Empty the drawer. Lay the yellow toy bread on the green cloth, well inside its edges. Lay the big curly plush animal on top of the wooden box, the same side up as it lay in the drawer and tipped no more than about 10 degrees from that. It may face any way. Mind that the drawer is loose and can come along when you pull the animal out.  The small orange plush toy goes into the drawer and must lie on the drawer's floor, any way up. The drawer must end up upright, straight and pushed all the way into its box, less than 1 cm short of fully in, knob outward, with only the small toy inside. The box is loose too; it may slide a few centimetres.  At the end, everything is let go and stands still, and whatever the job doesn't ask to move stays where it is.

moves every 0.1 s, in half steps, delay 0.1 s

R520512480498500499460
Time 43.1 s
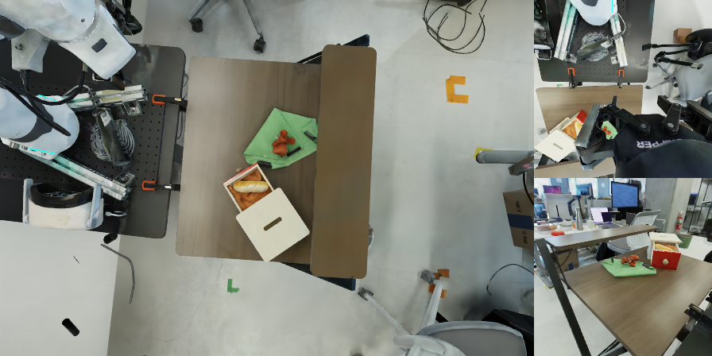C588 R427646316492599515505486599089e317548294

R538524458495498496460
R556534439494498495460
R551532443492498497467
R556534437492498497477
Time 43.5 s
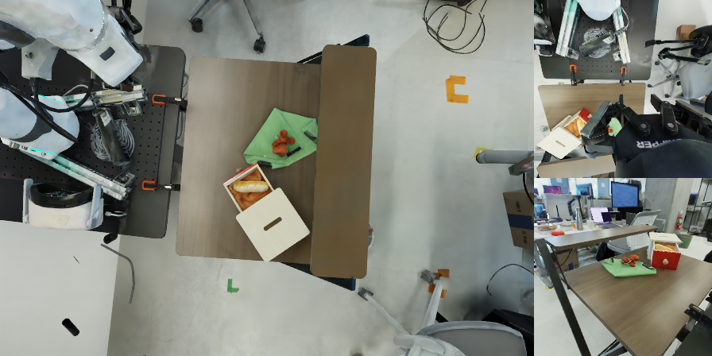C588 R431650311493599513505488599054e321547294

R563532434492496497487
R572532428492496494500
R559524442494496495500
R562528439492496497500
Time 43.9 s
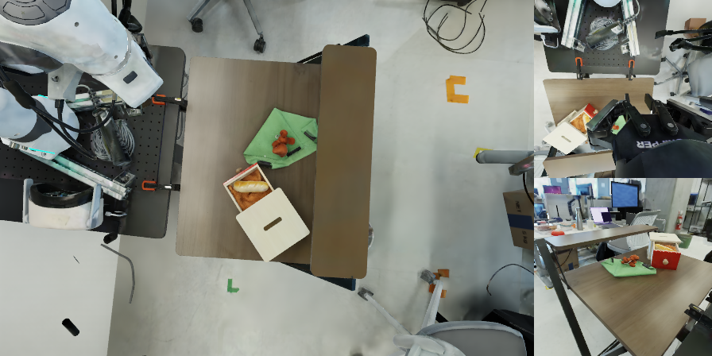C588 R438655303495599510505491599041e329545294

R564530435492494497500
R572532428491494496500
R559526439492496497500
R562528439492496497500
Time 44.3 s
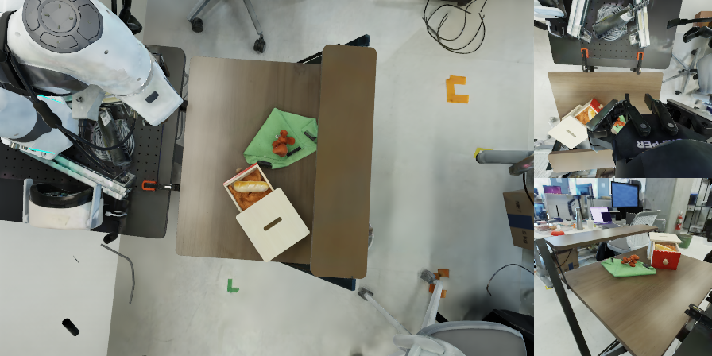C588 R445659295496600506504494600041e338544293

R564530435492494494500
R572534428492494494500
R559526439494496495500
R561530436492496497500
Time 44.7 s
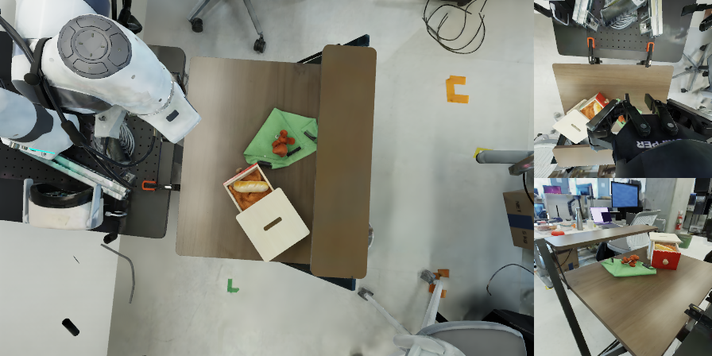C588 R453664287499600503503497600041e346544292

R565530434491496496500
R571534426489494495500
R559528439492494497500
R561530436492494497500
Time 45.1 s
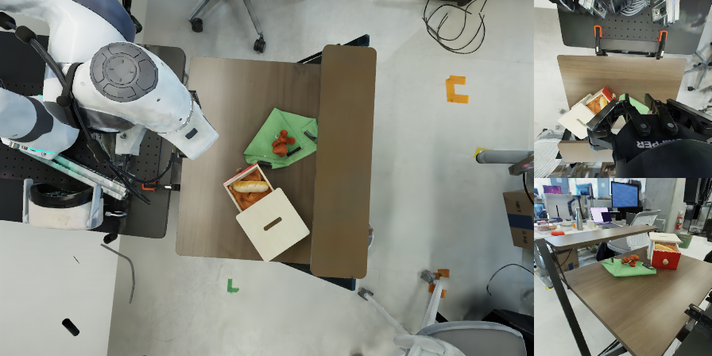C588 R460668279500600499502501600041e355545290

R565532434492494497500
R573534427492494494500
R560528437492496494500
R561530436492496494500
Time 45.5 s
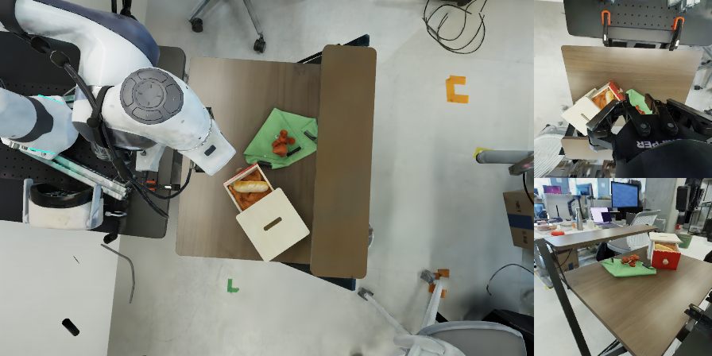C588 R467673271502600497502503600041e364547288

R564532433491496496500
R569532429491494496500
R560528437492494497500
R557526442492494497500
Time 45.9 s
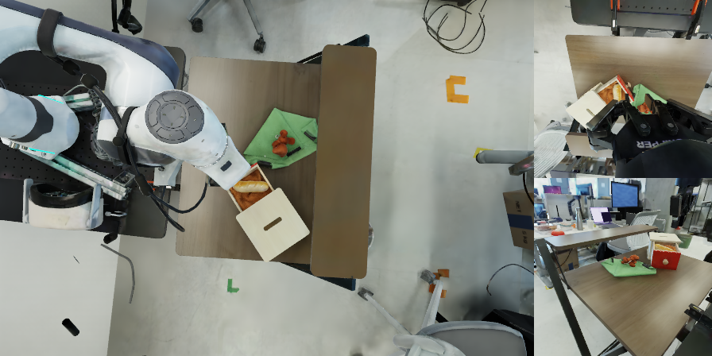C588 R474677264504600493501507600041e372550286

R550522448494496495500
R547518452494496495500
R541514458494496495500
R535512461495496496500
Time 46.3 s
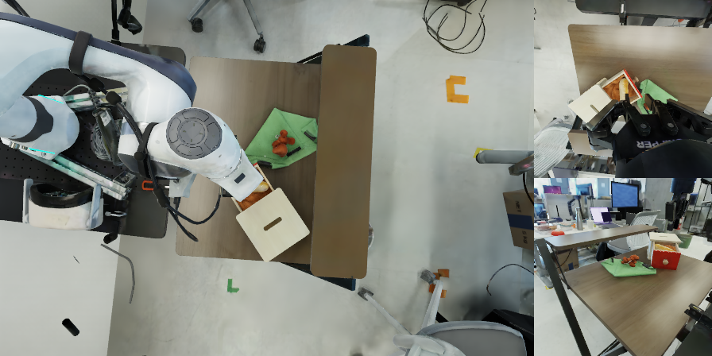C588 R480681258505600492501508600041e378553284

R531510468495496496500
R527508470495496496500
R524506470494494498500
R524504470494494498500
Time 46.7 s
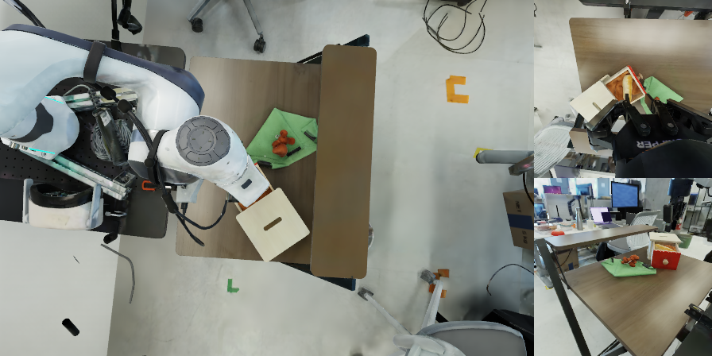C588 R482683256506599490501510600041e381554283

R524504470495496496500
R522502474497496498500
R516502477
R513500482
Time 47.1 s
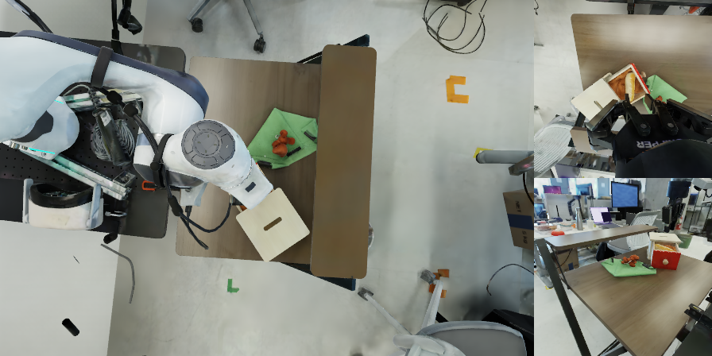C588 R484684254506599490500510599041e383555283

R511498485
R509498487
R509496487
R508498489
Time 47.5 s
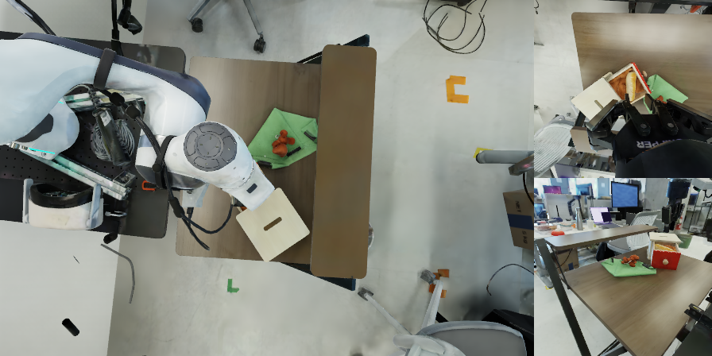C588 R485683253506599489500511599041e383555282

R506498492
R504500495
hold
hold
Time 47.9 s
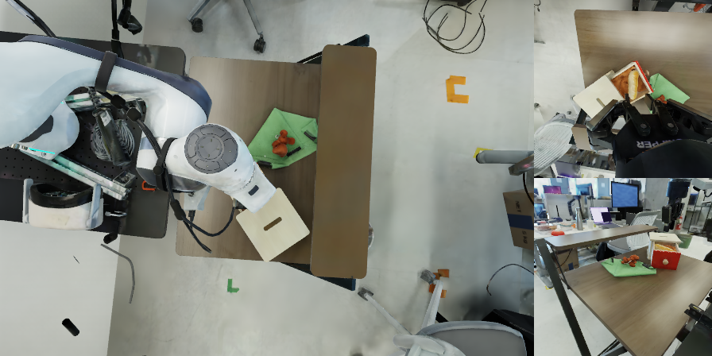C588 R486683252507599489499511599041e384556282

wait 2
R501530498
R505558496
R506574495
R507584493
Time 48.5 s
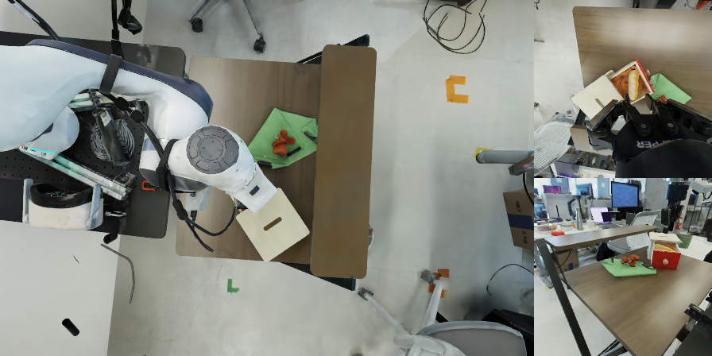C588 R486688252507599489498511599041e387558281

R507578493
R510564493
R510548493
R509536494
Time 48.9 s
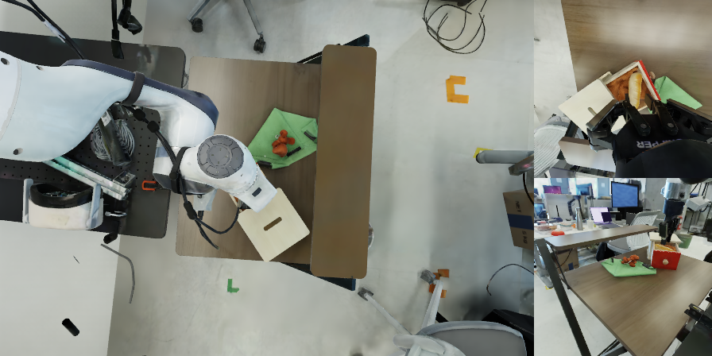C588 R487699251507599489498511599041e393562280

R507528493
R506522495
R504520495
R504520495
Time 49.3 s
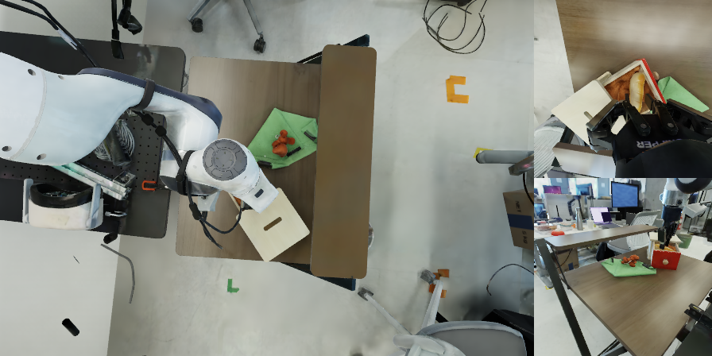C588 R487703250507599489497511599041e396565279

R502520497
R502520497
R502514497
R502508497
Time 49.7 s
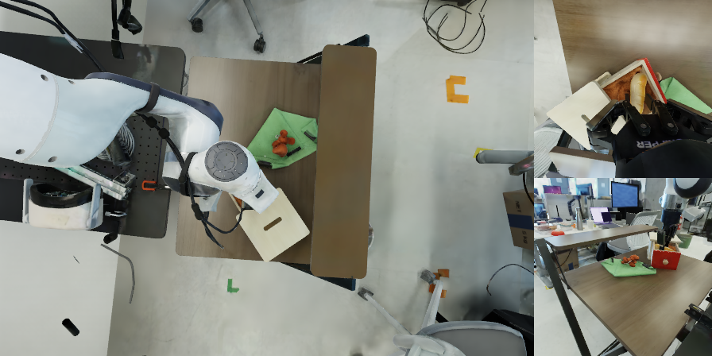C588 R488706250507599489497511599041e397566279

R501502498
hold
hold
hold
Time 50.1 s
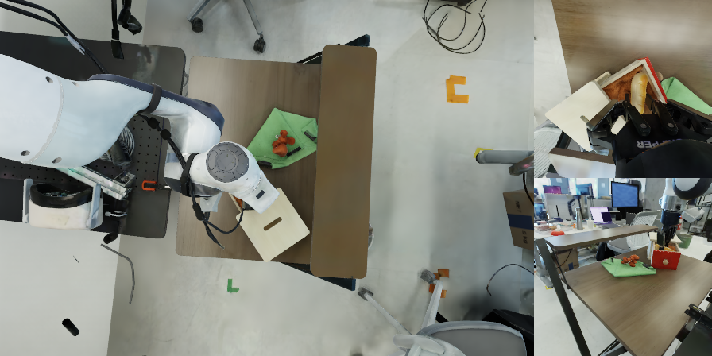C588 R488707250507599489498511599041e398567279

hold
hold
R500500500500500500460
R500500500500500500460
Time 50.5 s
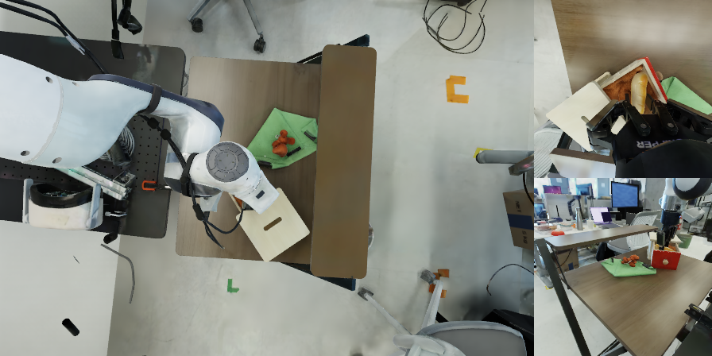C588 R488707250507599489499511599038e398567279

R499500502500500500462
R499500502500500500469
R499500502500500500471
R499500502500500500471
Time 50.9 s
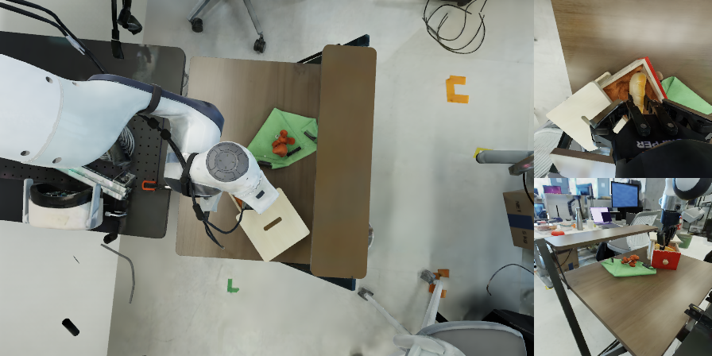C588 R488706250507599489499511599028e397566279

R499500502500500500471
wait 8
R499492502
R498482503
R496464505
R494446508
R495416516502504501490
R490392527505510504490
R499394546508514506490
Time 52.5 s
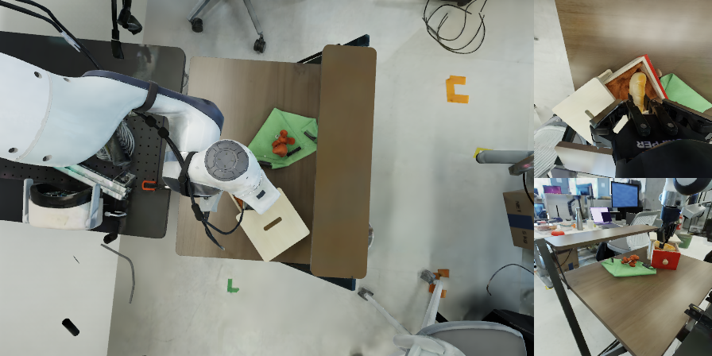C588 R489700250508599488500512599028e395564280

R509404563510516507490
R524436579513514507490
R539464590513514507490
R545484592513514507490
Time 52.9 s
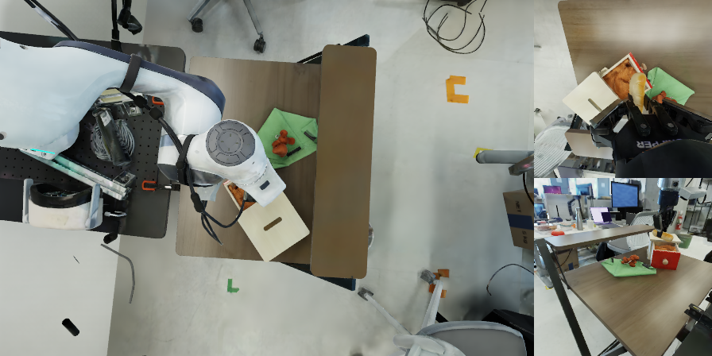C588 R492689258506599490507510599028e391560283

R550494591511514508490
R557502588511512508490
R561504586511512508490
R564506589513512507490
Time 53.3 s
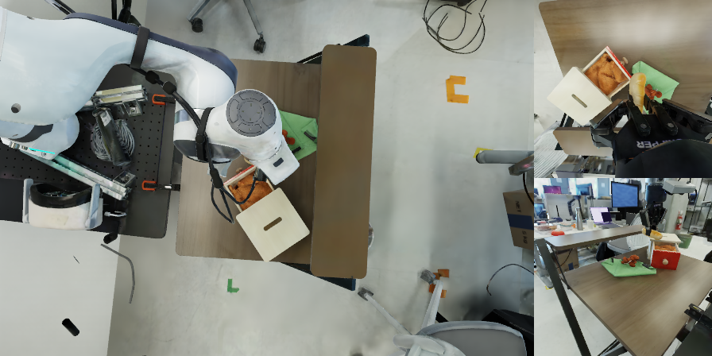C588 R499688271504600492512507599028e394562286

R566506590513514507490
R566506590513514507490
R564514589511512508490
R564522589511512508490
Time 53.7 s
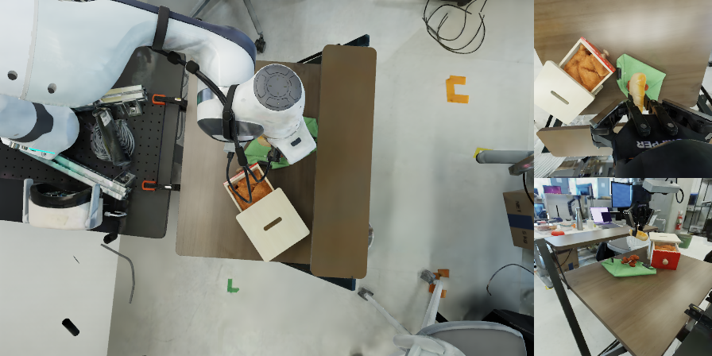C588 R507688283503600495518504598028e400567289

R561528583511512508490
R553548573510508507490
R546564566508506506490
R537562551508504506490
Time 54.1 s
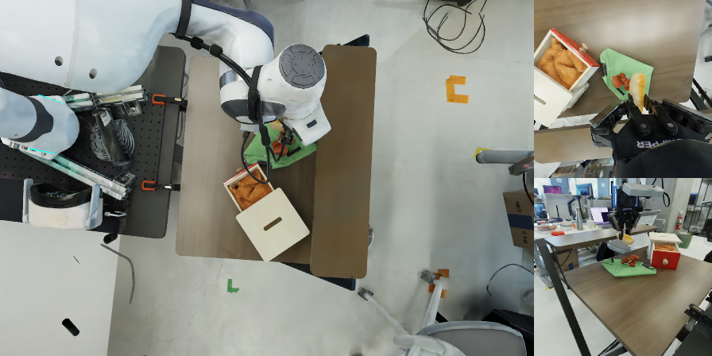C588 R514694292502600497521503598028e406574292

R529572541508502506490
R524576532508502503490
R523574526506502502490
R518556523507502500490
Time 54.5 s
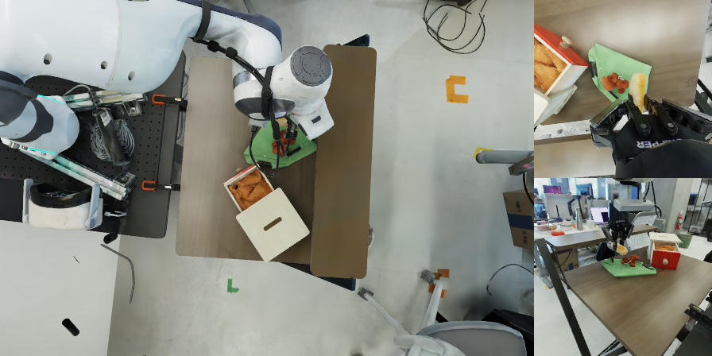C588 R517705296500600497522503598028e412582293

R516548522507502500490
R516538519507502500490
R514534518507502500490
R514532518507502500490
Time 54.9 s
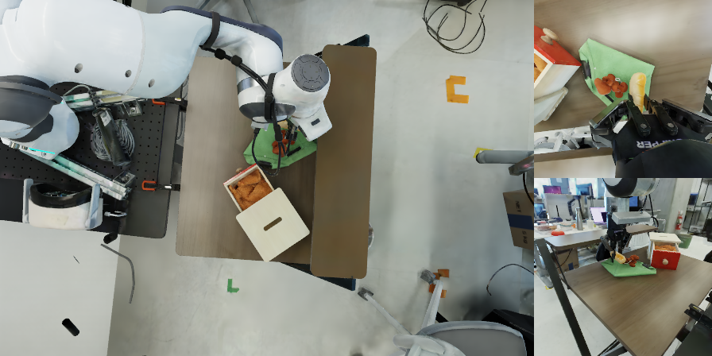C588 R517712297500600497522503598028e415586293

R513528519507502500490
R511524518506502499490
R511520518506502499490
R511518518506502499490
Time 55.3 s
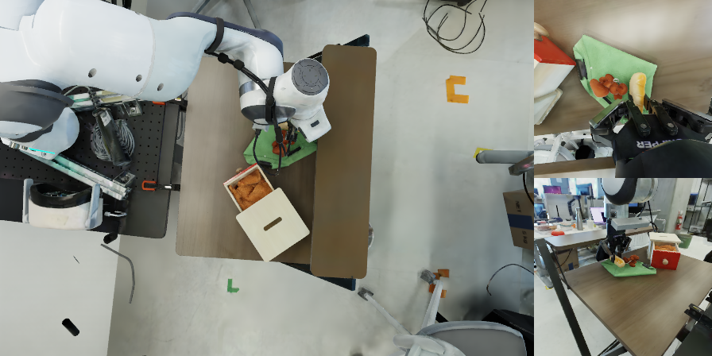C588 R518716297500600498522502598028e416589293

R510518517506502502490
R509516514506502502490
R509510514506502502490
R509506514504502501490
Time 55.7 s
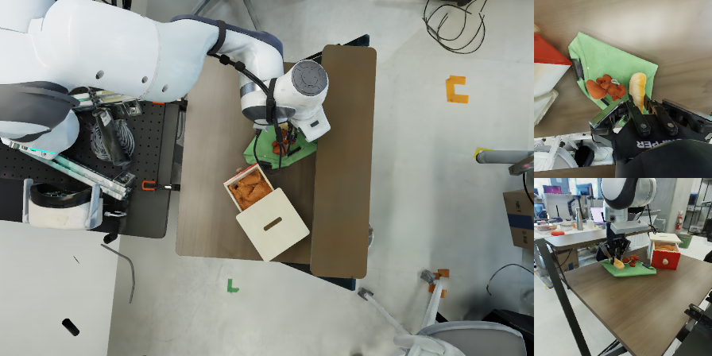C588 R518719297500600498522502598028e417591294

R508502513506502499490
R507500515506502499490
R505500514504502501490
R505500514506502502490
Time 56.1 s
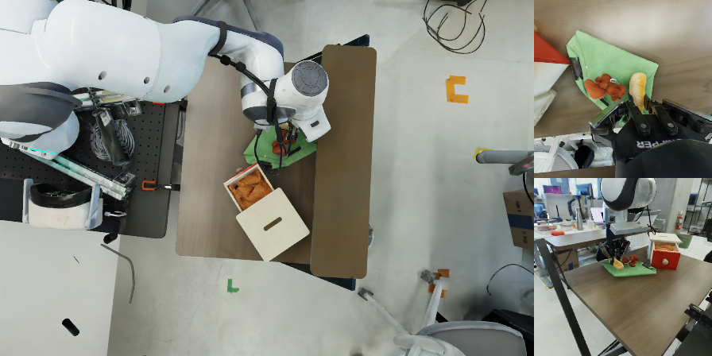C588 R519719298500600498522502598028e417591294

R505500511
R503500507
hold
hold
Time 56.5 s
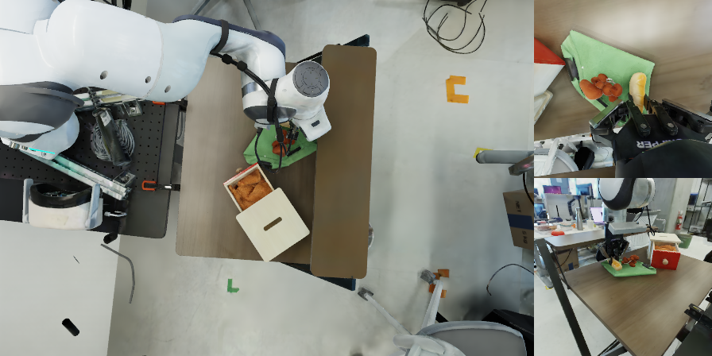C588 R519719299500600500524500597028e417592294

hold
hold
hold
hold
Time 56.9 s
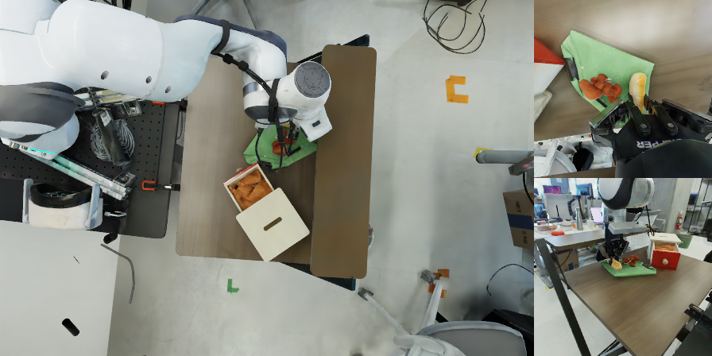C588 R519719299499600500523500597028e417592294

hold
hold
R500500500500500500516
R500500500500500500516
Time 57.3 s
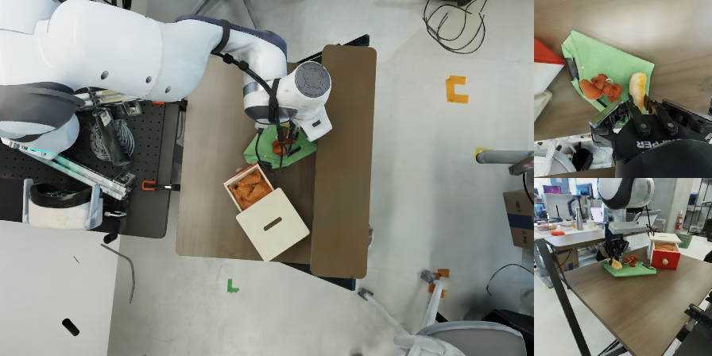C588 R519719299499600500522500597028e417592294

R500500500500500500516
R500500500500500500509
hold
hold
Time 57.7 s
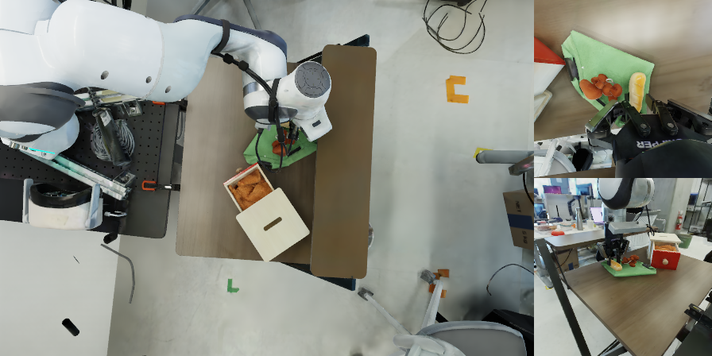C588 R519719299499600500522500597044e417592294

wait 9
R500468500500500500522
R500436500500500500522
R495396494500514497519
R487364488498528496509
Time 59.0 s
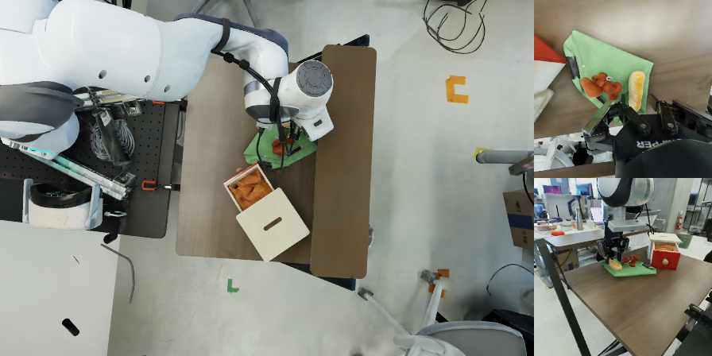C588 R521715299500600500523500597066e416589294

R466360465498542496500
R442368441495548496500
R424400425496548499500
R414426421496544499500
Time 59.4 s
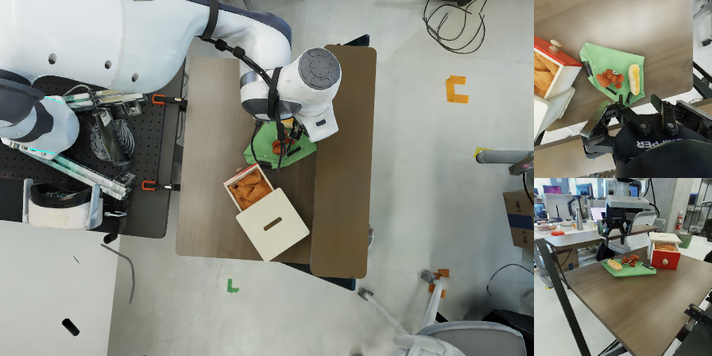C588 R520696293503600499541500591066e410580293

R414448425497540498500
R415460426497538498500
R420464427498538496500
R426464429497538493500
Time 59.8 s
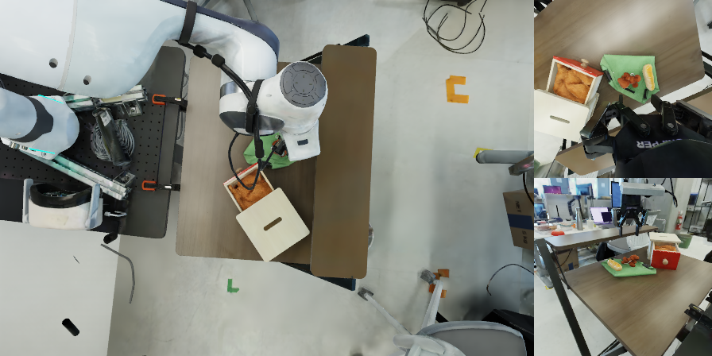C588 R511690281501600497556502583066e403571291

R427466427499538492500
R426468424499538492500
R427470427499538492500
R428472426499538492500
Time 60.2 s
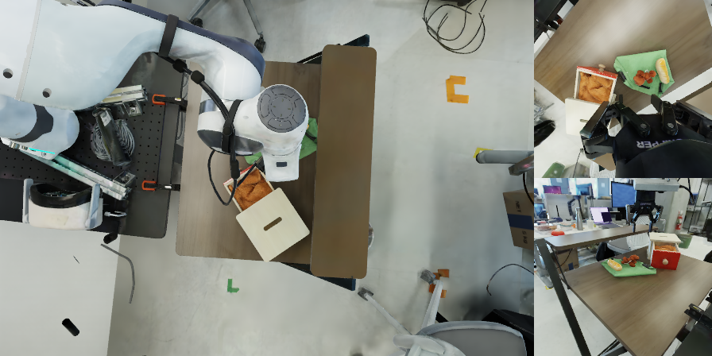C588 R503686269502600495569502572066e398565289

R428472428499538492500
R434474435499536492500
R447480454499528492500
R454482462499524492500
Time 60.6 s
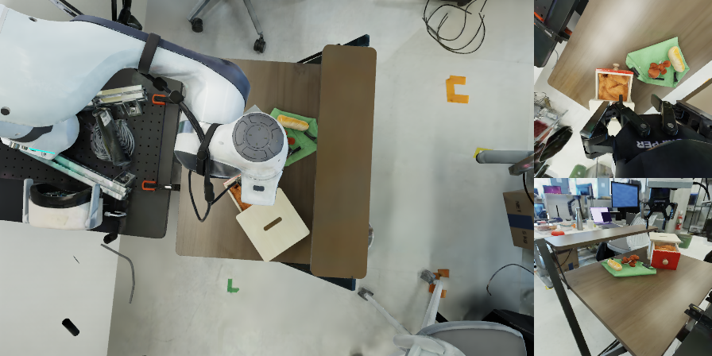C588 R496683257502600493580502560066e393561287

R459484468499522492500
R462486470499520492500
R464486471499518492500
R468486477499516494500
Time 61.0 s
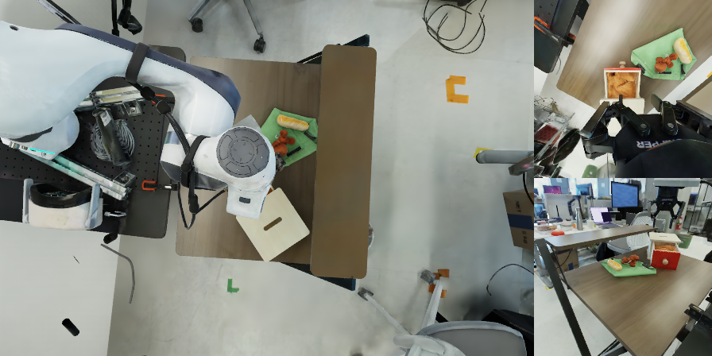C588 R492682253503600493584501554066e390559286

R470488480499514494500
R475488484499512494500
R475488484499512494500
R475488484499512494500
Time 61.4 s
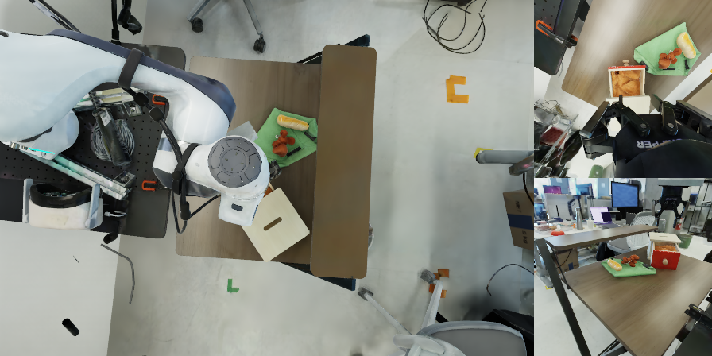C588 R490682250503600493587501550066e389558286

R476488485497510493500
R480490490499508494500
R482492494499506494500
R484492498499506494500
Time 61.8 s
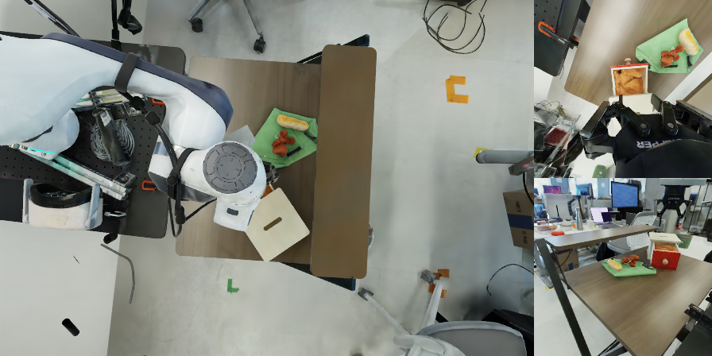C588 R488681248503600492588501548066e388558285

R486492499499506494500
R487492501499506494500
R488492499499506494500
R488492499499504494500
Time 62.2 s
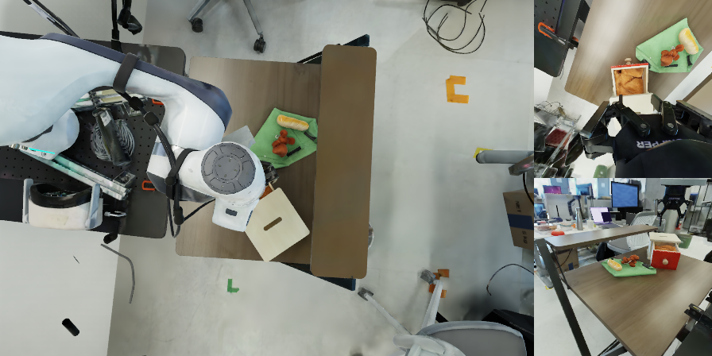C588 R488681248504600492588500547066e387557285

R490494500
R493496500
hold
hold
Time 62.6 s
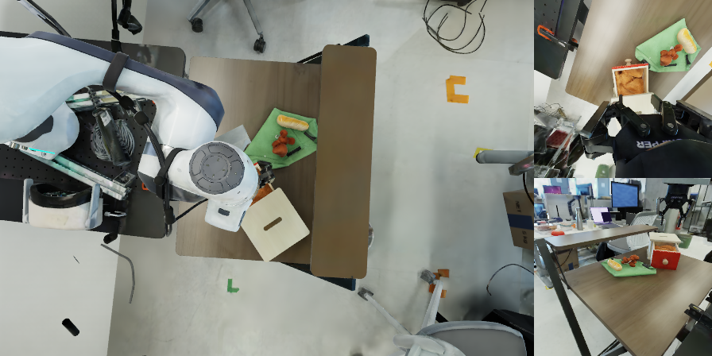C588 R486680248506600493589498546066e385556285

R502502497
R504502498
R504502498
R504502498
R504502498
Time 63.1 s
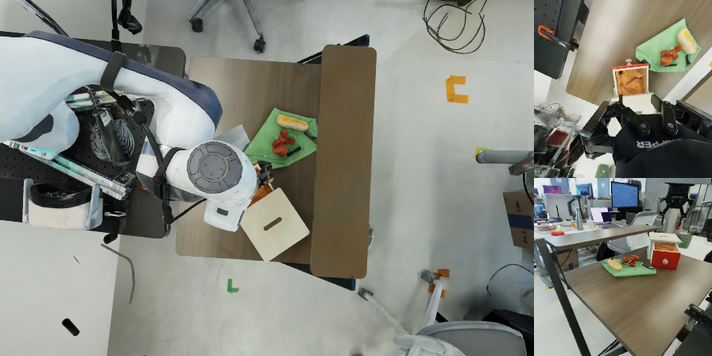C588 R486680248506600492589498546066e385556285

R504502498
R504502498
R504502498
R505532496
R507562493
R507586493
R509604491
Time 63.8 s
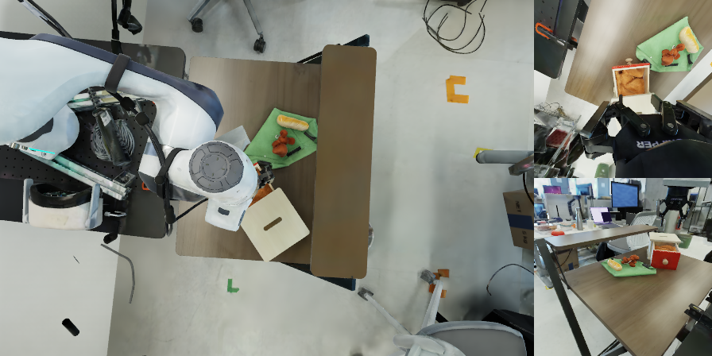C588 R487685247506599491589499546066e388558285

R507608493
R507592493
R511578495
R511562498
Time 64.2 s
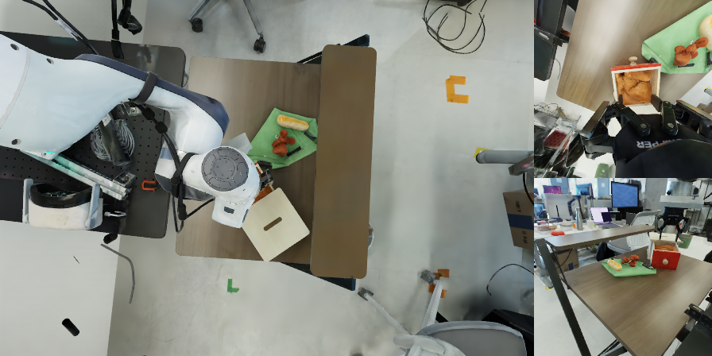C588 R486699246505599489589501546066e395563285

R516552499
R516536502
R516532502
R516528502
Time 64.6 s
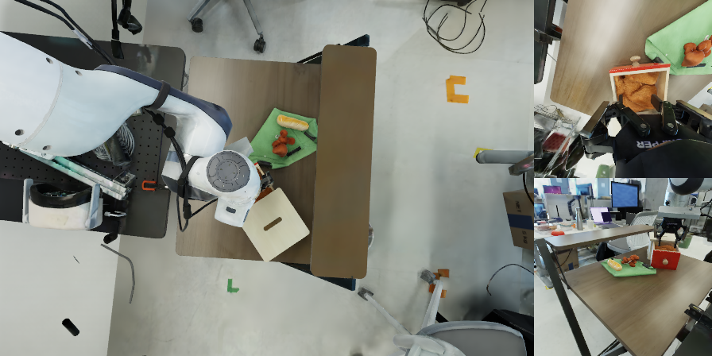C588 R487705245505599489589501546066e398566284

R513526502506500499500
R513528502506500499500
R513528502506500499500
R510530503506500499500
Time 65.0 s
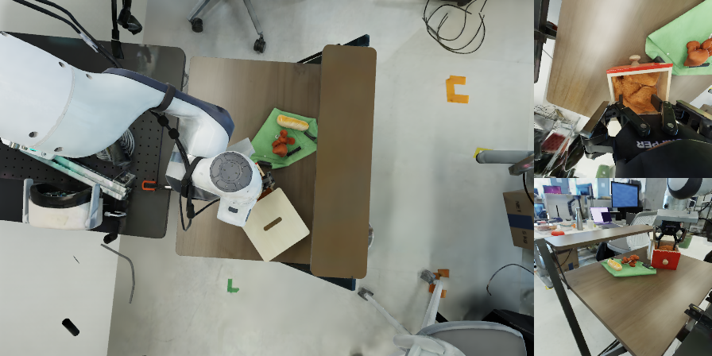C588 R487707245505599489589501546066e400568284

R509530501506500499500
R506526502506500499500
R504522501507500500500
R504518501507500500500
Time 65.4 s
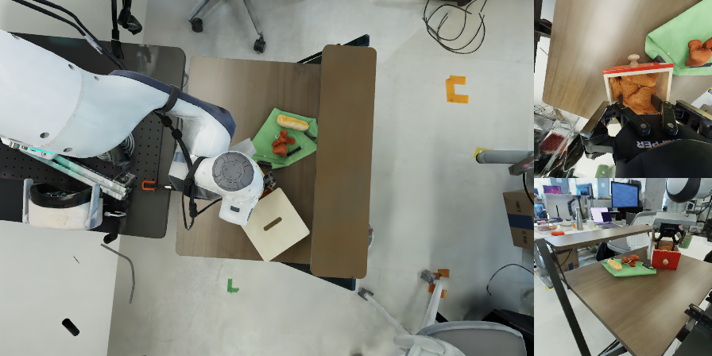C588 R488709245505599489589501546066e401569284

R504516501507500500500
R503514502507500500500
R503512502507500500500
R502510501
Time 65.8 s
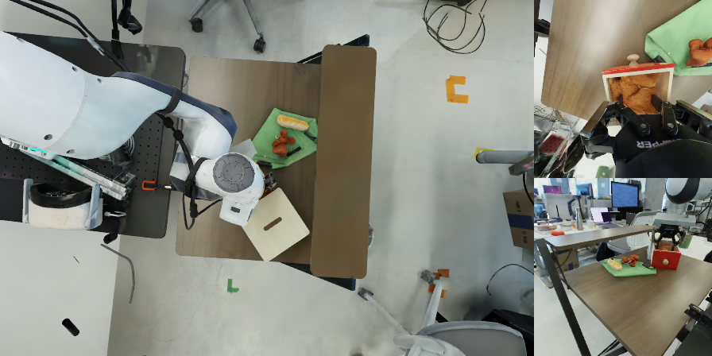C588 R488710245505599490589500545066e402570284

R502506501
R500504503
hold
hold
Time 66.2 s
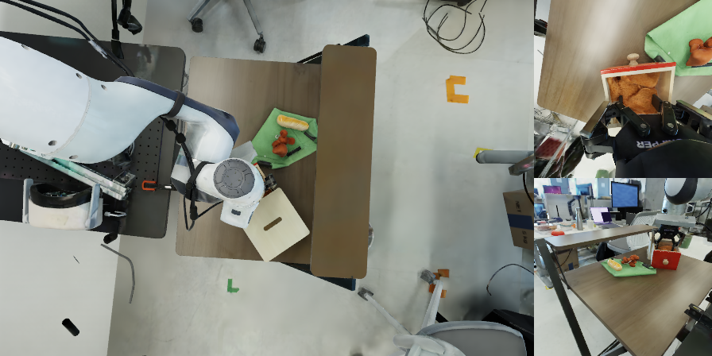C588 R489711245505600492589499546066e402571283

hold
hold
R499500502500500500460
R499500502500500500460
R497500500500500500460
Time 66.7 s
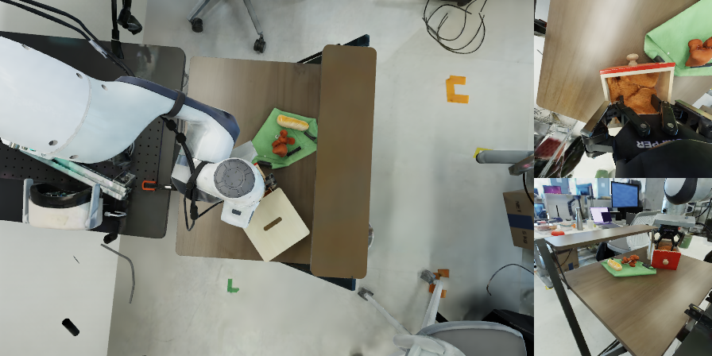C588 R489711245505600492589499546061e403571283

R497500500500500500460
R497500500500500500460
R497500500500500500460
hold
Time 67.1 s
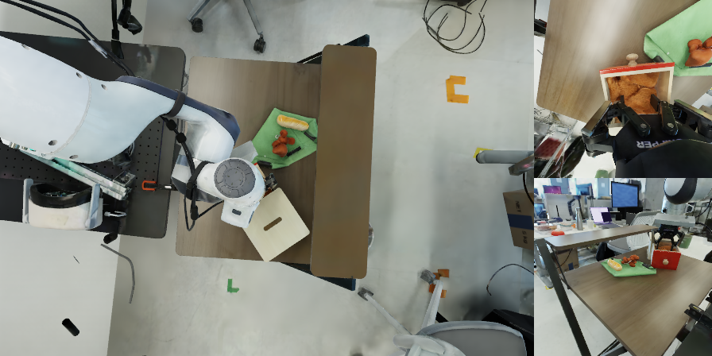C588 R489711245505600492589499546061e402571283

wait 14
R493496507
R491492513
R486492519
R481490526
R484490525
R488490521
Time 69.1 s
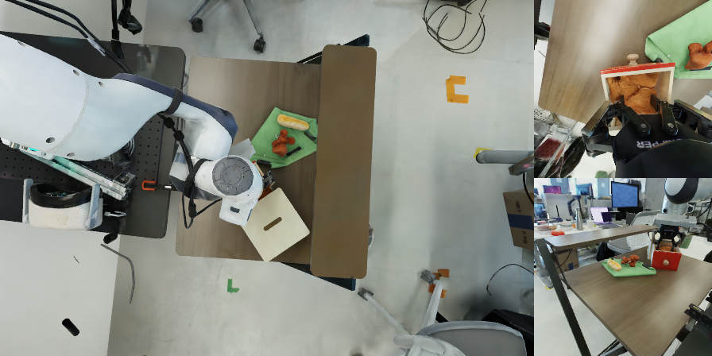C588 R487711248505600493588499547061e402570283

R493486513
R498482506497502498490
R500474503495502496490
R503466502494500495490
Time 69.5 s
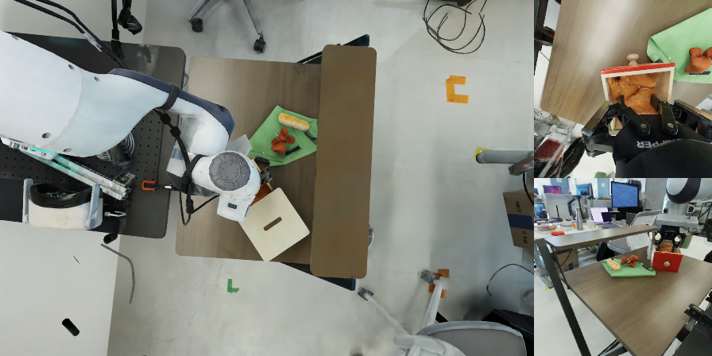C588 R486711250504600493588500547061e401569284

R503452502492500494490
R504440501490500493490
R504428501489500492490
R506420499487500491490
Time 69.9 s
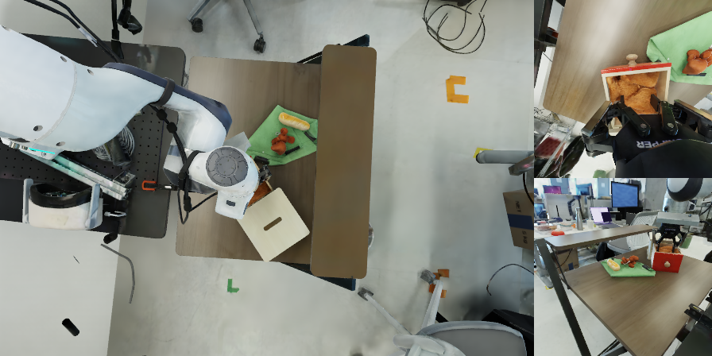C588 R485708251505599491588500548061e399566286

R504416501485500489490
R503416500485500489490
R502414501487502488490
R501414498487502488490
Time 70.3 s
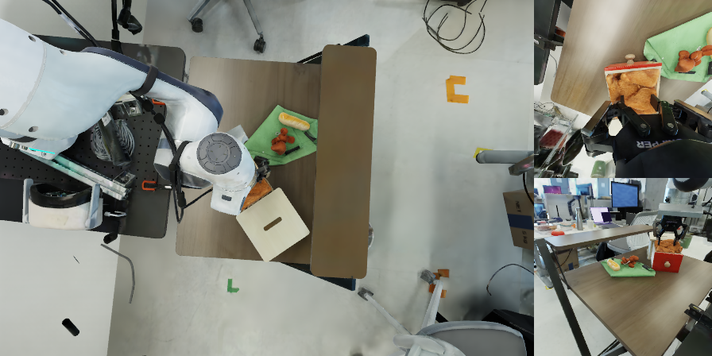C588 R485699251508599486587500549061e394562288

R501410498488502489490
R502408497490502490490
R502408497491502491490
R501408496494504495490
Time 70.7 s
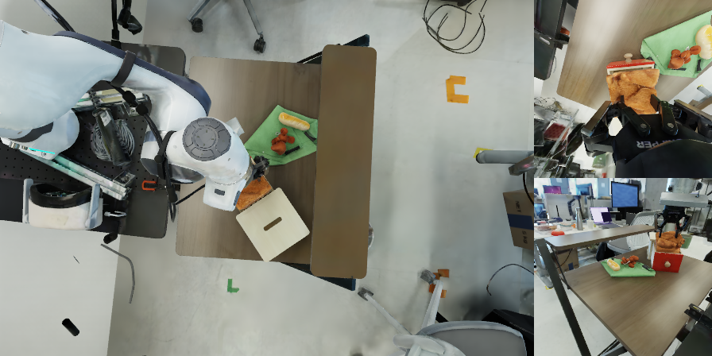C588 R485690252512598483587498550061e388557290

R500426497495504496490
R501446496
R501464496
R500474493
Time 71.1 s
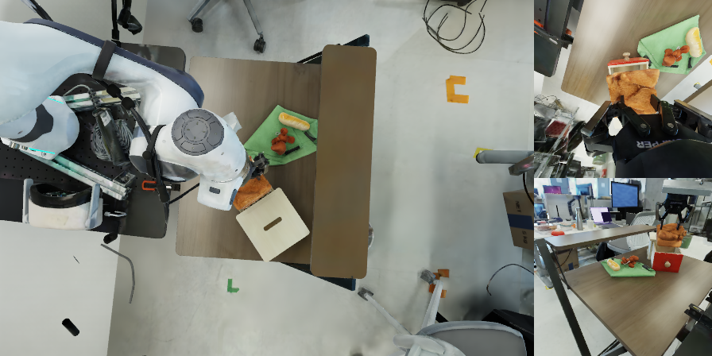C588 R485683252513598483587497550061e383555289

R503478492
R504476491496504499490
R505476494
R505480496
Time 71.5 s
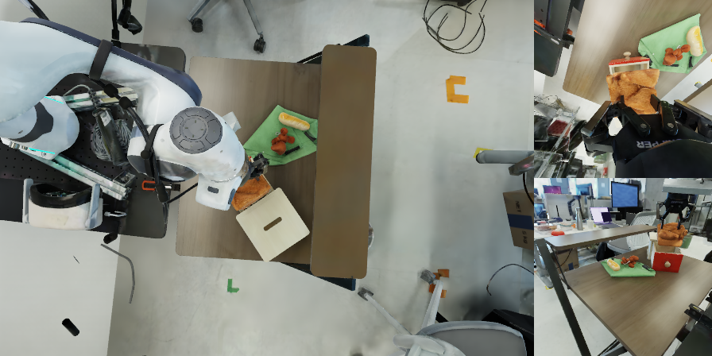C588 R485682252512597481587498549061e382554289

R505486496
R505494496
R504502498
R504504498
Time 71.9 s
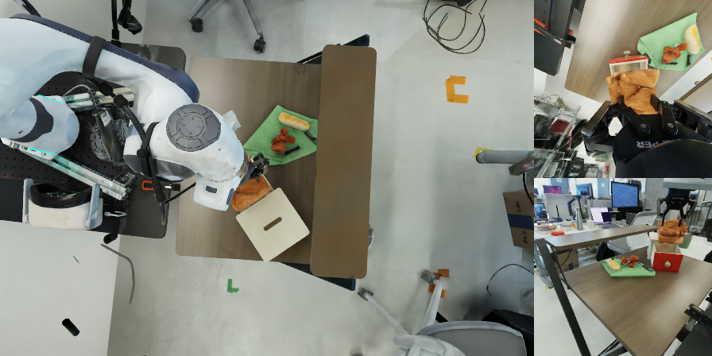C588 R485680252513597481588498548061e381554289

R504506498
R504506498
R506506499
R504506498
R504506498
R503506500
R503504500
hold
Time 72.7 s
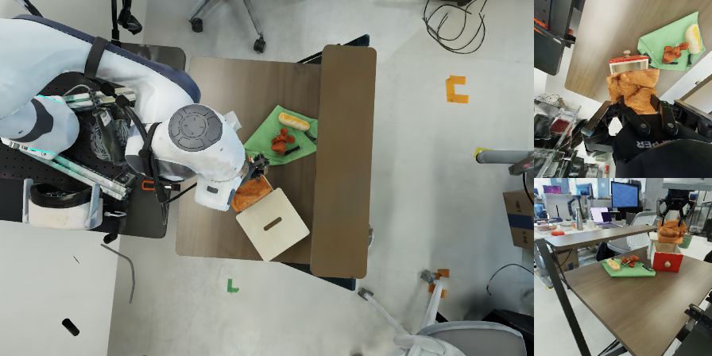C588 R485681251512597481588499548061e382554289

hold
hold
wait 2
R516498477506500502490
R532496452511500505490
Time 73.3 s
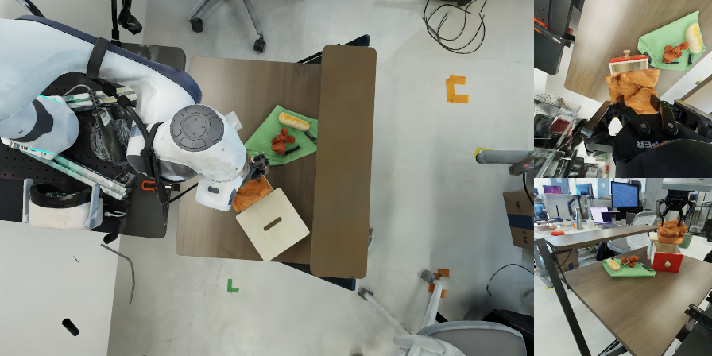C588 R486681251512597481588499548061e383555289

R542496439514500508490
R552500424517498510490
R559504422519498511490
R558506431519498511490
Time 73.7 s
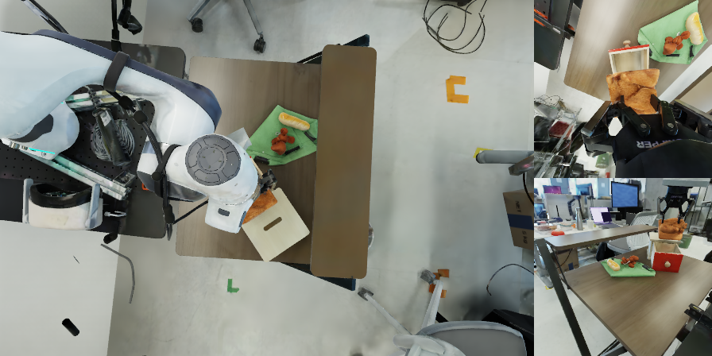C588 R490679241508599487588499547061e388558286

R561508433519498511490
R558508441517496510490
R556508447519496508490
R548508458515496506490
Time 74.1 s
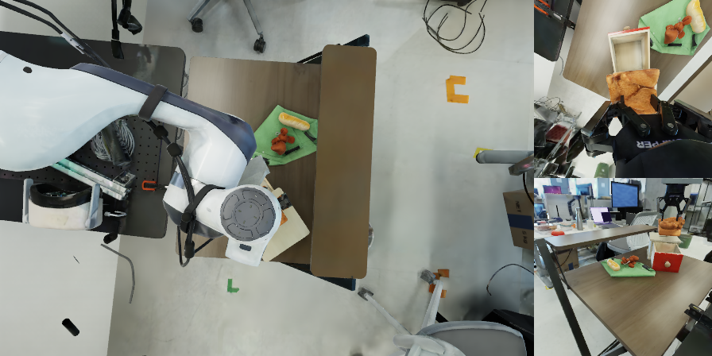C588 R496679231502600494589501546061e395564281

R541514468514498505490
R535520476510498503490
R528520486510498500490
R523522492508498499490
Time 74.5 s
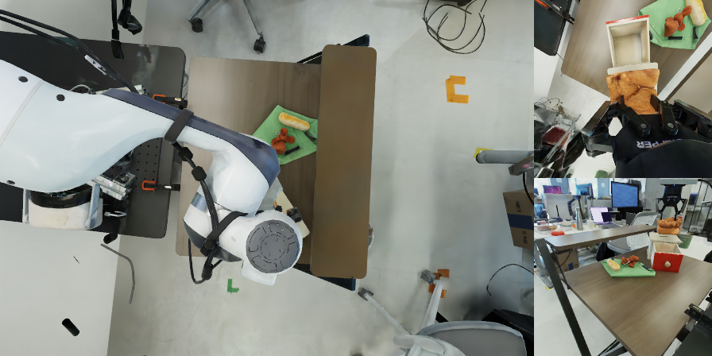C588 R501680226499600497589502546061e401570278

R515522496508498499490
R513520499508498499490
R510520500508498499490
R510520500507498497490
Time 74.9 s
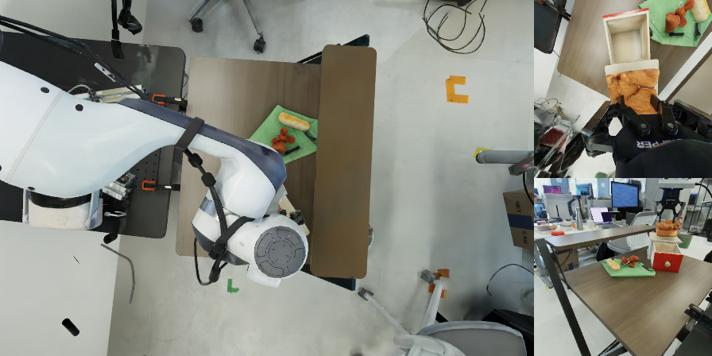C588 R502683225499600498589502546061e403573277

R507518500506498499490
R507512500507498497490
R508506503507498497490
R508504503505498496490
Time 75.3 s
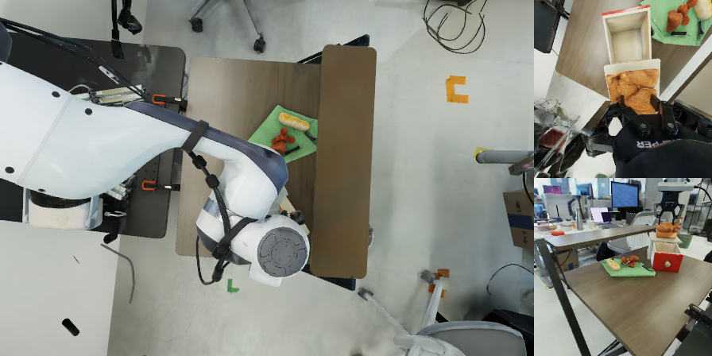C588 R502685224498600498589502546061e404574277

R506502502505498496490
R506502502505498496490
R504502501505498496490
R503502500
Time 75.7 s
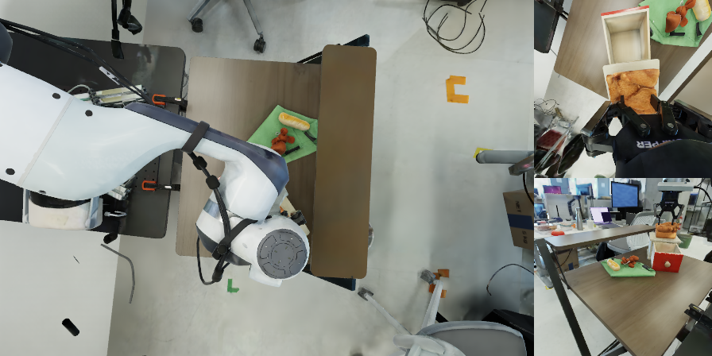C588 R503685225499600500588501547061e404574276

hold
hold
hold
hold
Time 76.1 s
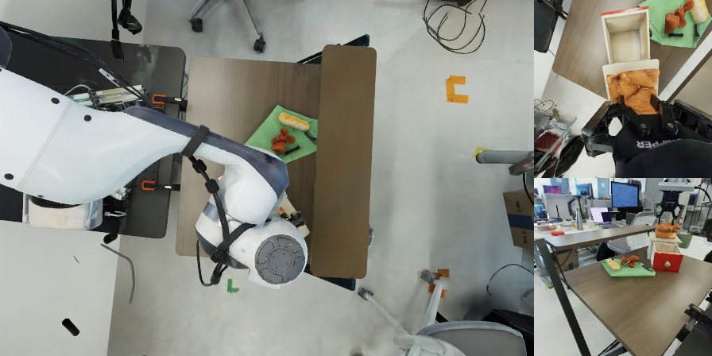C588 R503685225500600501588500547061e404574275

hold
hold
hold
R503500500500494500514
R504498501499488502514
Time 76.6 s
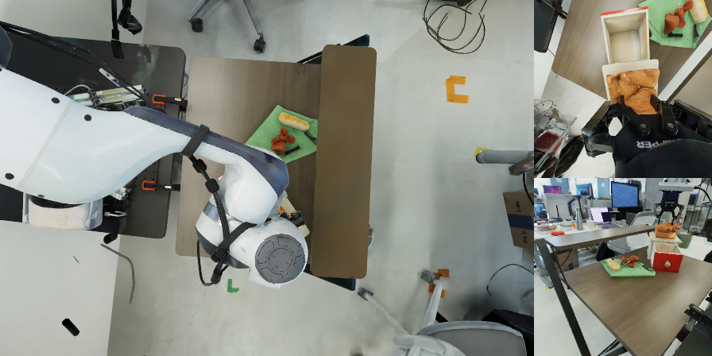C588 R503685225500600501588500548061e404574276

R505490504499486502514
R506482505499484502508
R503482502499488502500
R497486500499492502500
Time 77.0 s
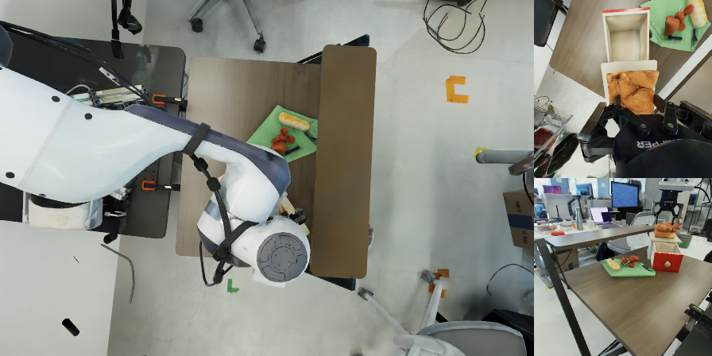C588 R505684226501600500584499554075e404574276

R491490499
R488494499
R488494499
R488494499
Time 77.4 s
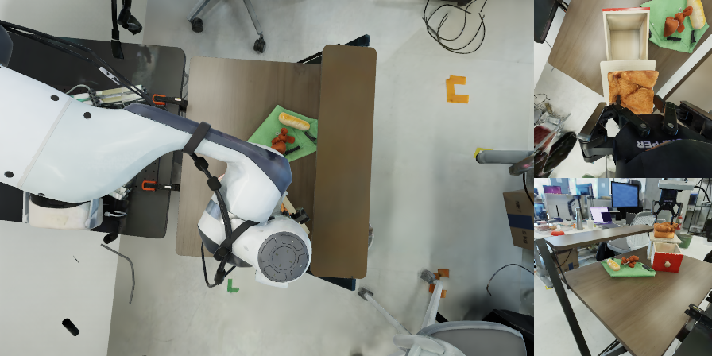C588 R505684225501600500584499555075e404574276

R488494499
R488494499
R490494500
R493494500
R496494502
R496496502
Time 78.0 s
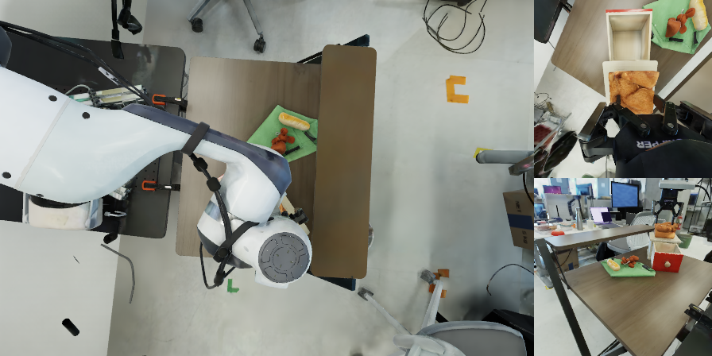C588 R504683225500600500583500556075e404574275

hold
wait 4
R499474502
R499446502
R500424507
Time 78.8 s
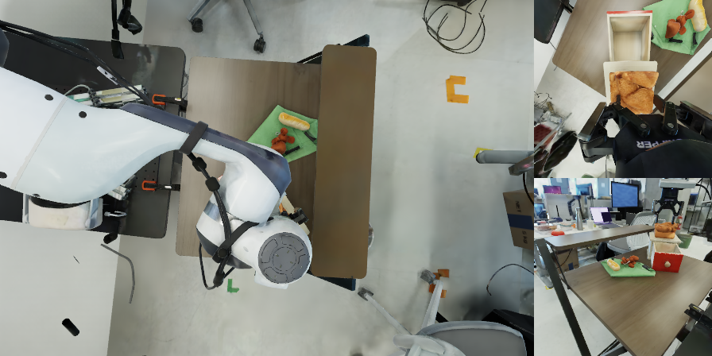C588 R504681225500600500583500556075e403573276

R502414514
R505428524500498500500
R508448533499492502500
R510472544499476502500
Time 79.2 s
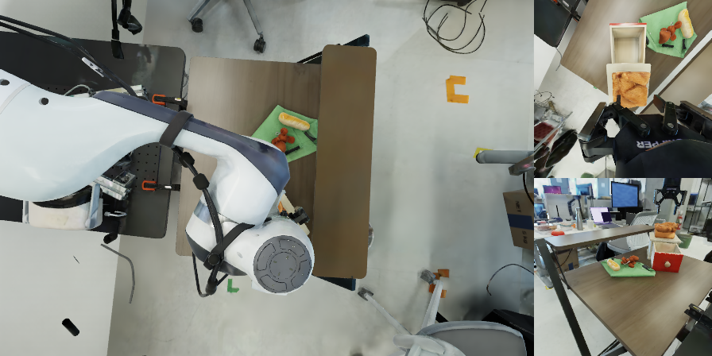C588 R503670228500600501582499557075e399569277

R511490550499462502500
R512502558499450502500
R509508563500446500500
R506508566498444499500
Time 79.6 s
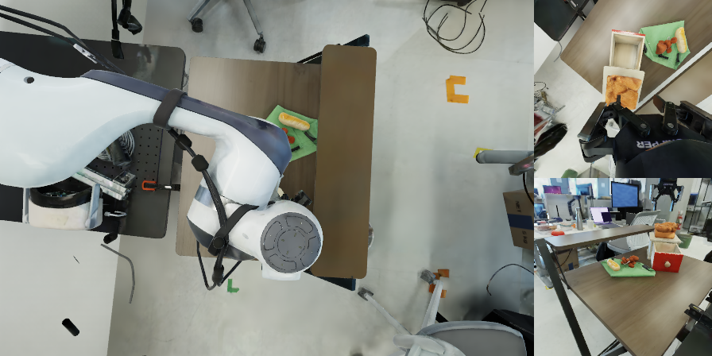C588 R505669236499600501569500572075e398567278

R505508568498444499500
R506510566497442498500
R509512566498442496500
R509518563498442496500
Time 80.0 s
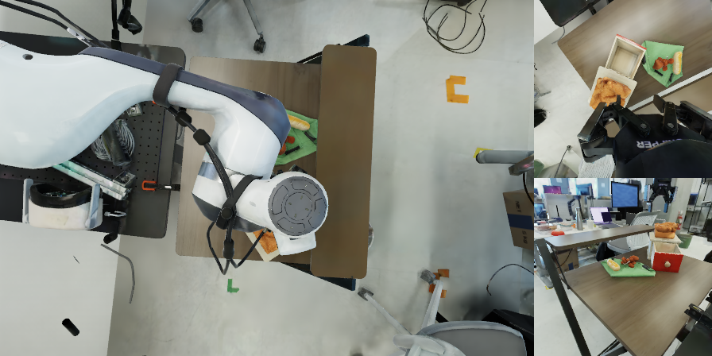C588 R506670247498600501546500589075e398566280

R510522561499444494500
R509526559499444494500
R509530559499444494500
R509534556498442496500
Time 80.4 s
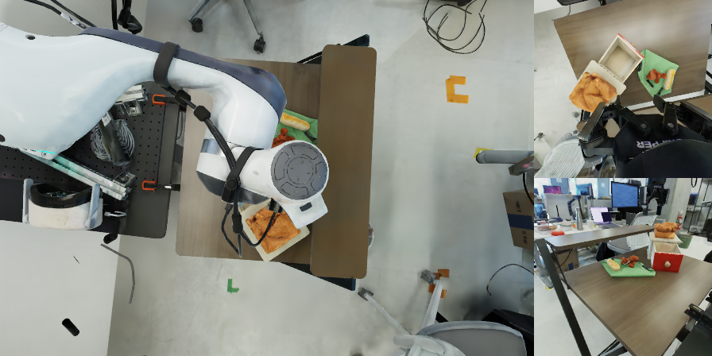C588 R506673257498600501520499598075e398566282

R510538554498442496500
R511542553498442496500
R514546549499444494500
R516552546499444494500
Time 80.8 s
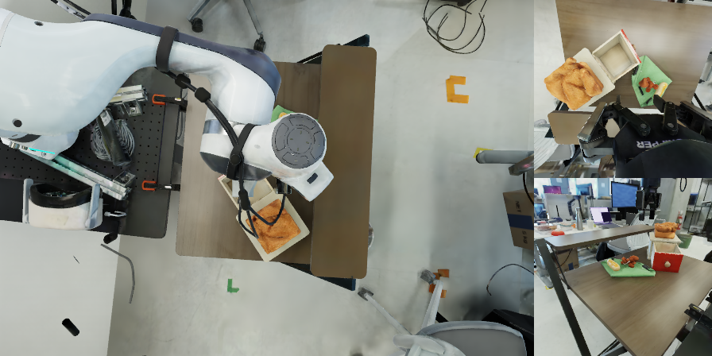C588 R506677266497600501492499600075e398566284

R518558543499444494500
R521564542499444494500
R522566541499444494500
R522568541499444494500
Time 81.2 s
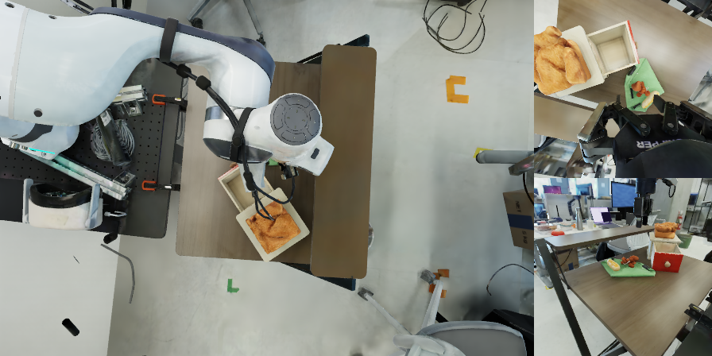C588 R506684274498600501465499594075e399567285

R522566541500444497500
R523564536500446497500
R524558532501452496500
R524550525501460496500
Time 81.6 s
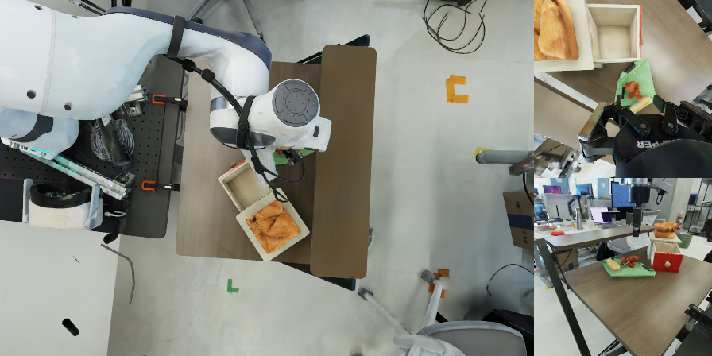C588 R506691281497600500441498581075e402570285

R525538513501474496500
R524534508499478494500
R525530506500480493500
R524530508502480494500
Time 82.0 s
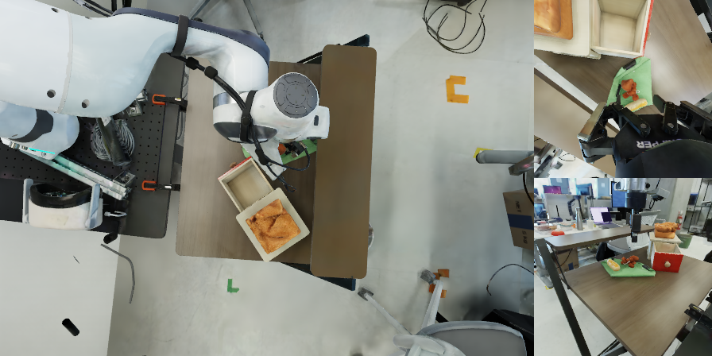C588 R507694284497600500431499573075e404571285

R523532509501482496500
R521532508501482496500
R523532506501484496500
R524530505501486496500
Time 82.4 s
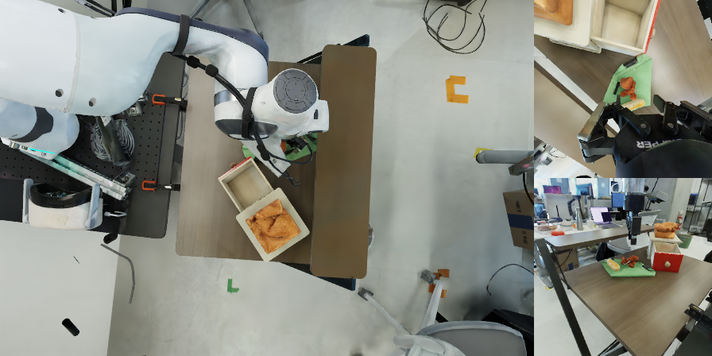C588 R507697286497600499425498566075e404572286

R524526500501490496500
R524522498502494494500
R524518495502496494500
R524516495502498494500
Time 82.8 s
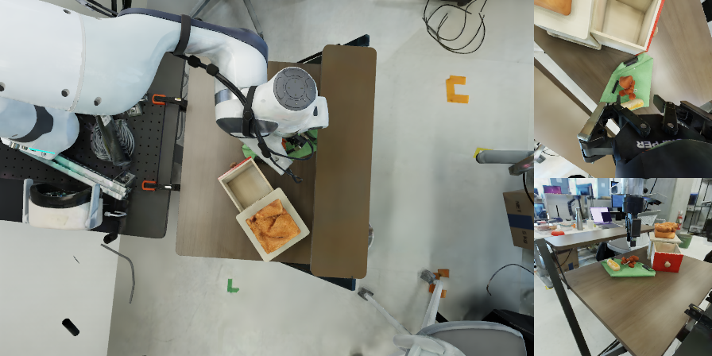C588 R507698287497600499423498564075e405573286

R522516494
R522518494
R518516496
R515512496
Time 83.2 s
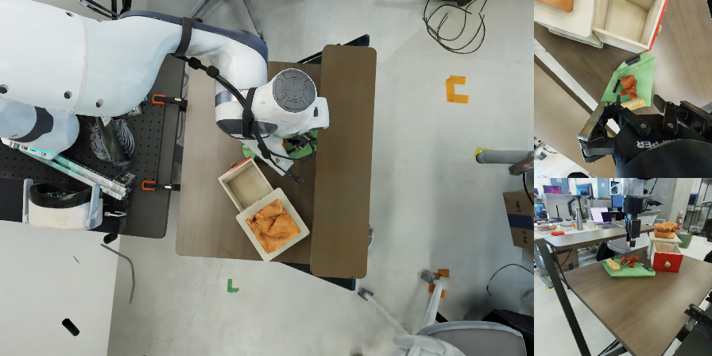C588 R508699286499600500422500563075e405574285

R511506498
R507500500
R503498502
hold
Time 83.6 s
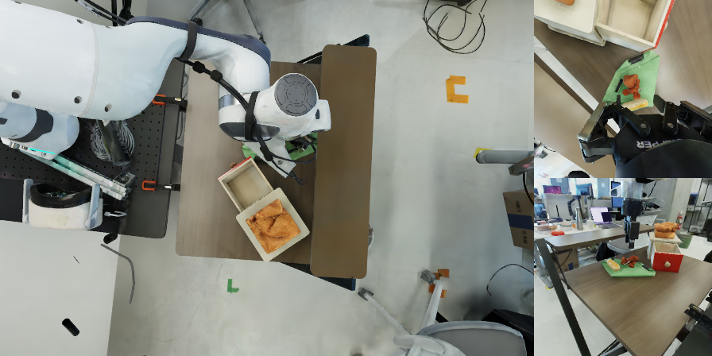C588 R510700286500600500422500563075e407575285

R498498503
R496498502
R496498502
R496498502
R496498502
R496498502
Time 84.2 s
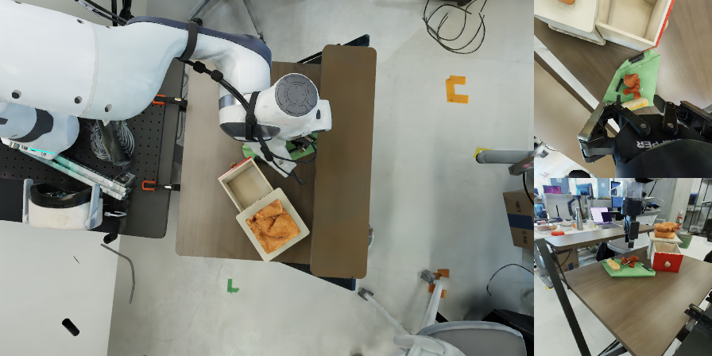C588 R510700286500600500422500563075e407575285

R496498502
R497498500
R496498499
R496498499
R497498498
R497498498
R498528499499500502493
R498554499499500502493
R500564500499500502494
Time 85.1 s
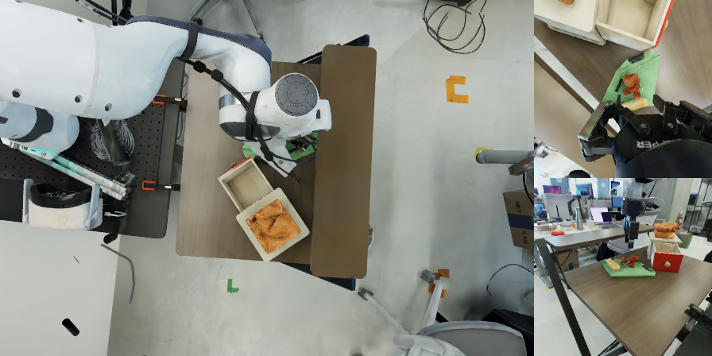C588 R510701286499600500422499563068e407576285

R504574501
R510570500
R516562499
R518544499
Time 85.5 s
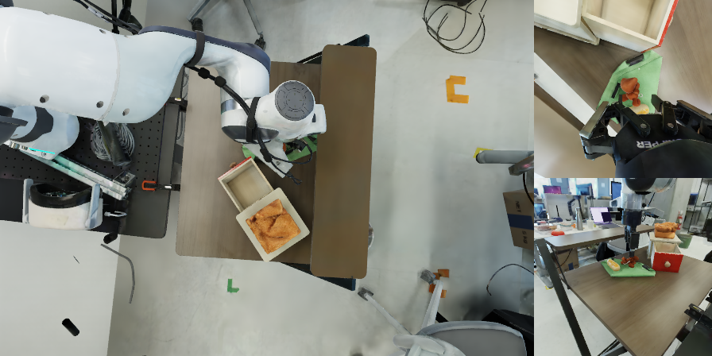C588 R508710287497600500422498563067e410579285

R521538498
R521532498
R521530498
R518530499
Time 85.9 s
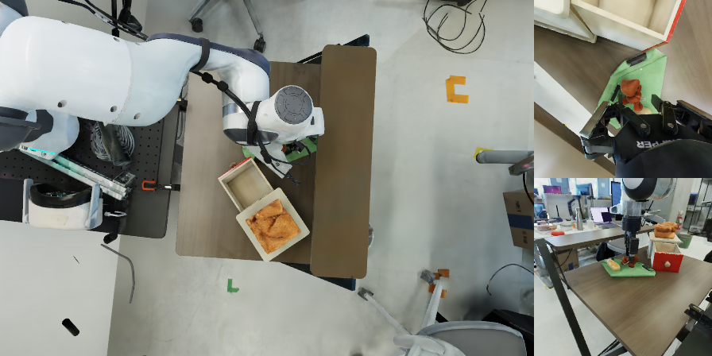C588 R508714286497600501423498563067e411582285

R518532499
R518532499
R518532499
R518526499
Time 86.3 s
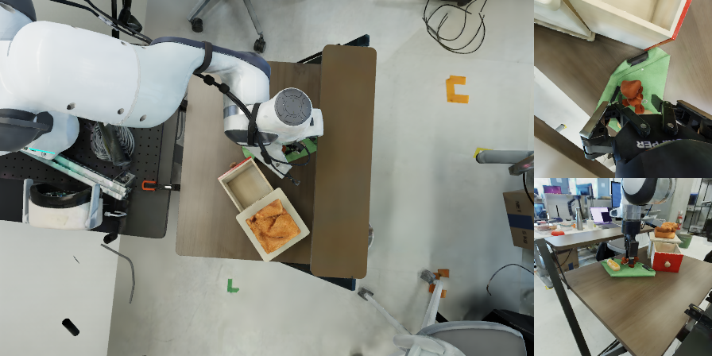C588 R508717287497600501423498563067e412583285

R518518499
R517514497
R517510497
R517510497
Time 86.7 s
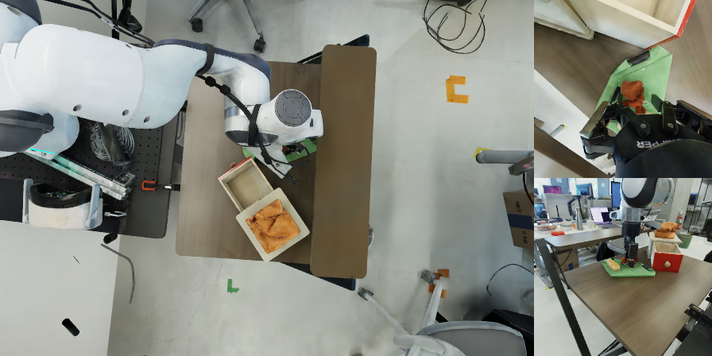C588 R508719287497600501423498563067e413584285

R517510497
R514510498
R510508497
R507506497
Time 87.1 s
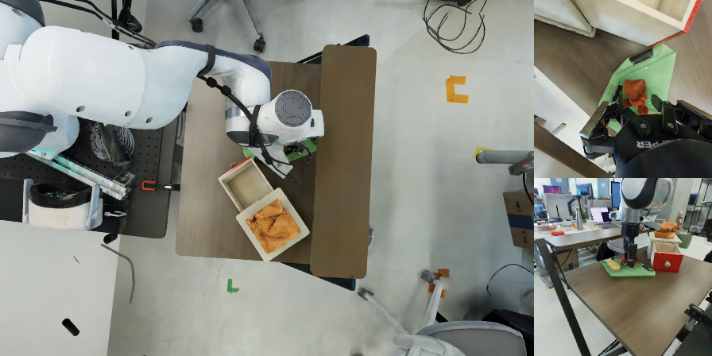C588 R510720286499600500422499563067e414585285

hold
hold
hold
R497496500
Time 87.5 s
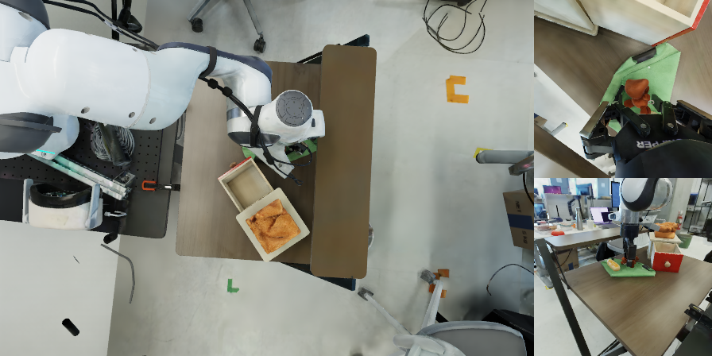C588 R511720286500600500422500563067e414586285

R496498502
R496498502
R496498502
R496498502
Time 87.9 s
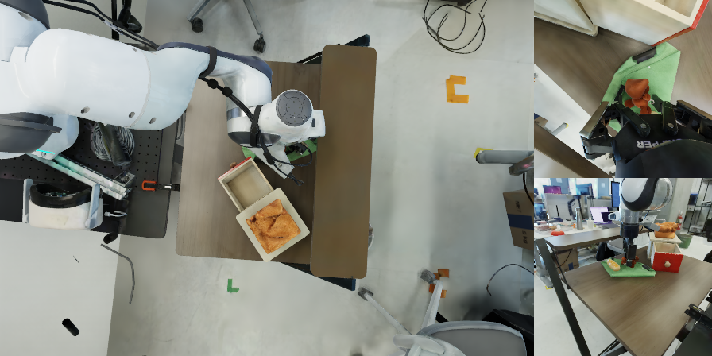C588 R511720286500600500423500563067e414586285

R496498502
R496498502
R496498502500500500460
R497498500500500500460
R497498500500500500460
R497498500500500500460
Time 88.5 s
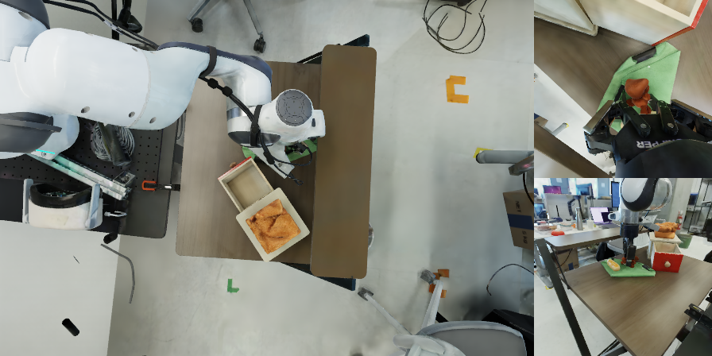C588 R511720286500600500423500563044e414586285

R496498499500500500460
R496498499500500500466
R496498499500500500475
R496498499500500500477
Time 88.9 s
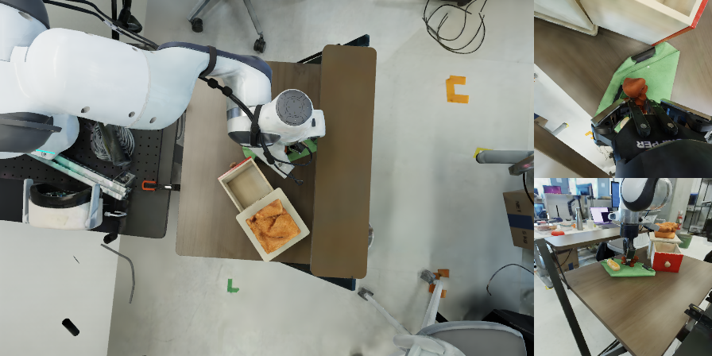C588 R511720286500600499422500563021e414586285

R496498499502500501479
R496498499500500500480
R497498500500500500480
hold
hold
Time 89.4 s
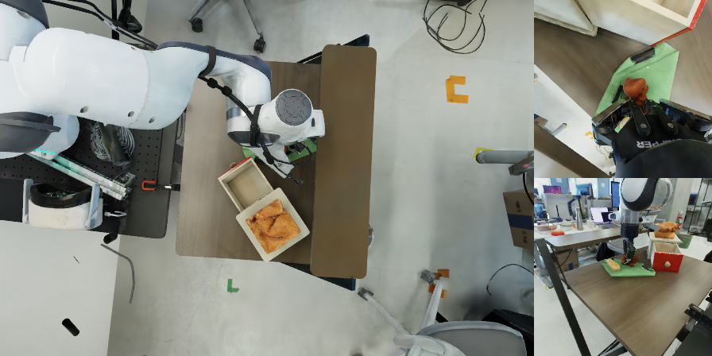C588 R510720286499600499422500563019e414586285

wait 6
R500480500
R500460500
R500418500501516498490
R497382500500532500490
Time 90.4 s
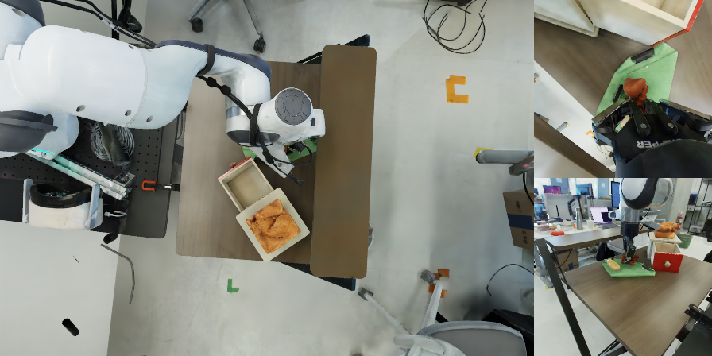C588 R511716286501600499423501564019e412583285

R487360498500544500490
R480352498502552501490
R467380491502554501490
R458412487502556501490
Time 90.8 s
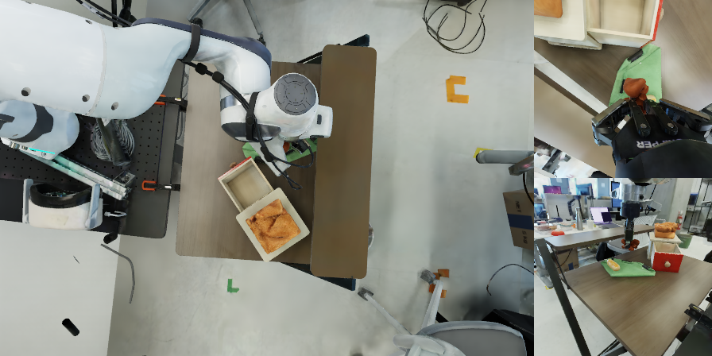C588 R512696285504600498440504580019e406574286

R442452471502556501490
R432478458502558501490
R425492443502552501490
R428496436503548500490
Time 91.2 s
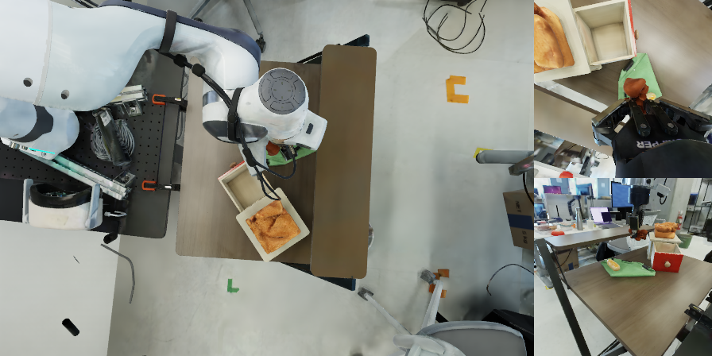C588 R504690278503600496465505593019e399567287

R431496435502542497490
R435494433502540497490
R436492431504540495490
R439492434504538495490
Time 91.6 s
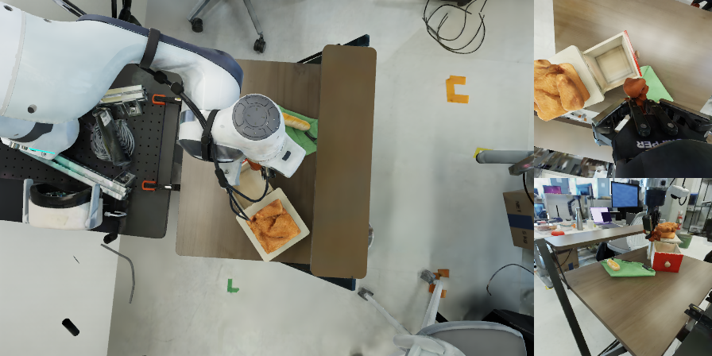C588 R495691267503600494484506599019e394562286

R440492429504542495490
R442494431504546495490
R456494448504538495490
R470500466504534495490
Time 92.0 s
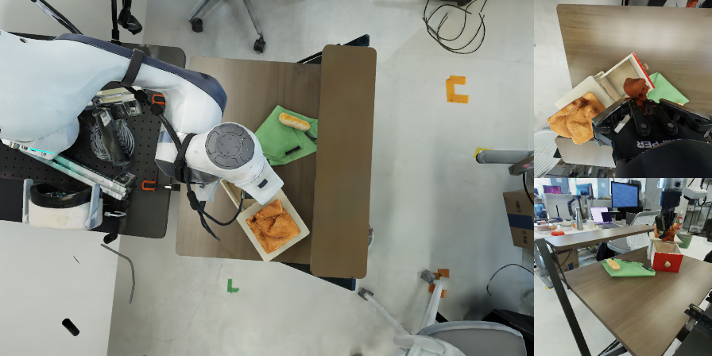C588 R486691255503600493505507600019e390559284

R482506480504530495490
R494530488502522497490
R501552491502514497490
R509574491504508498490
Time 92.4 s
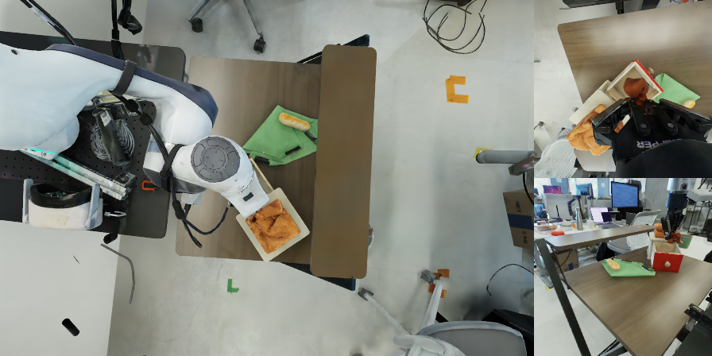C588 R482693252504600493517507598019e389559283

R514586491
R518586489
R520564490
R523552492
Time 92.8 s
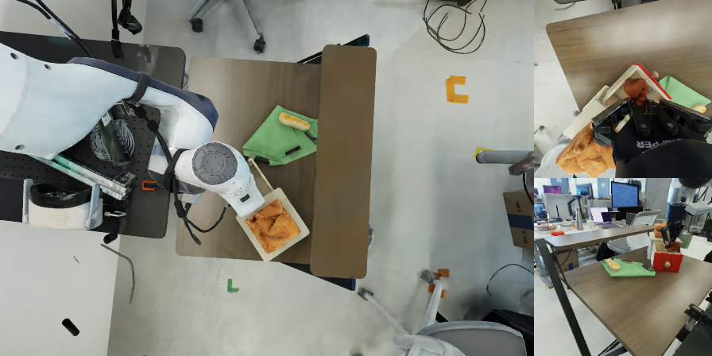C588 R481704252504600493519506598019e393562283

R527542493
R527538493
R527538493
R527536493
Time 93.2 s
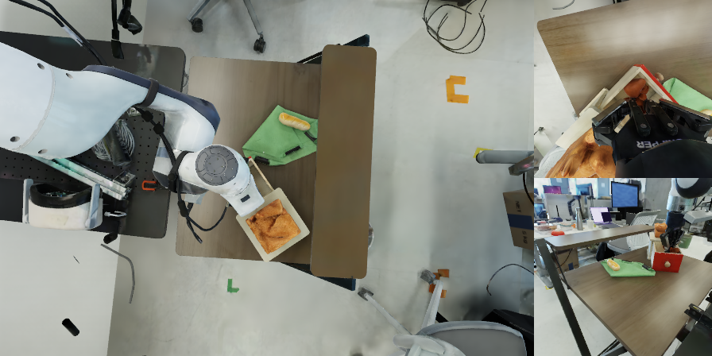C588 R480709252504600493519507598019e396565282

R527534493
R527532493
R527532493
R527530493
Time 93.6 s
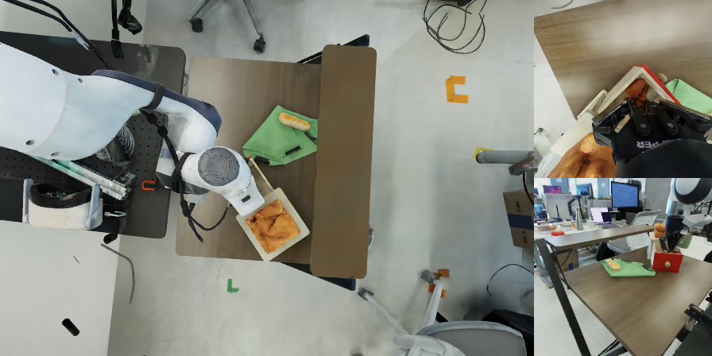C588 R481712251504600493519507598019e398567282

R526524494
R526518494
R526514494
R526512494
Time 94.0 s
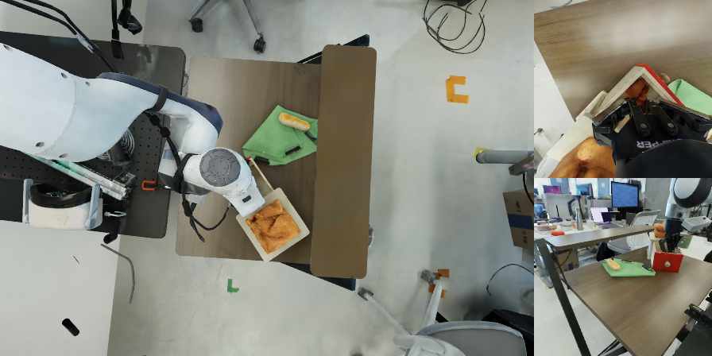C588 R481713251503600493519507598019e400568281

R525512496
R521512495
R515510496
R507506497
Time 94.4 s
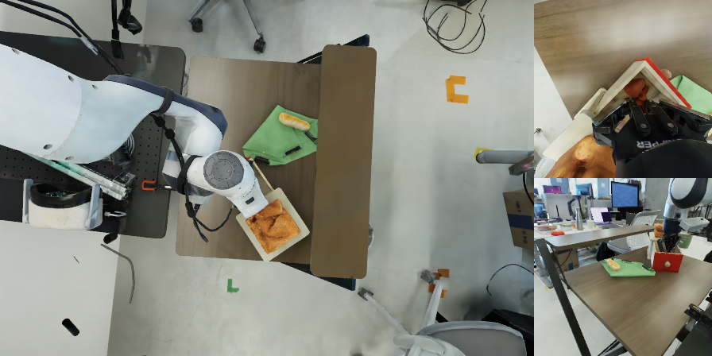C588 R484715251505600494519505598019e401569281

hold
R496496502
R495494504
R495494504
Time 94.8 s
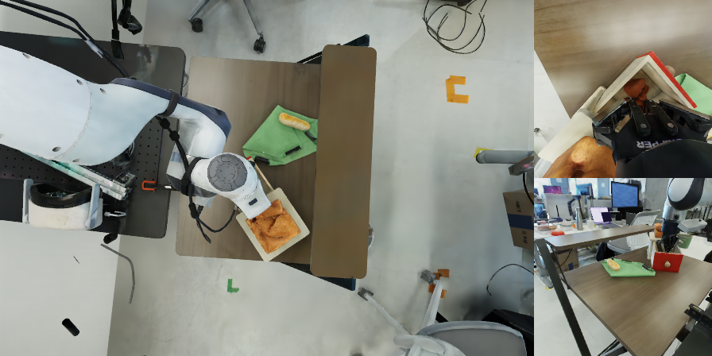C588 R485716250505600494519505598019e402571281

R493494503
R494494501
R494494501
R496494502
R497494500
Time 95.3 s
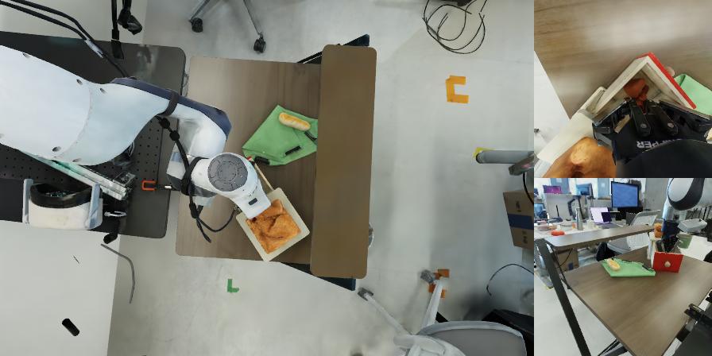C588 R484715251504600494519505598019e402570281

R497494500
R497496500
R497498500
R496500502
R494500501
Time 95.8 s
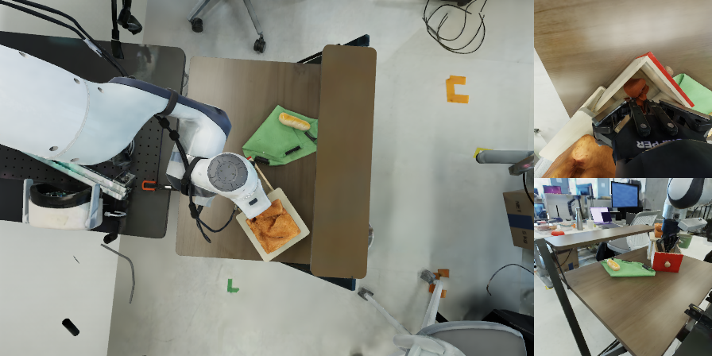C588 R484715251504600494519505598019e402570281

R494500501
R496500499
R497500500
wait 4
R501500498498500499519
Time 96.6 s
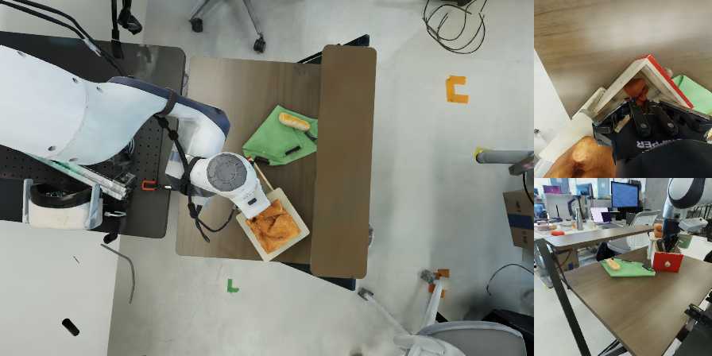C588 R484715251504600494519505598019e401570281

R501500498498500499519
R501500498498500499519
R501500498498500499511
hold
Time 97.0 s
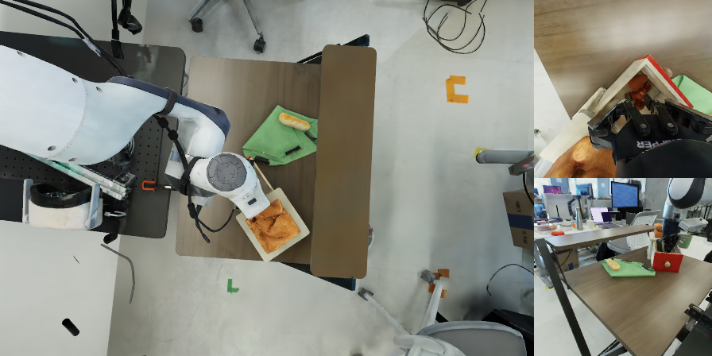C588 R484715251504600494519505598038e401570281

hold
hold
hold
hold
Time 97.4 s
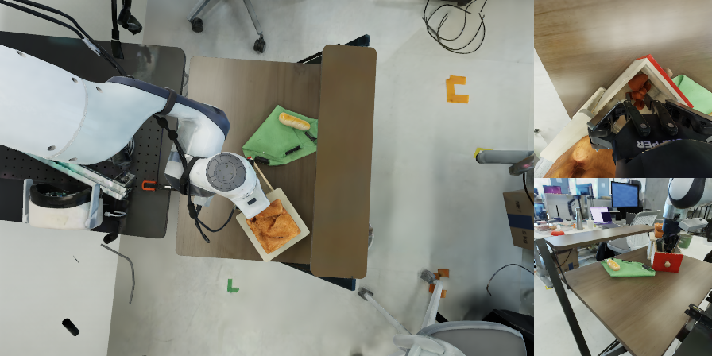C588 R484715251504600494519505598038e401570281

hold
hold
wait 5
R499464502
R496426505
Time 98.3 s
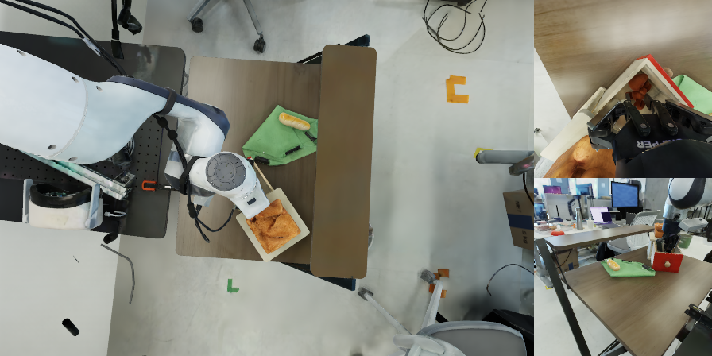C588 R484714251505600494519505598038e400568282

R494398508496512495500
R487380515494526488500
R476400522492536484500
R466428530493540483500
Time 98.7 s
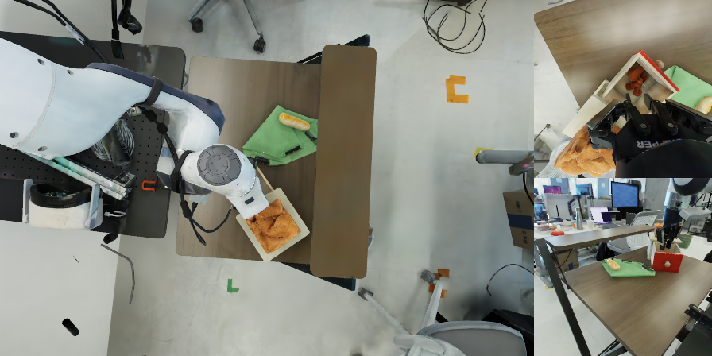C588 R486700251510599489529508596038e394563285

R456462547492542480500
R447486560491544479500
R439502574491540481500
R437508583493536483500
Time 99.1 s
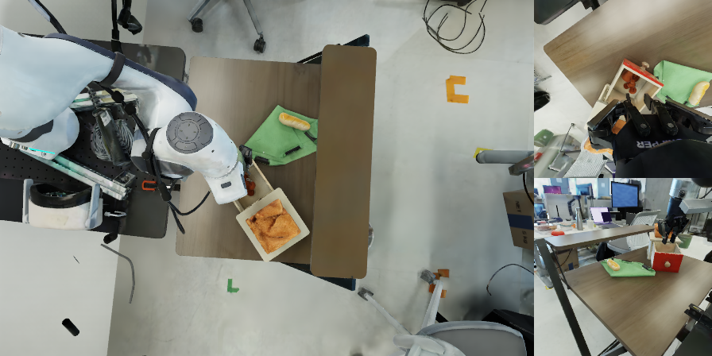C588 R480696258517597481549509587038e386557291

R440506580495532484500
R450510565494534481500
R460512548494538478500
R474522528490542476500
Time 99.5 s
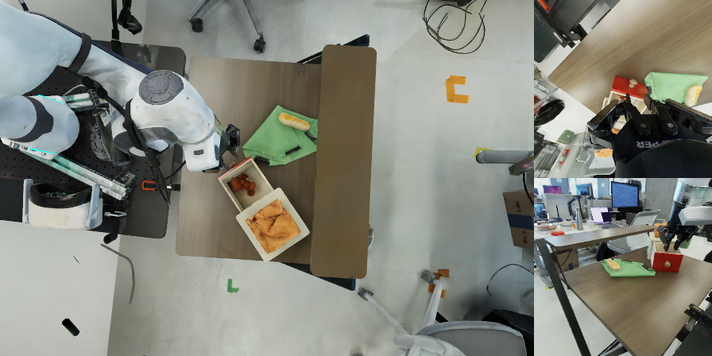C588 R471698270522594474564506576038e383555301

R490532510488544476500
R510556490485540479500
R524574473483532483500
R533582462483526485500
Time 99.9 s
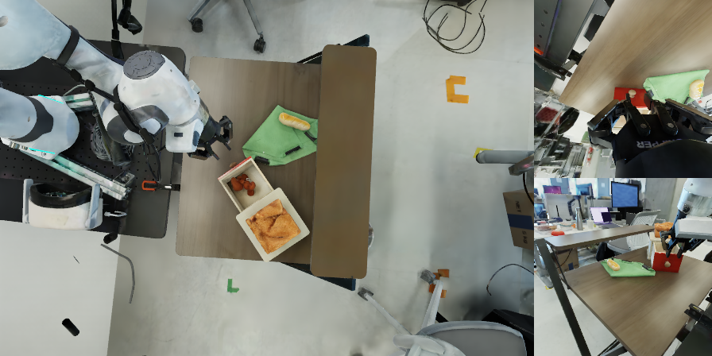C588 R467703275525591468579500561038e384559313

R537564460485518489500
R541554463486510492500
R543548472489504495500
R540536479492500497500
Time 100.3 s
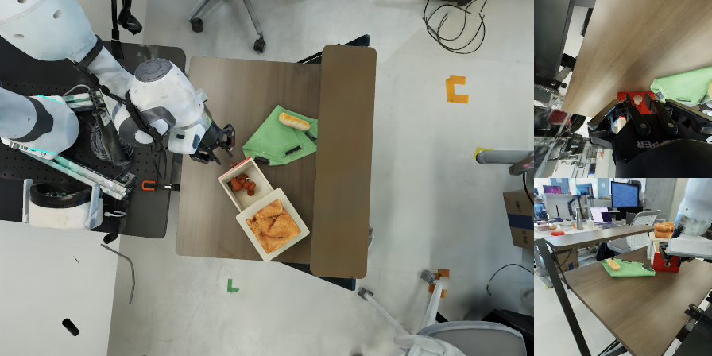C588 R468711271526589462583500555038e392568323

R539530474494500498500
R540524469
R538520471
R537516473
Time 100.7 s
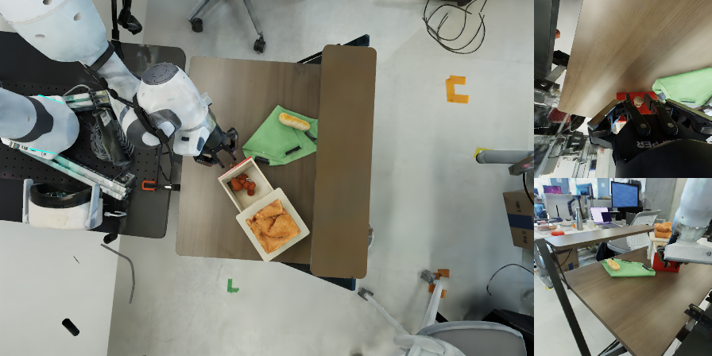C588 R470714268526588460584500555038e395572325

R536514474497500498500
R535512476
R535512476
R533512475
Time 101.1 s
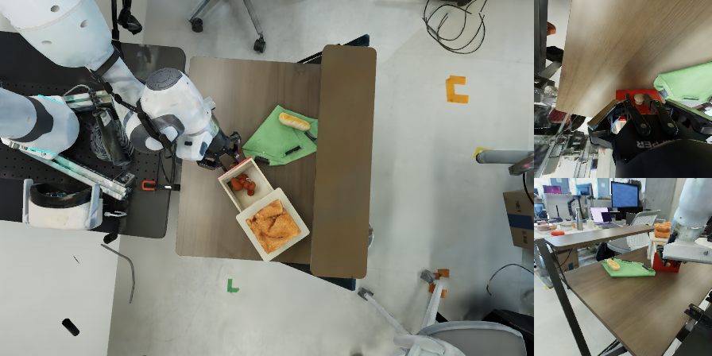C588 R472714266527587460584499554038e397573324

R531512478
R527512483
R525512489
R524512490
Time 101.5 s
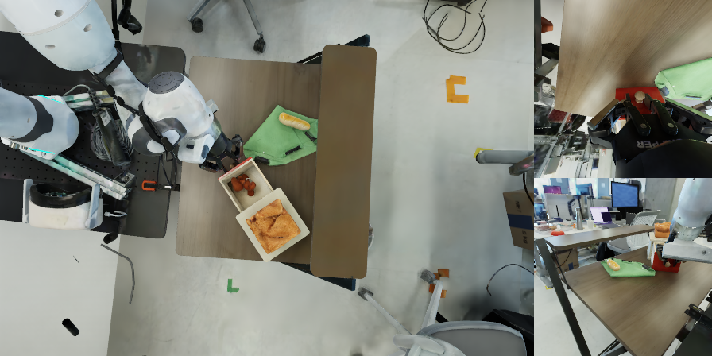C588 R473714264527587459584499554038e398573323

R523512489
R521512488
R515508489
R507504493
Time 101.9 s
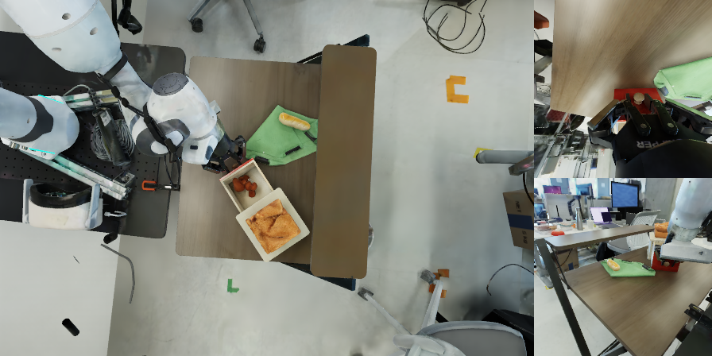C588 R475716263527587459584500555038e399575323

hold
hold
R498496503
R498496503
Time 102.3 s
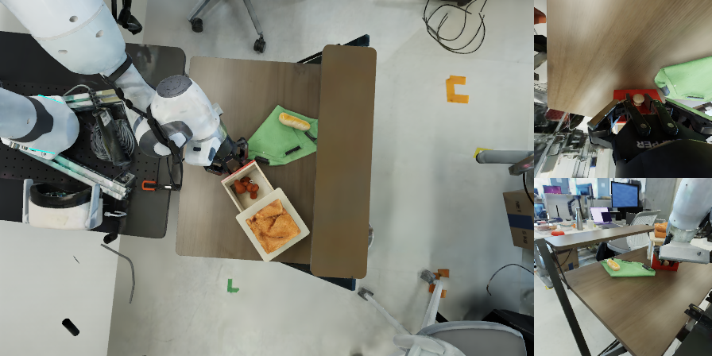C588 R476716263527587459584500555038e401576322

R498496503
R498496503
R498496503
R498496503
R498496503
R498496503
R513496482
R530496462
R542492442
R548488426
R551490419
R550494420
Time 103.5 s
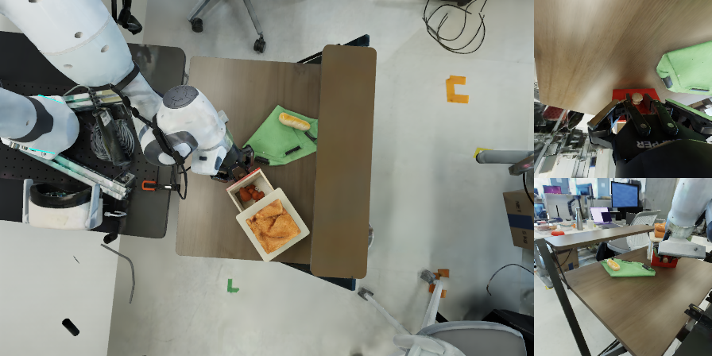C588 R482715254528587459583499555038e404576316

R535498444
R532502452
R527504460
R526506464
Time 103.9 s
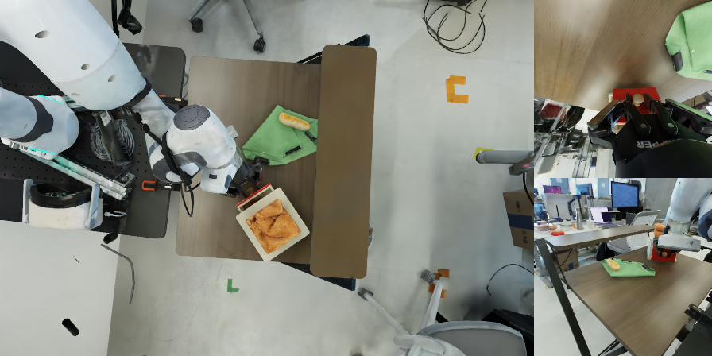C588 R488714246529587459584498555038e407577308

R520506470
R517506470
R513508472
R510510475
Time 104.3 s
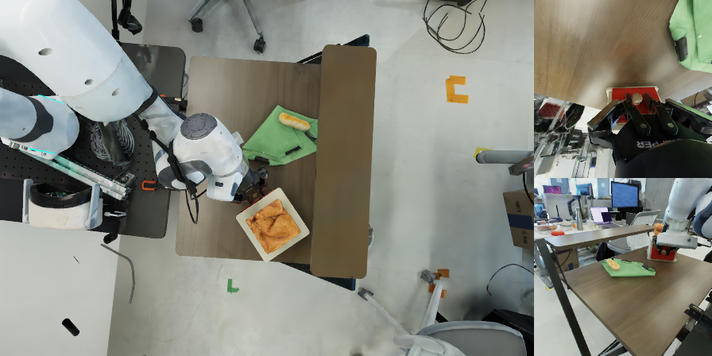C588 R491713242529587459584498555038e408577304

R509510477
R510510475
R510510473
R509510474
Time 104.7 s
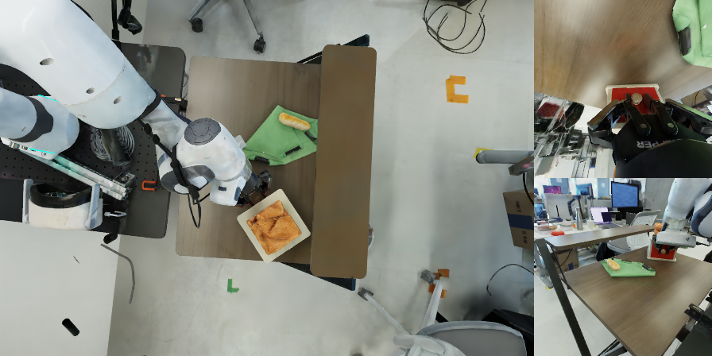C588 R493713240529587459584498555038e408578302

R504512481
R501514488
R499514492
R499514492
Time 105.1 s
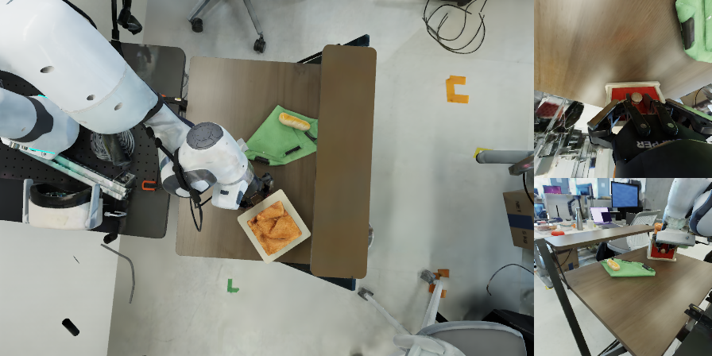C588 R493713238529587460584498555038e409578300

R499514492
R499514492
R499512492
R499510492
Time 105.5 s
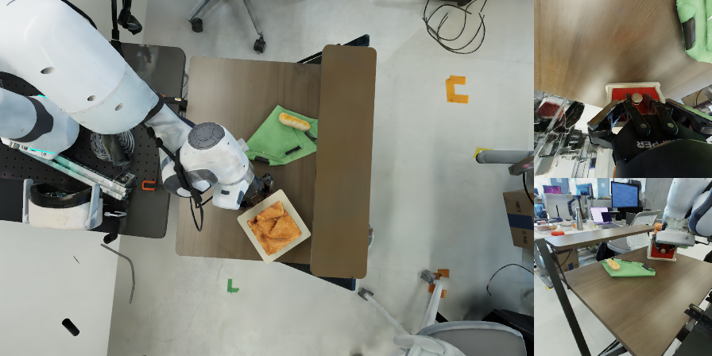C588 R493713238527587459584499555038e409578300

R499508494
R501506496
R501504498
hold
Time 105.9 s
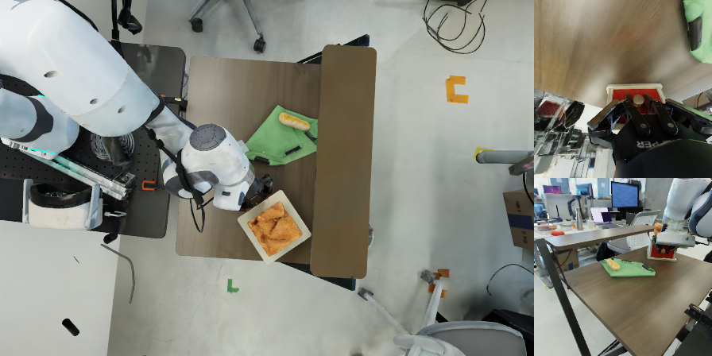C588 R493715237527587459583501555038e409579300

hold
hold
hold
hold
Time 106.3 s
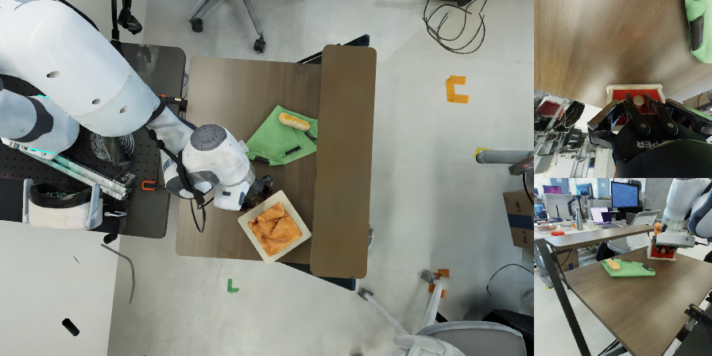C588 R493715237527587459583500555038e410579300

R484492525498500499528
R469486549498500499528
R465486551498500499525
R457474563500498500515
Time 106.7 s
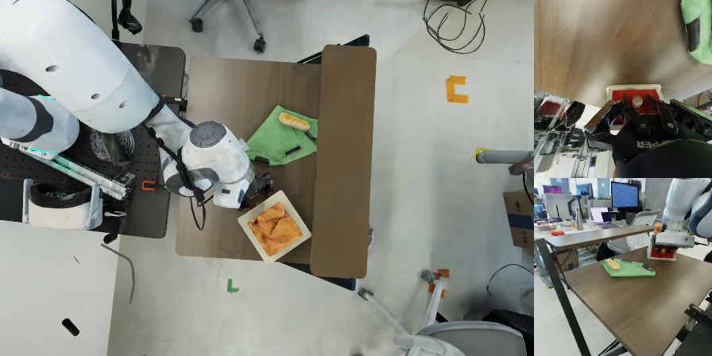C588 R492714240527587458584501555060e409578303

R450458562501498498506
R445430562
R440406565
R448422554506500499500
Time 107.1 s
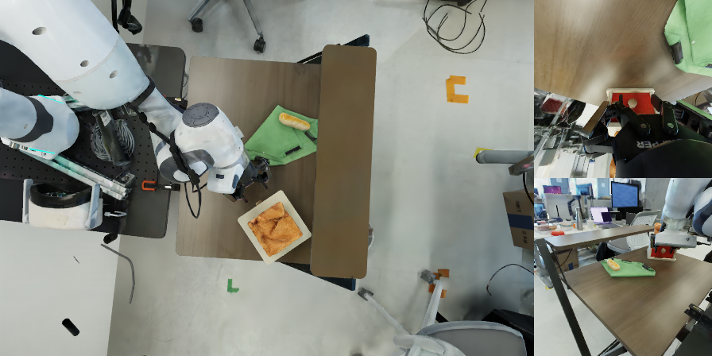C588 R490708247528585456583501556066e404575310

R451446541509502501500
R457472526508502503500
R463488513506502505500
R469492509
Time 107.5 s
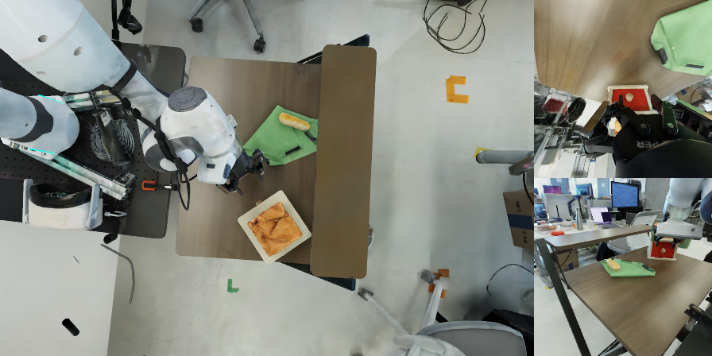C588 R487702251528586457584500555066e398569312

R475494511
R479492512
R485492511
R491494509
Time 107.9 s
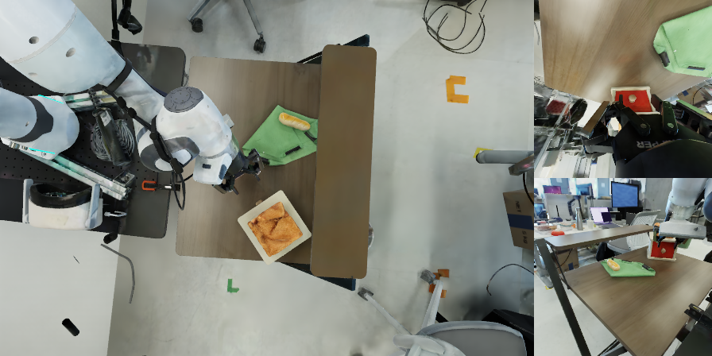C588 R484702252527587458584500554066e397567311

R496496502
hold
R504500495
R504502495
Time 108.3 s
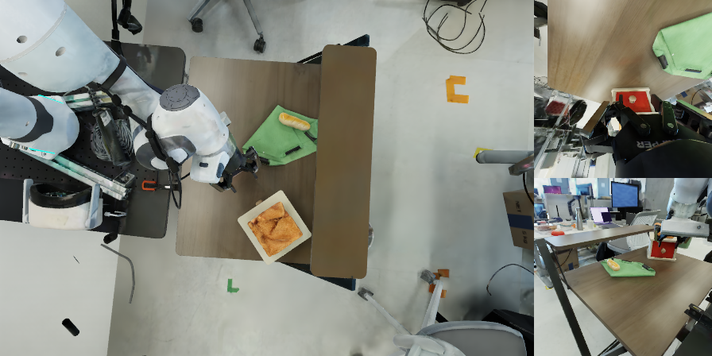C588 R483701252527587459584500555066e396566310

R505502496
R504502498
R504502498
R504502498
R504502498
R504502498
R504502498
R504502498
R504502498
R504502498
R504502498
R504502498
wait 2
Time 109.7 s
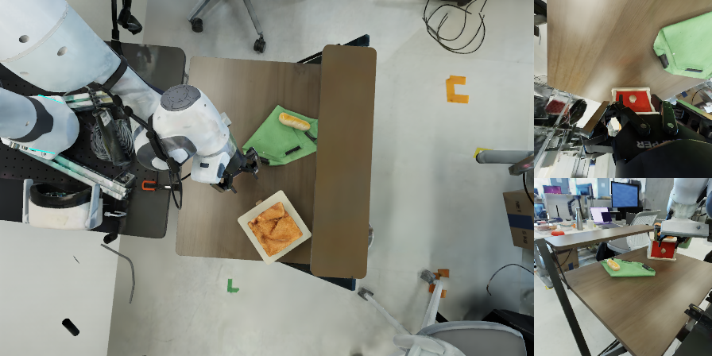C588 R483701252527587458583501555066e396566311

hold
hold
hold
hold
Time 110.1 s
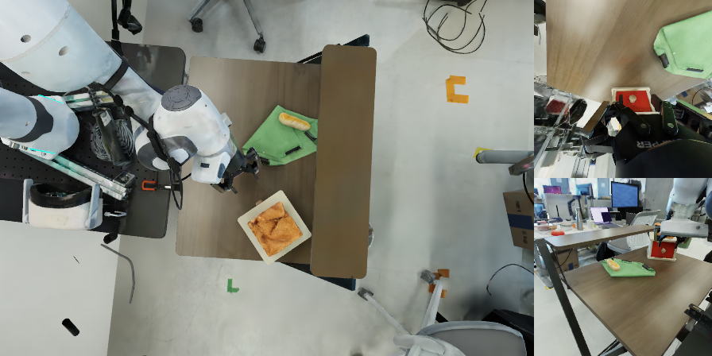C588 R484701252527587458583501555066e396566311

done
